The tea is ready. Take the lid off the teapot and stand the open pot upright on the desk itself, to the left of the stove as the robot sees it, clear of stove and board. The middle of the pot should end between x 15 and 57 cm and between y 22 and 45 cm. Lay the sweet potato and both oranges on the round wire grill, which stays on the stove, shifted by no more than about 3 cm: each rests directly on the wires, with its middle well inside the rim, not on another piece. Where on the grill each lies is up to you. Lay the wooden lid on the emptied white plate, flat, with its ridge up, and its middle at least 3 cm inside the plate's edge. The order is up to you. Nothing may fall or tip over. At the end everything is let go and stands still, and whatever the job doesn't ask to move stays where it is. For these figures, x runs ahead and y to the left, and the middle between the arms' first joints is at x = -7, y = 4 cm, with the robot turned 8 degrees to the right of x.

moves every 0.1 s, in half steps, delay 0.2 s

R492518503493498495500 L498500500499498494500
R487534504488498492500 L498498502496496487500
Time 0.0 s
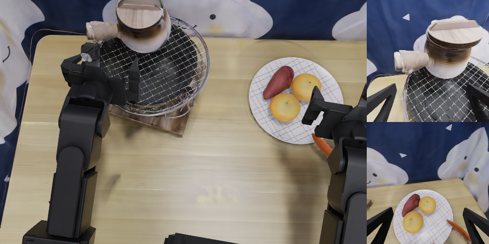C570 R580655323516538591598502482099e571665207 L466653343515535593599501484099e436665229

R477556510481496487500 L494496503492492479500
R470568513477494486500 L493494505494488475500
R470560513482494489500 L497486507498490478500
R470556515482494489500 L497484507496492478500
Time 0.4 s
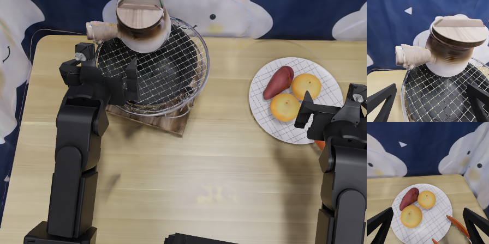C570 R577662323517545588599494485099e571665207 L465654343515538591599491487099e438665229

R472562515479494485500 L495486507494492477500
R471558517481494487500 L495482509498490478500
R468562514480494487500 L497482509498490476500
R468564514477494486500 L497486505495490472500e515502514
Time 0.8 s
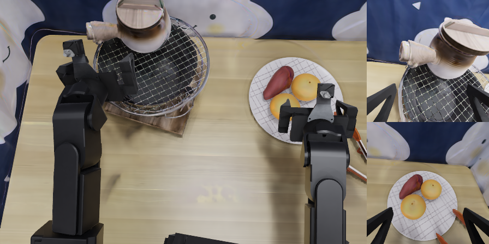C570 R572674325517555582598483491099e570665211 L464653343516540590597475494099e443666230

R472554515482496489500 L495484507496490478500e503500516
R476542514486496490500 L497484507496492478500
R482538511488496490500 L497482509495492470500
R489524508493498495500 L495482507499492480500
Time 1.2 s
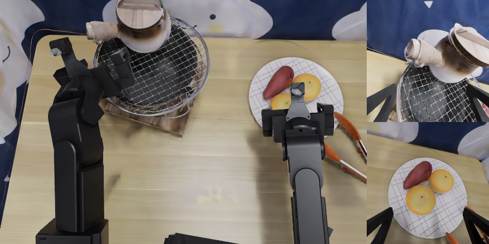C570 R566686327520565573596473498099e569665215 L463653344517542589590457503099e447666231

R495510505 L497482507498490478500
R501498504 L497486505493488471500e507500519
R501496506 L495482509492486467500e508500525
R501496504 L495478509495490470500
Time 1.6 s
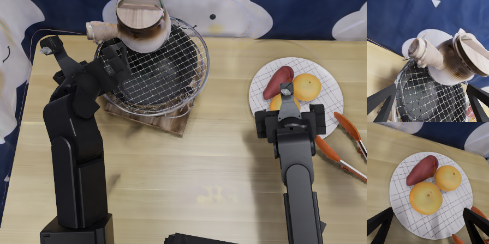C570 R564689328520567571596471500099e568665217 L461653344518544588582444512099e450666233

R501498504 L496478511496488466500
L492482510494486467500
L495482509492488465493e509498527
Re511498504 L492482510492486467493e497498529
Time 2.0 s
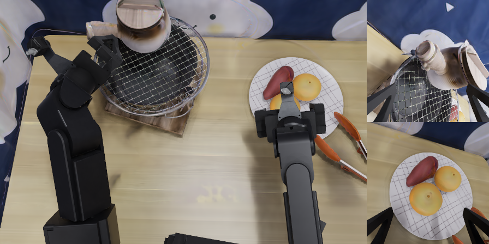C570 R564689328520567571596471500099e568665217 L460652345521546586563426524099e453666238

Re511498504 L485478509495488472490
L492476510496488468494
R508502499 L488480510494484467492
R508502499 L497482509494488465495e507496531
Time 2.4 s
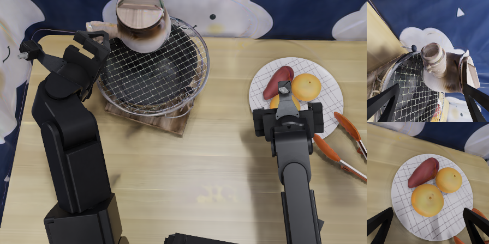C570 R563689329520567572596471500099e568665218 L458651346523548585545417534088e454666242

R504500499 L495482509494488467492e497496529
L483482507494488475494
L488478510498490478494
L493480509499492484500
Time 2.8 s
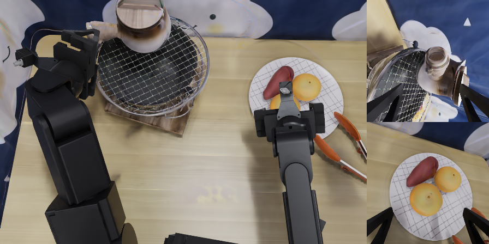C570 R564689328521567571596471500099e569665218 L457650346528548583520413544078e457665246

L503490504500496490500e497498509
L505492503e494500503
L500494500
L498494500
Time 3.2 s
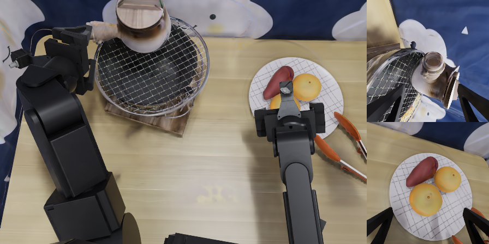C570 R564689328521567571596471500099e569665218 L455648348529546584508412546074e458665249

L500494500
L500494500
L500496500
hold
hold
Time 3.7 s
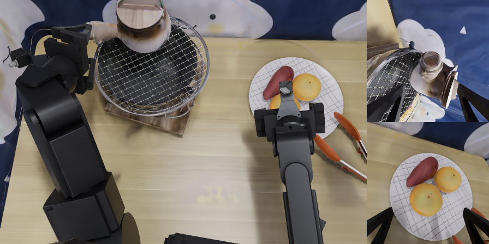C570 R564689328520567571596471500099e569665218 L455647348528546584509411546074e458665250

hold
L505506517500504500500
L508516533500506500500
L515532552497508496500
L522538565495508495500e488490537
R503514508 L521540563495504497500e490490536
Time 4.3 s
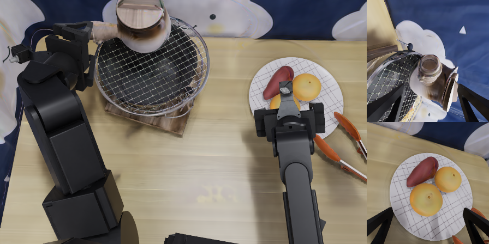C570 R564689328520567572596471500099e569665218 L456649351530545584511411544074e457664251

R509528515 L516540554
R514546520 L525532536495504495500
R516554520 L523522524497504494500
R512542512 L517510513
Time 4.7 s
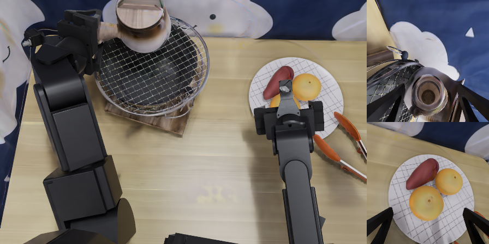C570 R564692332520566573596471500099e569665220 L458655363531547583513412545074e455663257

R514536508 L516510507497502494500e490498504
R512530510 L516506507497500494500e489498504
R514532510 L509506507
R512528508 L503508504
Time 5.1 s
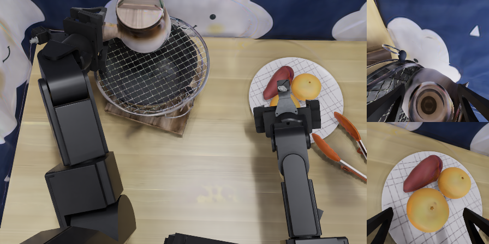C570 R566698334520566572596471501099e570665223 L460656365532546583512411545074e455662258

R509520503 L507508503
R507516503 L507506505
R507514505 L507506505e486500502
R507516507 L507506507e484498503
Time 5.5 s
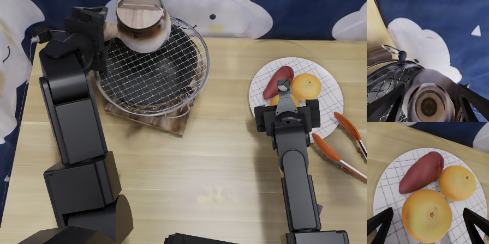C570 R567701336520567572596470501099e570664225 L460656365531547583512412545074e454662258

R507518507 L501506504
R507518505 L503508504
R504514501498502500460 L506508501500502498460
R502508498498502500460 L506506501500502498460
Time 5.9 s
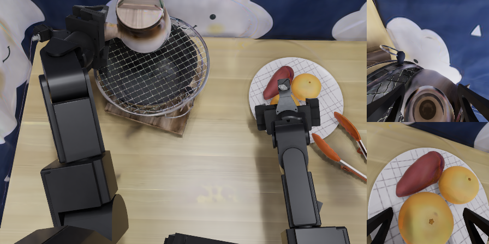C570 R568704337520567572595470501099e571664226 L460657366532547583511412545074e452662259

R500504498500502500460 L504506499498500498460
R500502500500500500460 L504506499498500498461
R500504498498500500460 L504500501500502498470
R500502498500500500460 L504500499500502498470
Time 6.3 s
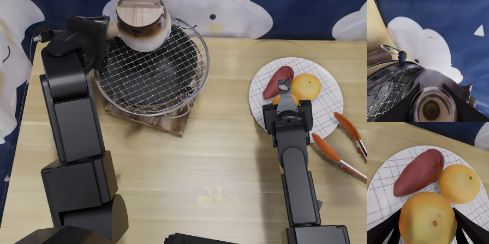C570 R568704337521567571595470500065e571664227 L461657366532547582511412546031e452662259

L502500500500500498470
hold
R500504498
hold
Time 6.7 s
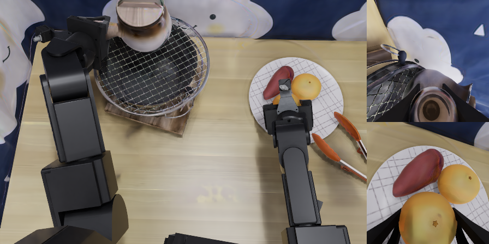C570 R569704337521567572595470500065e571664227 L461657366532547582511412546031e452662259

hold
R499480494 L500476502
R500456488 L500452502
R492412489504496499490 L491422485
R487388486504494499490 L479392473511498504490
R478392500508486499490 L467402461517496507490
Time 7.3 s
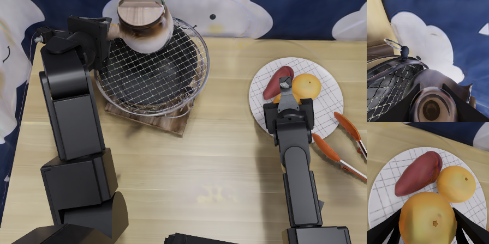C570 R568700336520569570596471501065e571664226 L462657364534551579509415551031e451662260

R464408512509478503490 L465434451515498505490
R456426514504474501490 L469472436507498505490
R475440519508482499490 L471494452503496506490
R474432523508482499490 L472488454505496503490
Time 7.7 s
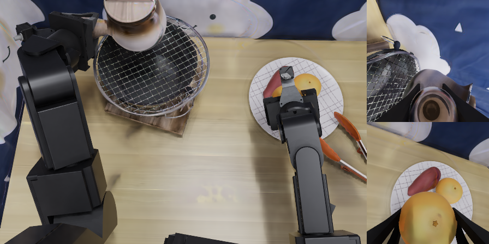C570 R563685335512569571595472512065e573664225 L458644356533548581509413548031e447661260

R462436517504478499490 L467474451507496503490
R455420524508476499490 L459472438509494505490
R469436520506484501490 L465480453507494505490
R467440520506482499490 L469486451505494503490
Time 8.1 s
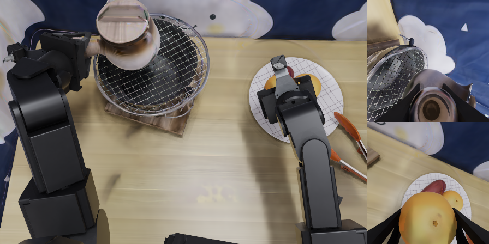C570 R555674338501569573592471526065e576662230 L453645345532549581509413548031e443663250

R456442516504476499490 L468480447507496503490
R449428523506474499490 L460478436507496503490
R471442517506484499490 L469484453505496503490
R462452517506482501490 L471486452505496503490
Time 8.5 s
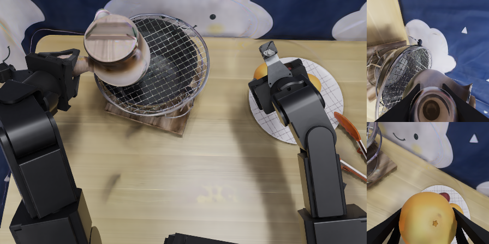C570 R548666340492569572588471537065e578660236 L449645336531549582508413549031e441665243

R444460514502474502490 L470482444507496503490
R437450521504472499490 L462484432505494503490e505502436
R433454526504476499490 L464504431503494504490e519502426
R425468521502476502490 L467512439504494501490
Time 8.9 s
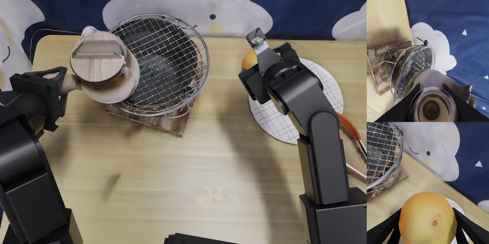C570 R539656344480567571581470551065e578657245 L444646324530550581508414550031e440665231

R412476519498472502490 L477520437502496500490
R442482514500482500490 L478512455500494502490
R444486518502484502490 L483524462
R431494514500480502490 L487532470506498501490
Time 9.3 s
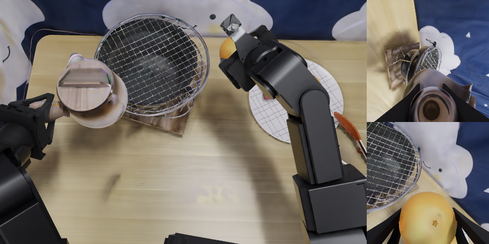C570 R528652347470567568573470562065e577654253 L439650315528549582507413550031e443665218

R414492519498476502490 L480562457498494498490
R435488513500482502490 L481558461491494497490
R442492514500484500490 L483554473494494501490
R431498514500480500490 L487550484e508484454
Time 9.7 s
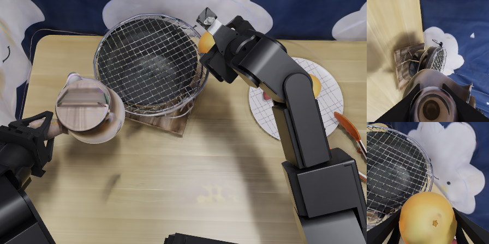C570 R516651350462567564565470570065e573651260 L437658309528548583507413548031e450663207

R414494519500476502490 L491570473e508480444
R435490511500482502490e491472542 L490562467492498499490
R441496512498484500490e495468541 L494558475495498497490
R438502515500480498490 L491550485e496484466
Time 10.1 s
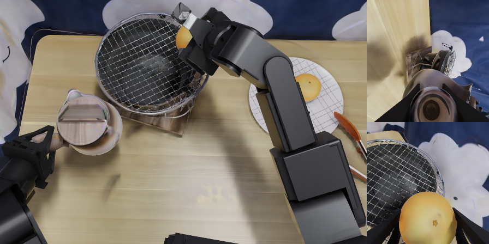C570 R504650353454566559556470577065e569647267 L434668305526549583507413549031e452660198

R428502519498478498490 L487570474498496500490e485482460
R439496511498484500490 L488562468490498502490
R435494509500484502490 L494552479494500499490
R431498512500480500490e484452547 L498536498
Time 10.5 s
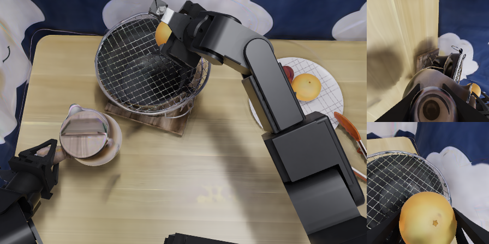C570 R491651356447567552545470584065e567640276 L432682299524550583504414551031e452658191

R420500518500478498490e476438561 L497546494e473490484
R444494514502484498490 L499538492e464488482
R457518508498488498490 L500538488496506503490
R460538505498488498490 L497534494
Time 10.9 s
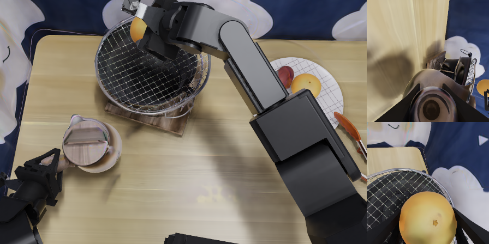C570 R480650359441566546535469588065e563633283 L432689300524548585503413549031e451656189

R463540509499490494490 L500534500
R476530504499494496490e491474520 L503522504e473496499
R490524502e502480514 L501510508e467494498
R500526498 L501504504501504504490
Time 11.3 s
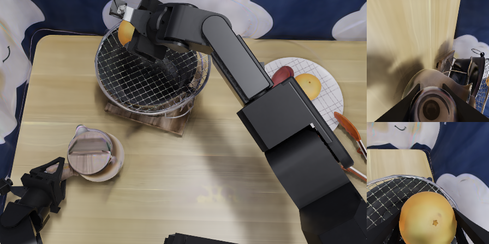C570 R474656360438566541529471591065e559629287 L431697298524550583504414550031e447655187

R509524503 L497504496
R509520505 L501504496
R509520503 L502498500502502502540e474492492
R509522503 L502496500502502502540e470490491
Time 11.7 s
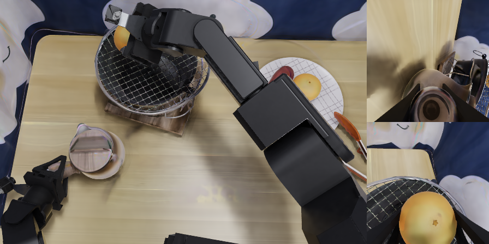C570 R471660359437566540528471592065e558627288 L431699299524549584504414550031e444655188

R506522501e509490507 L499498496499506506534
R506524499e509490507 L497500492499502504514
R508514501502498498529 L501500492
R511504506502500498529 L499502492
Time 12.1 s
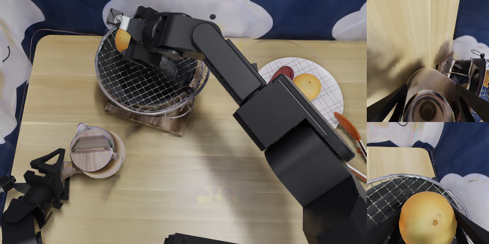C570 R471663359437567540528471592065e558627288 L432698300525548584504413548068e441654188

R511504504499502496525 L499502494
R509502505500502498506
R507500505
R507500503
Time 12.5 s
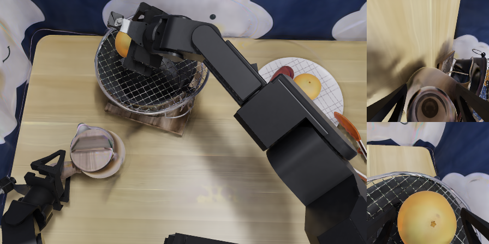C570 R472664359437567541528471591092e559626289 L432699299525548584505413549068e440654187

R507502503
R504502501
hold
hold
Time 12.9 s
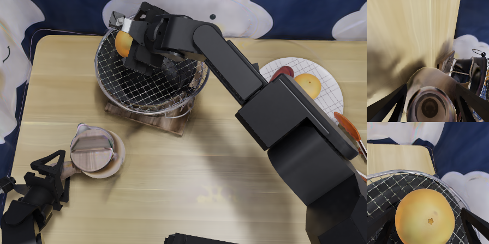C570 R472664360438567541528470591092e559626289 L432698299525548584505413549068e440654187

hold
R509482492 L495490485
R518464485 L491480469
R528444475 L483470450
R531438468503500504500 L478464443
R529446467 L477466447e487460449
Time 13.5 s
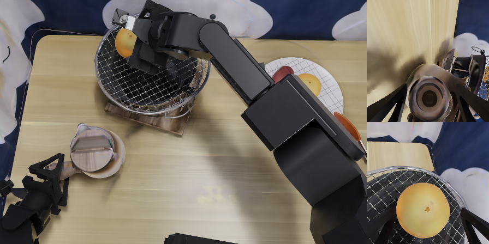C570 R476660359440568541529471591092e563627288 L431696295526549583507413549068e440652183

R540470471496504503500e544512482 L477464449e485458450
R555488478490510500500e545512480 L477462447
R571498486491514493500 L473456452
R567500486491514495500 L468456455
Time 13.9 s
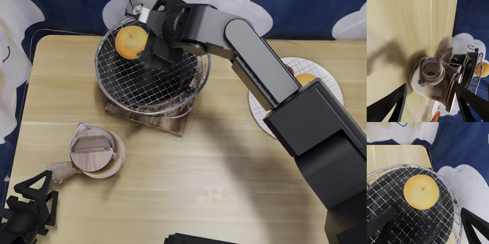C570 R485651355441569542531472591092e571628286 L428690284525549583505413550068e438644173

R562500483492512499500 L470458456
R566502484490512500500 L470460456e487454462
R571504486489514498500 L476466466e484460468
R571502488489514496500 L479478473
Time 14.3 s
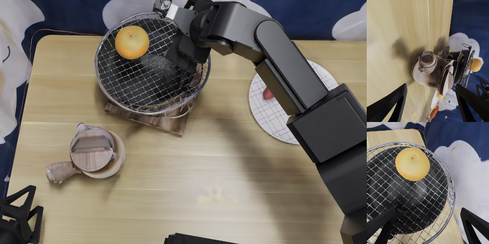C570 R500651354449575542539477589092e580629282 L423682275526549584505413549068e436637166

R566500484489514498500 L481478485
R569504488491514497500 L488484492
R568508484491514497500 L491492495
R571508486489514496500 L494496499e489492498
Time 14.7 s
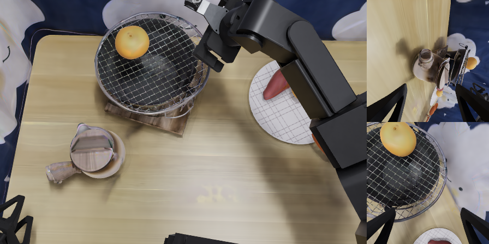C570 R515650353457580541548481586092e588629278 L420679270525549583506413549068e434631161

R566510484489514496505 L494494501e487492498
R569514488489516496505 L496498499
R567518486489514498500
R569528486489512496500e545488476
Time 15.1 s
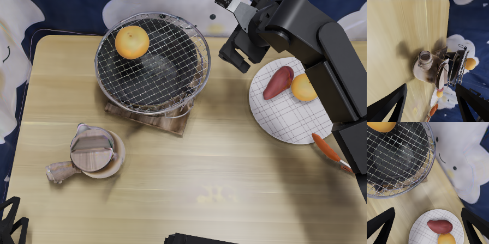C570 R530651352465585540556485581095e595629274 L419678270524549584507413549068e433629160

R569534486489512496500e547484478
R573538487490512492500
R564532493493510497500 Le487492498
R559540492494508499500 Le487492498
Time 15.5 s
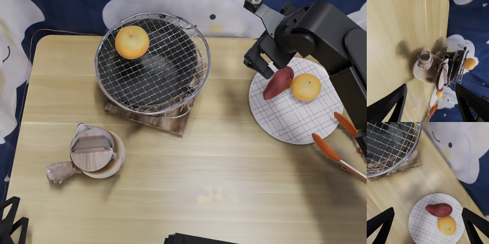C570 R546656350473589536564489576096e604627270 L419677270525549584506413549068e433629160

R563548491491510497500e531490478 L501504496
R565560487489510498500e529492479 L497502494
R563566487489508494500 L497502496
R557562490491508495500 L498502498
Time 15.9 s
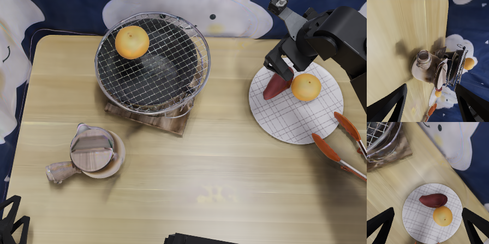C570 R556661350475590535568490573096e609625267 L420677270525548584505413548068e432629160

R554568486491508495500
R560576483491510493500
R562578481489510494500
R554570482489508496500
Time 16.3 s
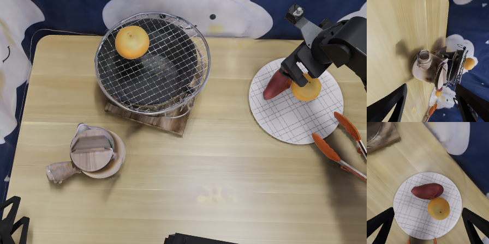C570 R567670350478592534572492569096e612623264 L419677270525548584505413549068e432629160

R548560484491506495500 Le489494498
R540554483493504495500 Le487492498
R534548484493504495500
R526544483493504495500
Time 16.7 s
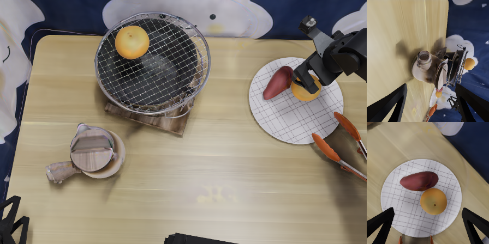C570 R576679349481593531575493566096e613623263 L419677270525548584506413549068e431628160

R514532485495502497500
R510528486
R512530486495500497500
R518532485493502497500
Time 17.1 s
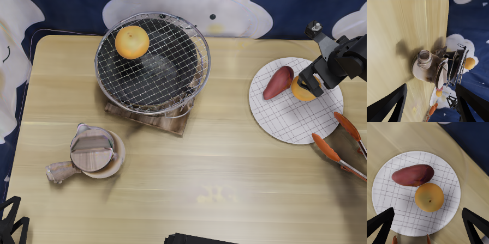C570 R580683349482594530576493565096e614623263 L419677270525549584506413549068e430628160

R514530485495502497500
R514528487
R512528486
R512526486495500497500
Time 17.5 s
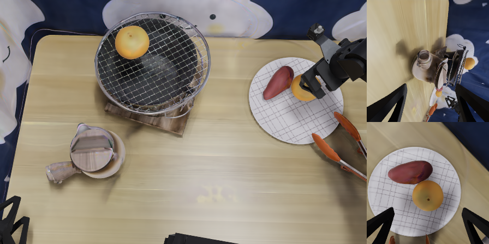C570 R583685349483594530577493564096e614623263 L419677270525548584506413549068e430628160

R508522486495500497500
R504518487
R500516488
R500514488
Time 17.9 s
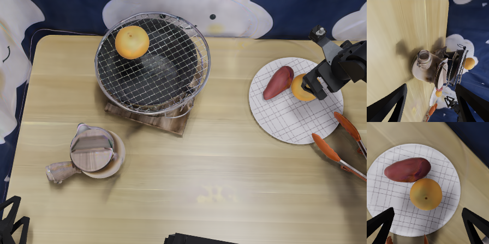C570 R584687349484594529577494563096e614623262 L419677270525548584506413549068e430628160

R498514490
R497508494
hold
hold
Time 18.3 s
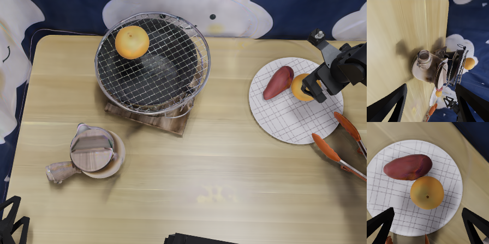C570 R584688347485595528577494564096e614624262 L419677270525548584506413549068e430628160

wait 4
R498512500505500505500
R496522503512500508500
R502540498516502509500
R504550497518502511500
R510552498509504505500
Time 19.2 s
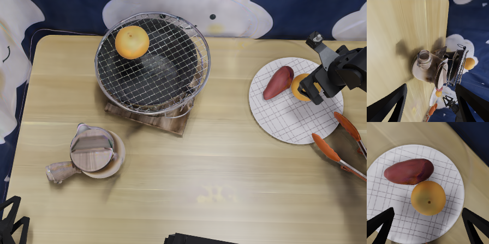C570 R582691348480592535576492564096e613625261 L419677270525548584506413549068e430628160

R513544502
R502532510
R486522513
R488516514
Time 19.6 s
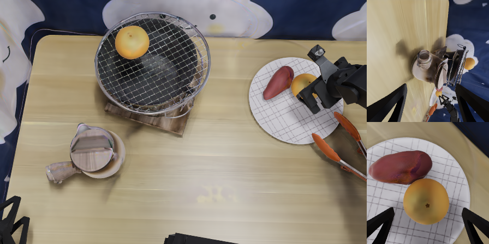C570 R585701348479589540578490562096e612628259 L419677270525548584506413549068e430628160

R496510515
R499506516
R496500521
R494500521
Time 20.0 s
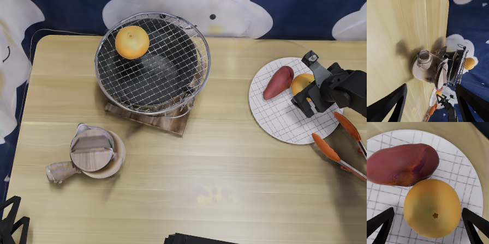C570 R584706347479589539578491562096e610629261 L419677270525548584506413549068e430628160

R494500521
R495494519502500500460
R497488519502500500460
R495484517502498502460
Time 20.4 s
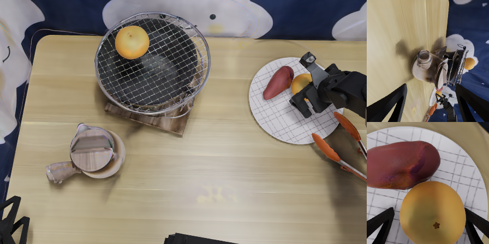C570 R583709348479589539578491562089e608630263 L419677270525548584506413549068e430628160

R495486517502498502460
R495484519502500502460
R495484519504500499460
R495486515
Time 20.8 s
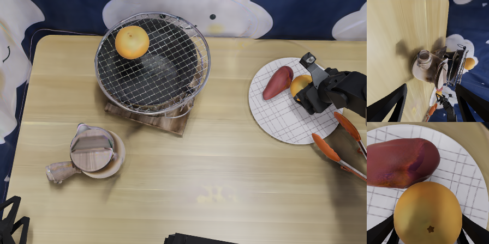C570 R583709348478589539578492562066e608629263 L419677270525548584506413549068e430628160

R495492507
R497494505
R497494505
R497496505
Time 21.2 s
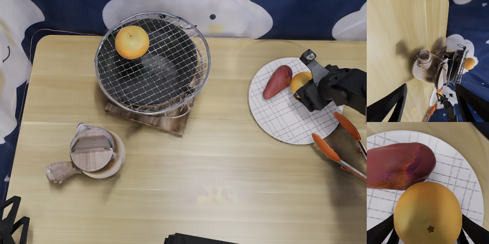C570 R583708350478589540578491562066e607629264 L419677270525548584506413549068e430628160

hold
hold
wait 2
R504478499
R510456498
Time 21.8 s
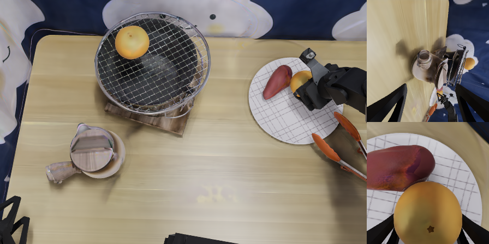C570 R583707350478589540578491562066e608629264 L419677270525548584506413549068e430628160

R510420498
R523400494
R492396491503496504490
R454402490503488504490
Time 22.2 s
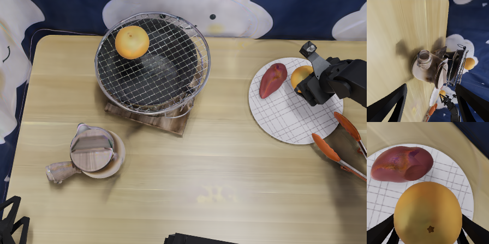C570 R582697350479590539577491564066e610627262 L419677270525548584506413549068e430628160

R427408490505484503490
R424404493505486505490
R426404495505486505490
R427402499505486503490
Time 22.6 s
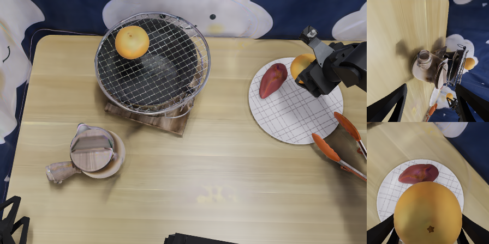C570 R574680347476590536572491569066e615625260 L419677270525548584506413549068e430628160

R412410497505486505490e479504522
R400418495505484505490e471506529
R403442491501486508490
R419456492503488504490
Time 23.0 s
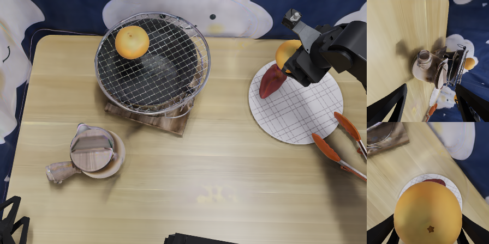C570 R560663346474590535565490575066e613624263 L419677270525548584506413549068e430628160

R431470490500490502490
R425480487498488502490e481488530
R421484487499490504490e479484532
R425486487500490502490
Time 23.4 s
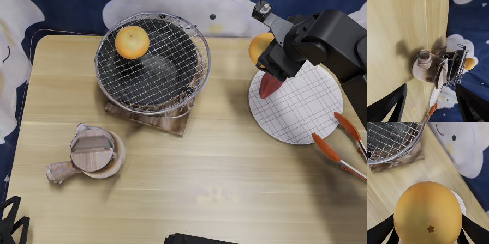C570 R544655345470589534560490579066e607625268 L419677270525548584506413549068e430628160

R451494488500492502490
R449498489498492502490
R445500489498494500490e480486526
R423500489500492502490e470484536
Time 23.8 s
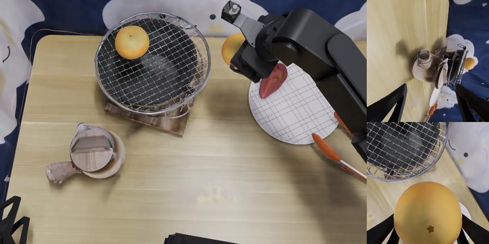C570 R531653343467589532555490583066e602624274 L419677270525548584506413549068e430628160

R447496489500492500490
R449500489498492502490
R445502489498494502490
R425502489498492500490e459490532
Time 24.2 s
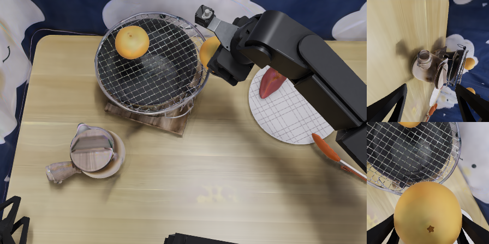C570 R520653341466589531551490585066e597622279 L419677270525548584506413549068e430628160

R450502492e477480528
R459502495498494498490
R455506496496496501490
R429508490496494501490
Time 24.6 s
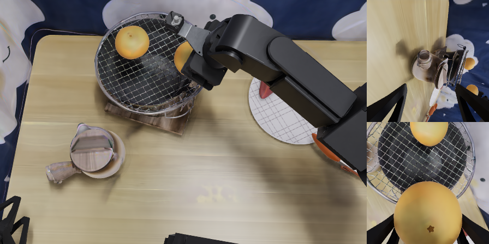C570 R508652339465589530547489588066e590621284 L419677270525548584506413549068e430628160

R450504491
R459506495498496500490e473482521
R457510499498498498490e470478524
R440510494497494496490
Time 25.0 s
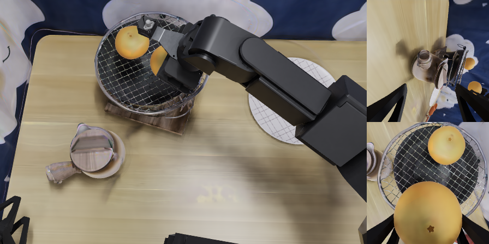C570 R495652337462588528543490590066e581620288 L419677270525548584506413549068e430628160

R435526491498494500490
R456542493
R484554499495502497490
R498544498493502497490e492504499
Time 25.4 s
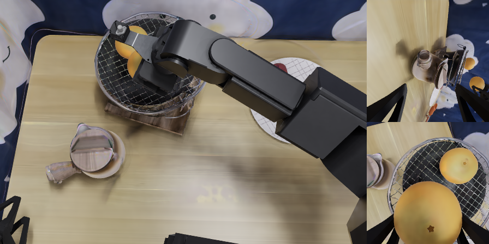C570 R484653335461588527538489592066e575618291 L419677270525548584506413549068e430628160

R499544494494502499490e496506499
R501540494
R506538497494502501490
R506536497494502501490
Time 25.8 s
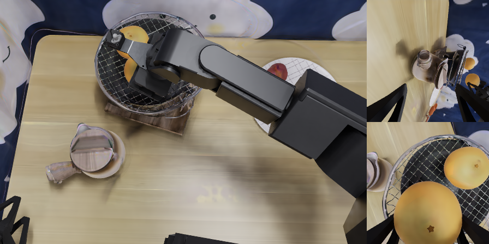C570 R482659336462588527538488592066e573619291 L419677270525548584506413549068e430628160

R507534495494504499490
R507536493494504499490
R505536495
R507536495
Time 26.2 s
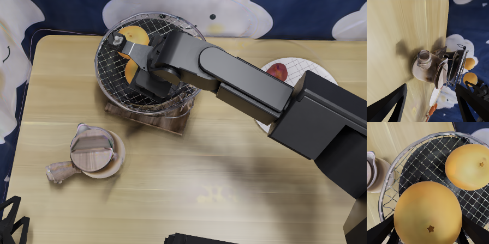C570 R482661336461588527538489592066e573619291 L419677270525548584506413549068e430628160

R507534495494502499490
R505528493496502499528
R505524495496502499528
R503522493496502499525
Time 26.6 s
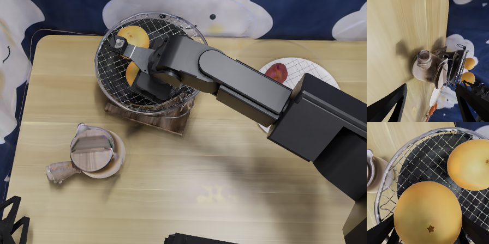C570 R482664336461588527538489592067e572620291 L419677270525548584506413549068e430628160

R503520493494502499506
R503520491
R505520493
R503516493
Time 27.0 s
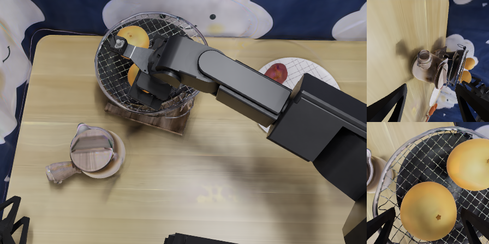C570 R482664336462588527538489592093e572620291 L419677270525548584506413549068e430628160

R503510495
R502504500
hold
hold
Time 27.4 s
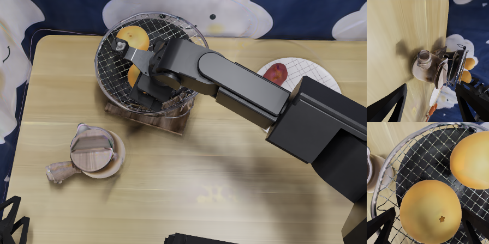C570 R483666336462589526539490592093e572621290 L419677270525548584506413549068e430628160

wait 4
R507480495
R510458490
R520426488503502504500
R537408493505506505500
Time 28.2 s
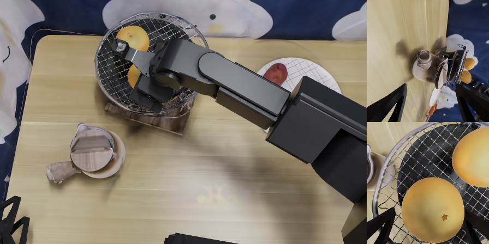C570 R483666334463590524539492592093e573621290 L419677270525548584506413549068e430628160

R548426508509518507500
R547448516510530508500
R551474513507534507500
R554490507504534510500e541508479
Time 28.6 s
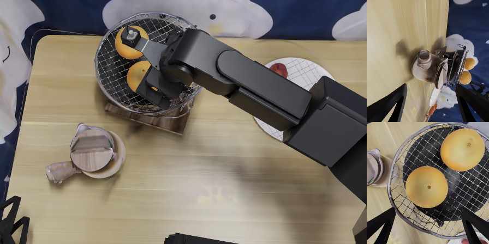C570 R490655333463589527549493587093e579620288 L419677270525548584506413549068e430628160

R558496506504534510496e543506478
R560492508503534506500
R552490505503534508495
R552490507504534510500
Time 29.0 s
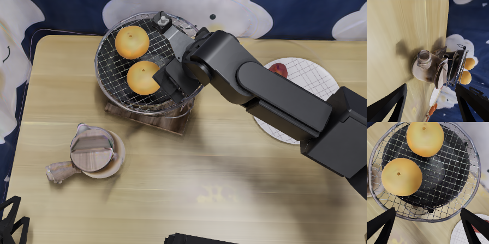C570 R502653336468586539573496568089e587623284 L419677270525548584506413549068e430628160

R559490510505534507500
R561490512505536507500e529502483
R557492510503536508500e526498487
R556492508503534506500
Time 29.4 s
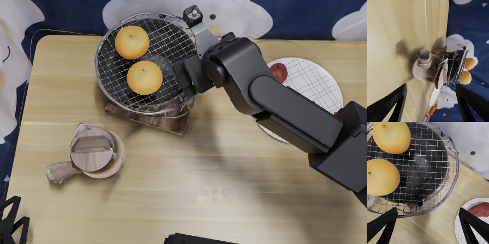C570 R512653338474584547589501546087e590627279 L419677270525548584506413549068e430628160

R552496509503534506495
R552500507503534508495
R555502511505536507500
R557504510505538507500e514504487
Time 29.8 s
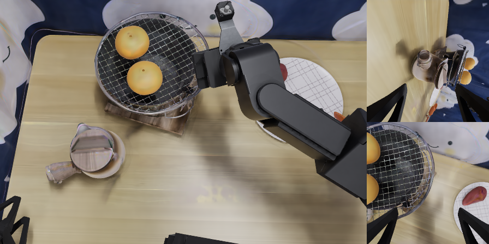C570 R521653340481583552596505526084e592628277 L419677270525548584506413549068e430628160

R552508509503536508500e511502492
R552508509501534506500
R557520510501532506500
R568530515503530504500
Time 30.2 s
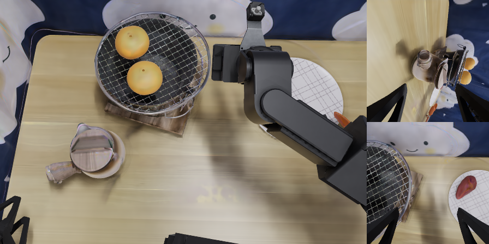C570 R531655341491582557599511500083e594630274 L419677270525548584506413549068e430628160

R567530513500526502500
R569534512500526502500
R569540514503528504500
R568552508499528506500
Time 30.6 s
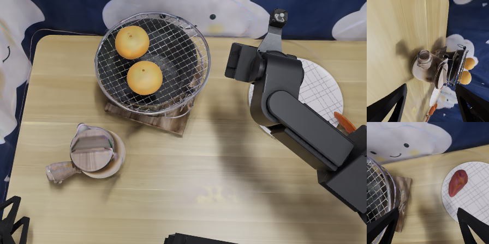C570 R540661344498581558597515482083e594634270 L419677270525548584506413549068e430628160

R547536502496518503500
R542534507498516502500
R547538514503520504500
R558560506497526505500
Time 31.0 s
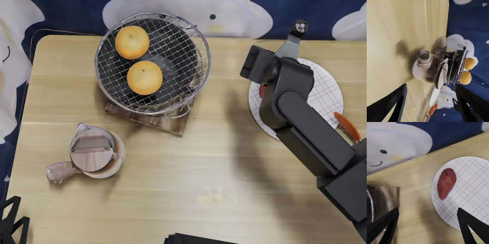C570 R551669346505581559593518467083e594640263 L419677270525548584506413549068e430628160

R531542501497516505500
R523532506499514504500
R526528512503516506500
R530538507499518504500
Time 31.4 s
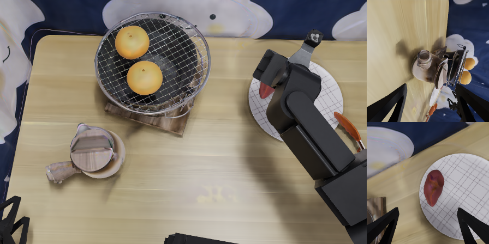C570 R559678346510582557588520456083e593644259 L419677270525548584506413549068e430628160

R527536501496514503500
R519524505499510504500
R511510504500506502500
R508510501500506502500
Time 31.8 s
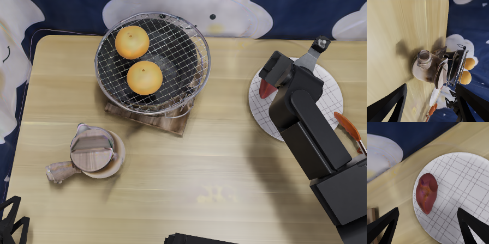C570 R564684348514582556583522448083e591646257 L419677270525548584506413549068e430628160

R507508503502506502500
R507512503500506502500
R507512503498506502500
R507510505500506502500
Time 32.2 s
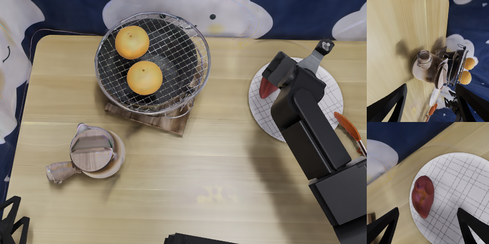C570 R567686348516581556580522445083e590647257 L419677270525548584506413549068e430628160

R509508505500506502500
R504508501
R502504502
hold
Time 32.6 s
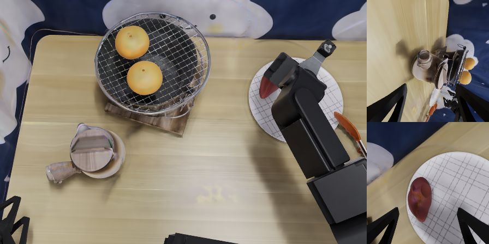C570 R569689348517582555578523442083e589648256 L419677270525548584506413549068e430628160

hold
hold
R496498503
hold
hold
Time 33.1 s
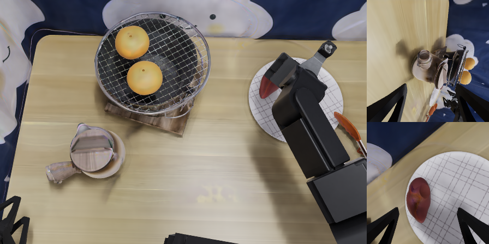C570 R569689349517582555578523442083e588648256 L419677270525548584506413549068e430628160

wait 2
R494514511499498496500
R485526521496496490500
R477542530493496485500
R479538540495494483500
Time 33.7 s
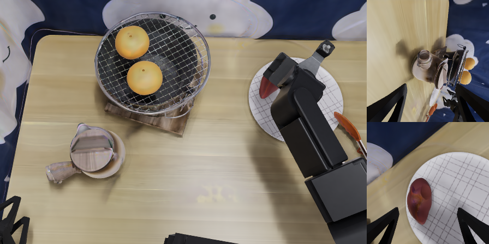C570 R568691349517582554579522442083e587648257 L419677270525548584506413549068e430628160

R490520536498496486500
R507518527500498490500
R514520524501500492500
R512518520
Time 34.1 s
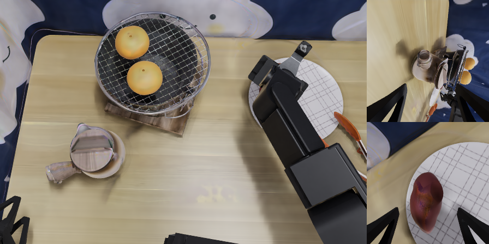C570 R563700354521583552582514444083e579648263 L419677270525548584506413549068e430628160

R506508523
R508502523
R509500519
R509500519
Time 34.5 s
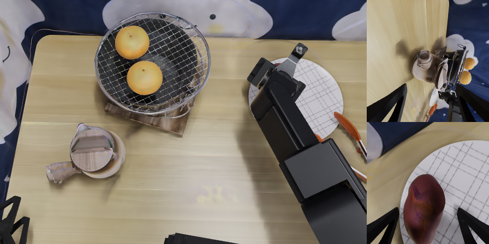C570 R564706356523583551582512444083e577647265 L419677270525548584506413549068e430628160

R505498519
R505496519
R505494519
R505490517502500500460
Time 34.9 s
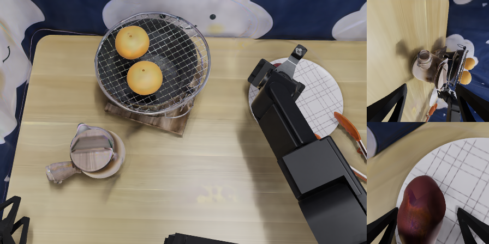C570 R564709356523583551582511444083e576647265 L419677270525548584506413549068e430628160

R505484515504500499460
R503482518504500499460
R505482515504500499460
R503482516504500499460
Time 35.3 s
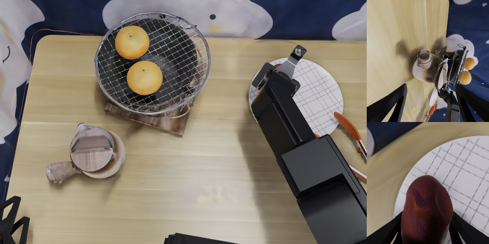C570 R565710357523583551582511444053e575647266 L419677270525548584506413549068e430628160

R502484514504500499460
R502488510
R501494506
R502496502
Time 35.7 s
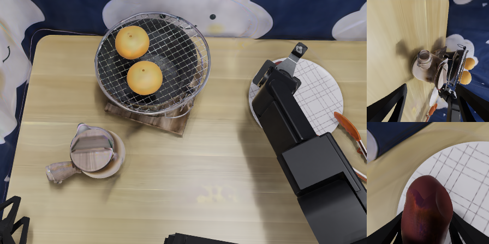C570 R565708358524582552582512444053e575646267 L419677270525548584506413549068e430628160

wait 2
R500476502
R500454502
R497416507504496499490
R501390508505494495490
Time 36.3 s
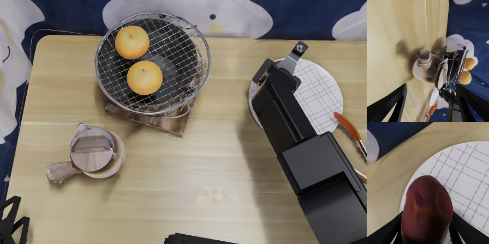C570 R563705358522583551581513443053e577645267 L419677270525548584506413549068e430628160

R484376513507478495490
R462378513508462497490
R455382508510460496490
R456388502508462497490e541468511
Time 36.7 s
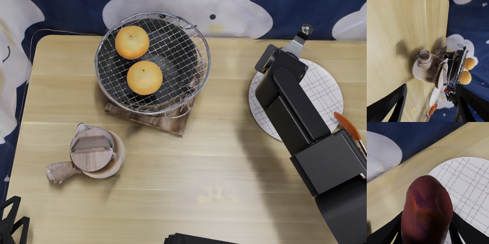C570 R560688358517584551586513451053e583642268 L419677270525548584506413549068e430628160

R445396501506460497490
R439404500506462497490
R435422497506462497490
R433436498506462497490
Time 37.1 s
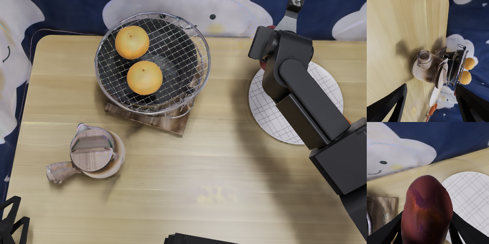C570 R547665358500583556597513480053e590634272 L419677270525548584506413549068e430628160

R432460492500464498490
R432472494500466498490
R451484496502478500490
R442492494500478500490
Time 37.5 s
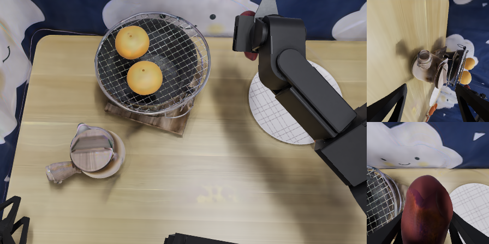C570 R536656358488582556599512503053e591629277 L419677270525548584506413549068e430628160

R425498491498470500490
R432496496500474500490
R437500499500478500490
R435508497498476498490
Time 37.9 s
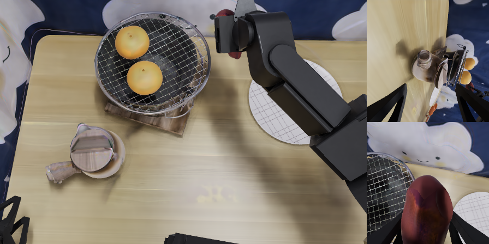C570 R524653357478581554597513521053e589628279 L419677270525548584506413549068e430628160

R437510497498478498490
R432508496498476498490
R430512496498472498490
R447512499498478498490
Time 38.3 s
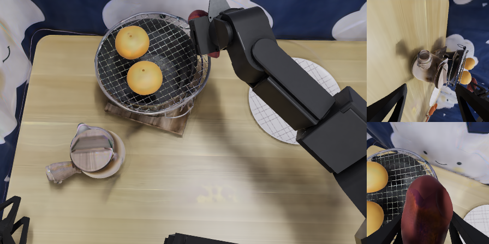C570 R511652356469581549592513538053e584626283 L419677270525548584506413549068e430628160

R464530500498488498490
R476544500500494498490e475516496
R479550496495494497490e477520494
R484550493
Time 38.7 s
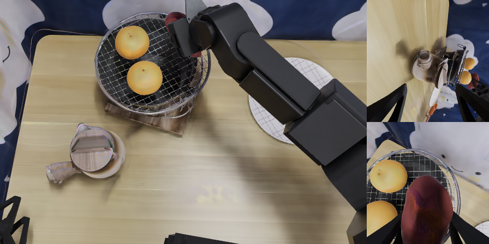C570 R501654356462581545586512550053e579625286 L419677270525548584506413549068e430628160

R497550494
R505548495
R505544491
R502536489
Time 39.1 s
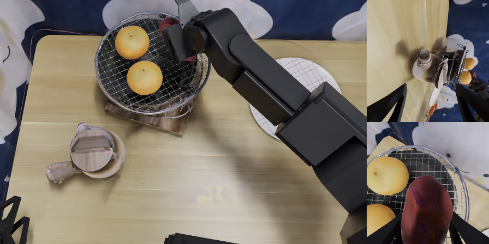C570 R498659356461581544584512553053e576627285 L419677270525548584506413549068e430628160

R501534492
R501536492
R500540490
R498540488
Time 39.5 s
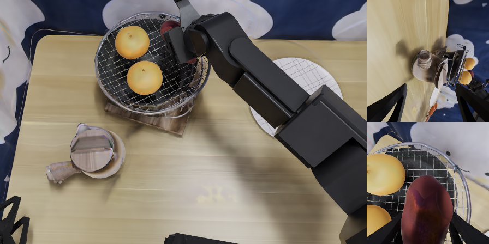C570 R499662357461581544584513552053e576628285 L419677270525548584506413549068e430628160

R498532488497500496520
R498526490498500498520
R496522490498500498518
R498522488
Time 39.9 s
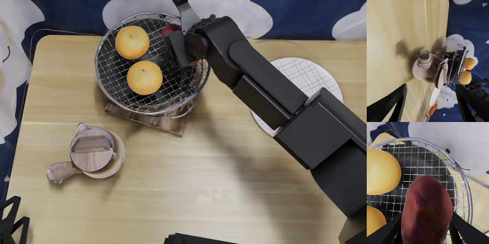C570 R499664357461581544585512552061e576628284 L419677270525548584506413549068e430628160

R498522488
R498522488
R498518490
R499512496
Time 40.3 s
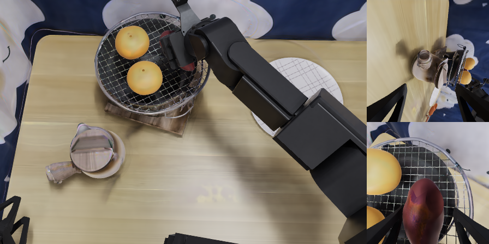C570 R499665356461581544584512552071e576629284 L419677270525548584506413549068e430628160

R500504500
R500502500
hold
hold
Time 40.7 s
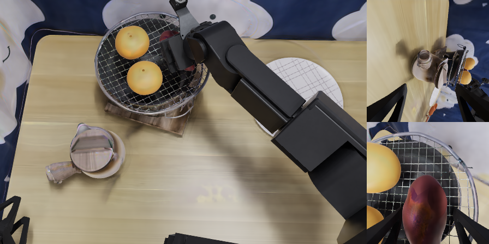C570 R499667356462582543585512552071e576629284 L419677270525548584506413549068e430628160

R507480493
R512460488
R516422477
R530400472
R508414464509486503496
R476438457513470502500
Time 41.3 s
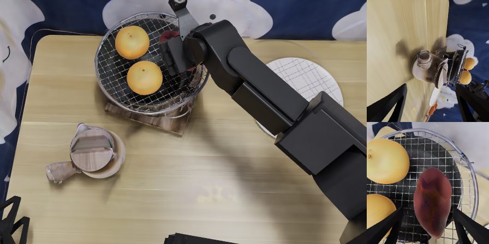C570 R501659349463584540585514551071e578629283 L419677270525548584506413549068e430628160

R476466466508478501500
R477482459504480499495
R473488452504474499495
R471490450504474499500
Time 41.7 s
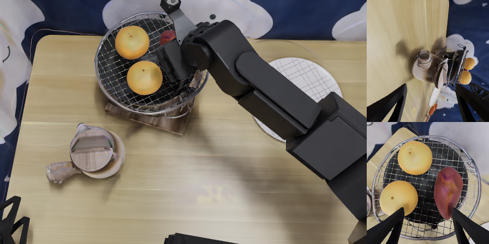C570 R496652343457582539577511563066e581628283 L419677270525548584506413549068e430628160

R471492450504476499495
R466496443504472497495
R468496447502474500500
R462498446502474500495
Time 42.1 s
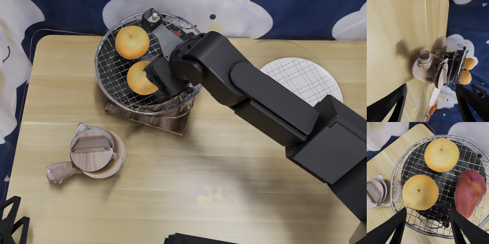C570 R488651332452581532563506577058e580628283 L419677270525548584506413549068e430628160

R457502442502472500495
R458502446502474500500
R452504447500474502495
R450510444500472502495e480494512
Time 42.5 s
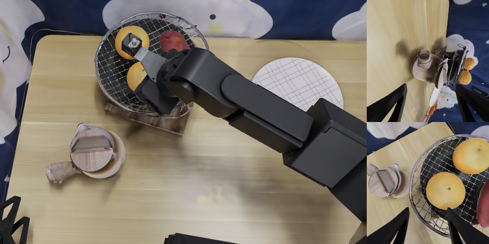C570 R483653324449582526551504586053e579628283 L419677270525548584506413549068e430628160

R454512447500476500500e480494512
R456516455502476498494
R452516458502476500494
R448524456502476498500
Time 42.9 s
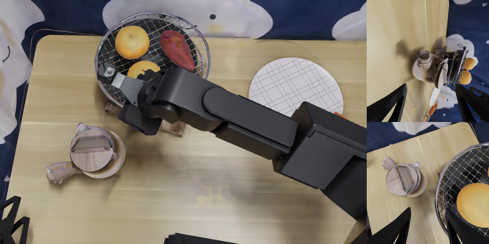C570 R474656314445582518535503594047e575628285 L419677270525548584506413549068e430628160

R470514477502486500500
R475518484502490498495
R475524482502488498495
R467526475502486498500
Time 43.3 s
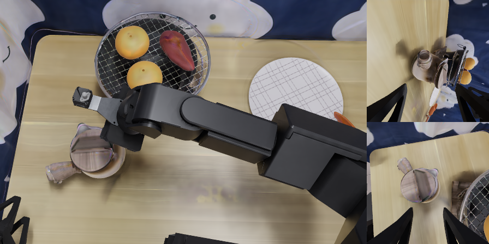C570 R465659306443582511521501598041e568628286 L419677270525548584506413549068e430628160

R472520479502488500500
R481518485500490500500
R491514495
R491510495500498498500
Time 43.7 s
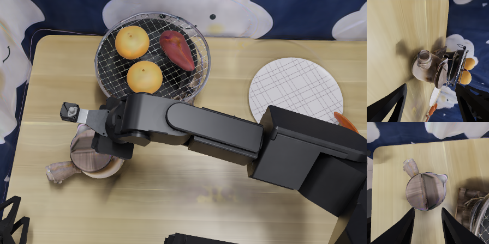C570 R459663302443582507513500599038e564628287 L419677270525548584506413549068e430628160

R490508492500496498500
R488510490500494500500
R488508492500494500500
R493510493
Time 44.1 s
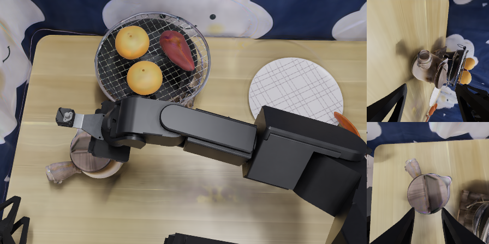C570 R457665301443582506510500600038e562628287 L419677270525548584506413549068e430628160

R491510493500496500500
R493508493
R497504496
hold
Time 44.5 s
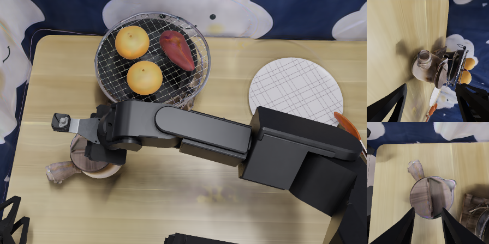C570 R455666299443582504507500600038e560628287 L419677270525548584506413549068e430628160

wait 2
R492516503500492500495
R485532507500486500495
R485546517499488496494
R486546523499490496500
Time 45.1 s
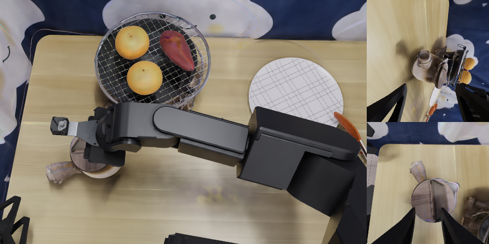C570 R453669298442581500500500600033e558628287 L419677270525548584506413549068e430628160

R488542524501496496500
R488536524
R495528515
R499524508
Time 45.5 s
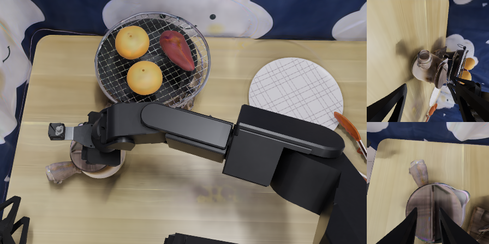C570 R449677299443582496495501600030e553628288 L419677270525548584506413549068e430628160

R503514508502500498469
R503506504500500498469
R500500500500500500484
hold
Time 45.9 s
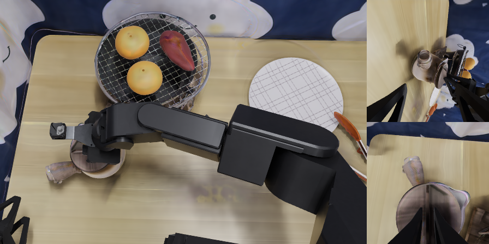C570 R449681301444583497496500600009e551628288 L419677270525548584506413549068e430628160

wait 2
R500476500
R500452500
R498432500
R499426506
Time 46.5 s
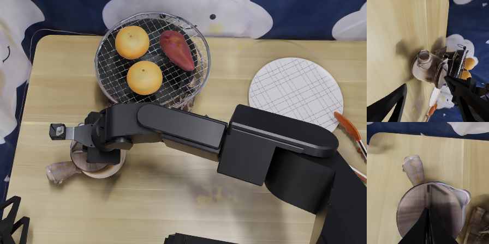C570 R449680300445583497495500600003e551627288 L419677270525548584506413549068e430628160

R500448512
R502472512
R506488509
R506490509
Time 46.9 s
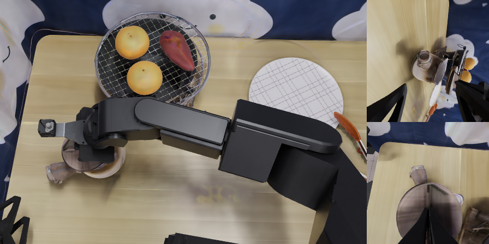C570 R448671299444583497495500600003e552626289 L419677270525548584506413549068e430628160

R506488509
R506490511
R506494509
R503500504
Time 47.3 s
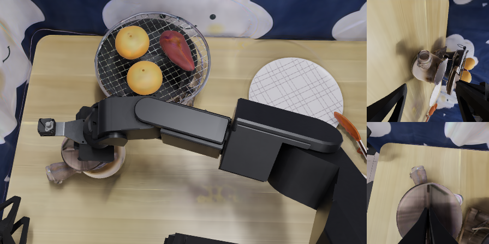C570 R448670300443582497495500600003e552625290 L419677270525548584506413549068e430628160

hold
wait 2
R515498495500508500497
R531498491500516500497
R553498477501522504497
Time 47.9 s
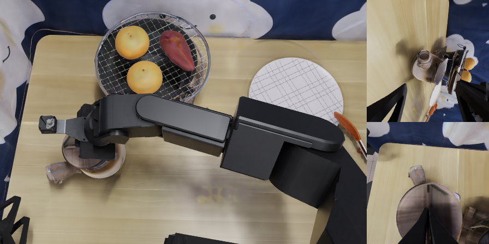C570 R449670301444583499498500600003e555626289 L419677270525548584506413549068e430628160

R561502463501528504497
R537502459499516504497
R534494460499516504497
R545490470503528504497
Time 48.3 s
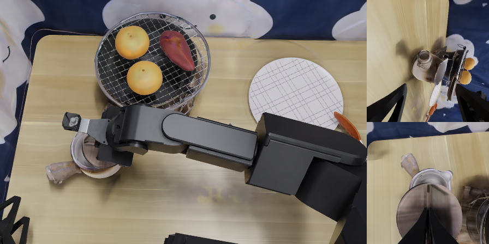C570 R462670299445583509516500599003e565632284 L419677270525548584506413549068e430628160

R540498463499518504497
R546506463498518502497
R550494473501528504497
R539494465499518504497
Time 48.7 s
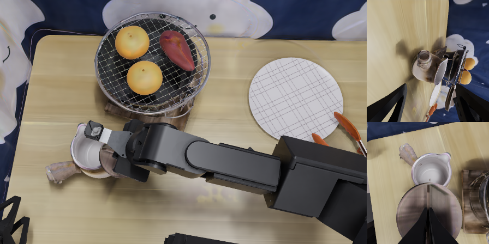C570 R469669296447582519532498595003e573637278 L419677270525548584506413549068e430628160

R545504470498520502497
R554498482503532504497
R538502473499520504497
R542508474498520502497
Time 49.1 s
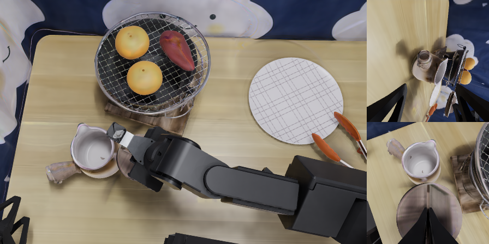C570 R481667294451581533552497585003e580642270 L419677270525548584506413549068e430628160

R553500487500530502497
R566506480498534502497
R571512486500536502497
R568510492500534502497
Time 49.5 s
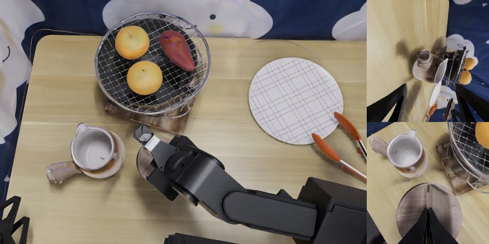C570 R491668293457581540566498575003e585646262 L419677270525548584506413549068e430628160

R566510497498532502497
R546508498498522502497
R547512504500516500497
R555514511500518500497
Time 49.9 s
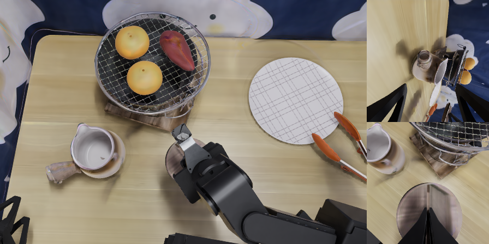C570 R504669293467580550582499557003e592648253 L419677270525548584506413549068e430628160

R574520516500522500497
R546516506500514500497
R542520507496512501497
R546520518498514502497
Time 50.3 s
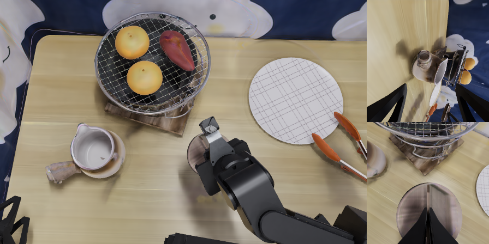C570 R518671297475580555589497545003e599647247 L419677270525548584506413549068e430628160

R568526527498520498497
R551530513495516497497
R542530519496514499497
R545532527496516501497
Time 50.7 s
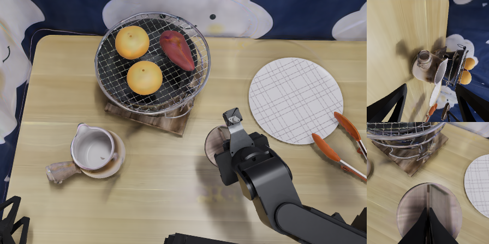C570 R526672302478579558593499537003e604645245 L419677270525548584506413549068e430628160

R566536539497520496497
R547532522497514496497
R545530523497514496497
R546532529496516499497
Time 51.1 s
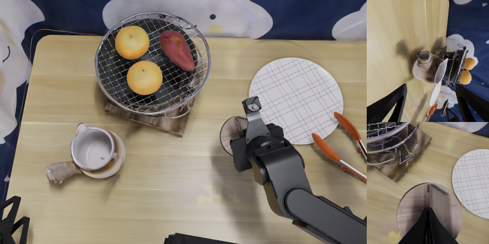C570 R536676310484579560596499527003e607644243 L419677270525548584506413549068e430628160

R564538540496520499497
R547530526497514496497e502506486
R549528526497514496497e500506488
R548530532500516498497
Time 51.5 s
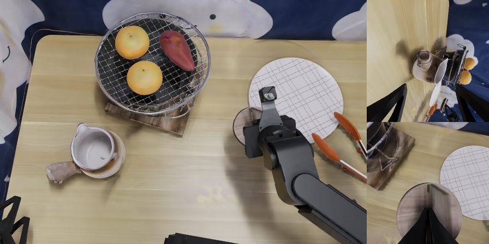C570 R543679316488579560598501518003e608643242 L419677270525548584506413549068e430628160

R557540537496520499497
R538532522496514499497
R539528526498512498497
R543526535498514500497
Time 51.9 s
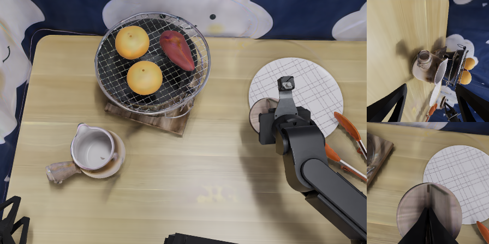C570 R554683323497579561600499506003e609643241 L419677270525548584506413549068e430628160

R559530547498520500497
R537520536500514500497
R532520533500514500497
R535524539500514500497
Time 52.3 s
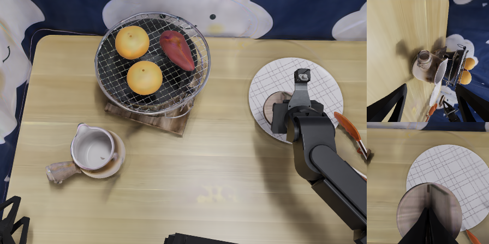C570 R564686330503579561600499496003e608642242 L419677270525548584506413549068e430628160

R549528550498518500497
R537520536498514500497
R529532529498512500497
R525546526498510502497
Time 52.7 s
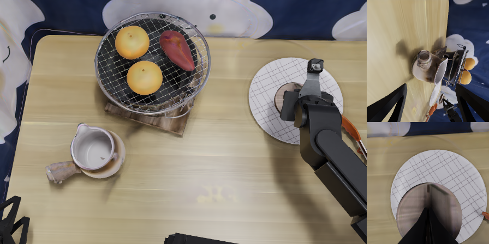C570 R573690337509579561599499486003e607643245 L419677270525548584506413549068e430628160

R529552527498512500497e470518511
R524540520498510498497e475514508
R508538509498506498497
R496538503
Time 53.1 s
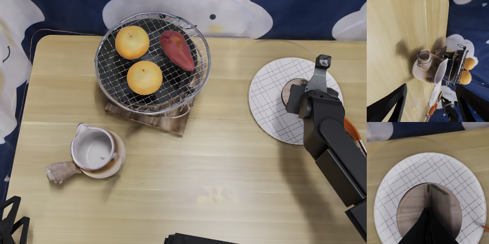C570 R577696342511579561598501481003e605644246 L419677270525548584506413549068e430628160

R494536499
R493532497
R493530495
R491524493
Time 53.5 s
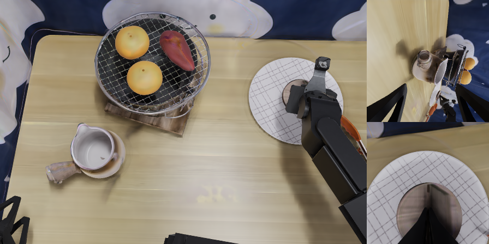C570 R579701343513578561598500479003e602645247 L419677270525548584506413549068e430628160

R488524492
R487526494
R487530494
R486532492
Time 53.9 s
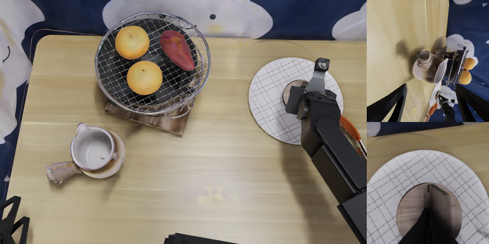C570 R579702344513578561598499479003e602645247 L419677270525548584506413549068e430628160

R490524492496500503527
R488520490496500503527
R488516492498500502520
R488516490
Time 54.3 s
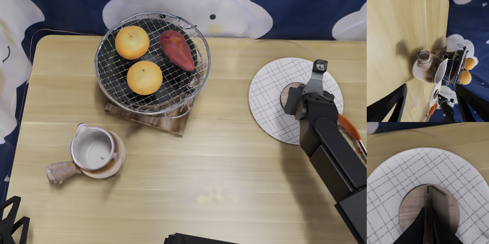C570 R579704344513578561598500479018e601646248 L419677270525548584506413549068e430628160

R488518490
R488518488
R490518488
R494512491
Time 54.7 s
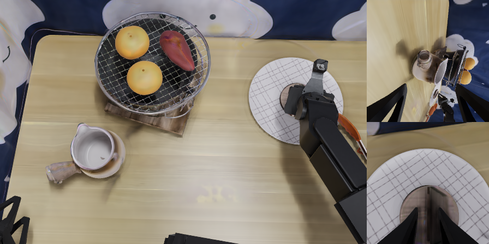C570 R579704344513578562598500479029e600646248 L419677270525548584506413549068e430628160

R499506496
hold
hold
R497478494
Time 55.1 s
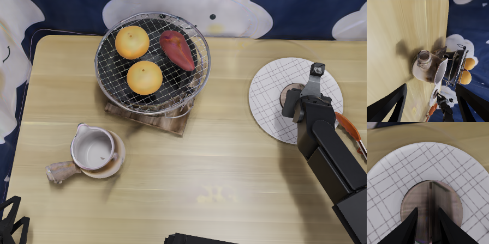C570 R578706343512579561598500479029e600646247 L419677270525548584506413549068e430628160

R496456489
R493414483
R502390479505496495500
R503398483507496495500
R492420489508494497500
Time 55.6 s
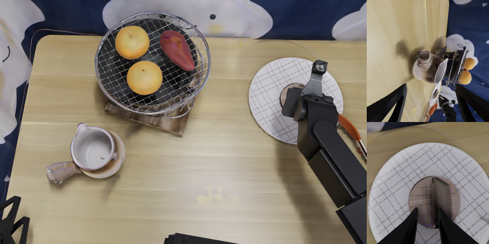C570 R576698339512581558597502478029e602646245 L419677270525548584506413549068e430628160

R493452497506494497500
R505472503506496497500
R511486504
R511488504
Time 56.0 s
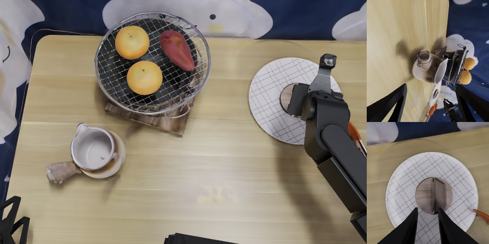C570 R575687336510580560598502480029e607643244 L419677270525548584506413549068e430628160

R511488504
R511488504
R509490503
R505490503
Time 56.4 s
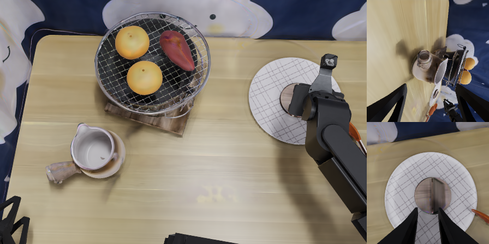C570 R576686336511580560598502479029e607643243 L419677270525548584506413549068e430628160

R501492504
R501494504
R501496504
R502496502
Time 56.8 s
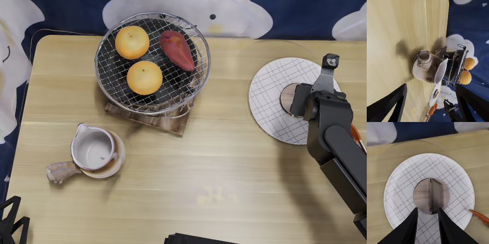C570 R576686336511579560598501480029e608643243 L419677270525548584506413549068e430628160

hold
hold
hold
hold
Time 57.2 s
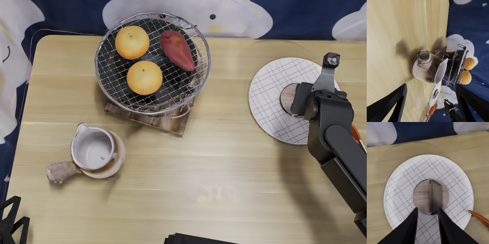C570 R576685337512579560598501480029e608642243 L419677270525548584506413549068e430628160

hold
hold
hold
hold
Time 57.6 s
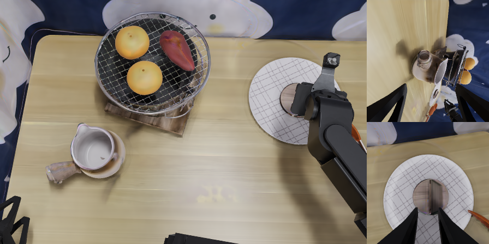C570 R576685337512579560598501480029e608642243 L419677270525548584506413549068e430628160

hold
hold
hold
hold
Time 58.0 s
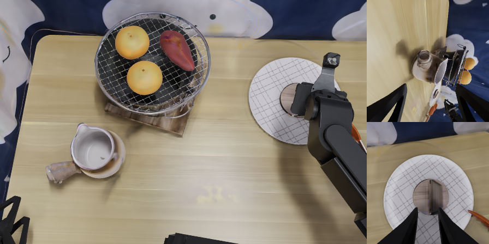C570 R576685337512579560598501480029e608642243 L419677270525548584506413549068e430628160

hold
hold
hold
hold
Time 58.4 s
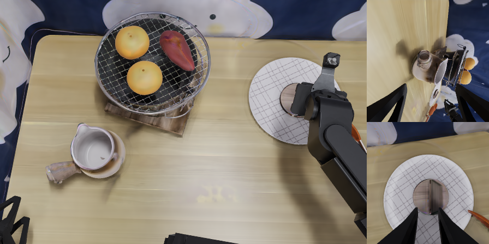C570 R576685337512579560598501480029e608642243 L419677270525548584506413549068e430628160

done
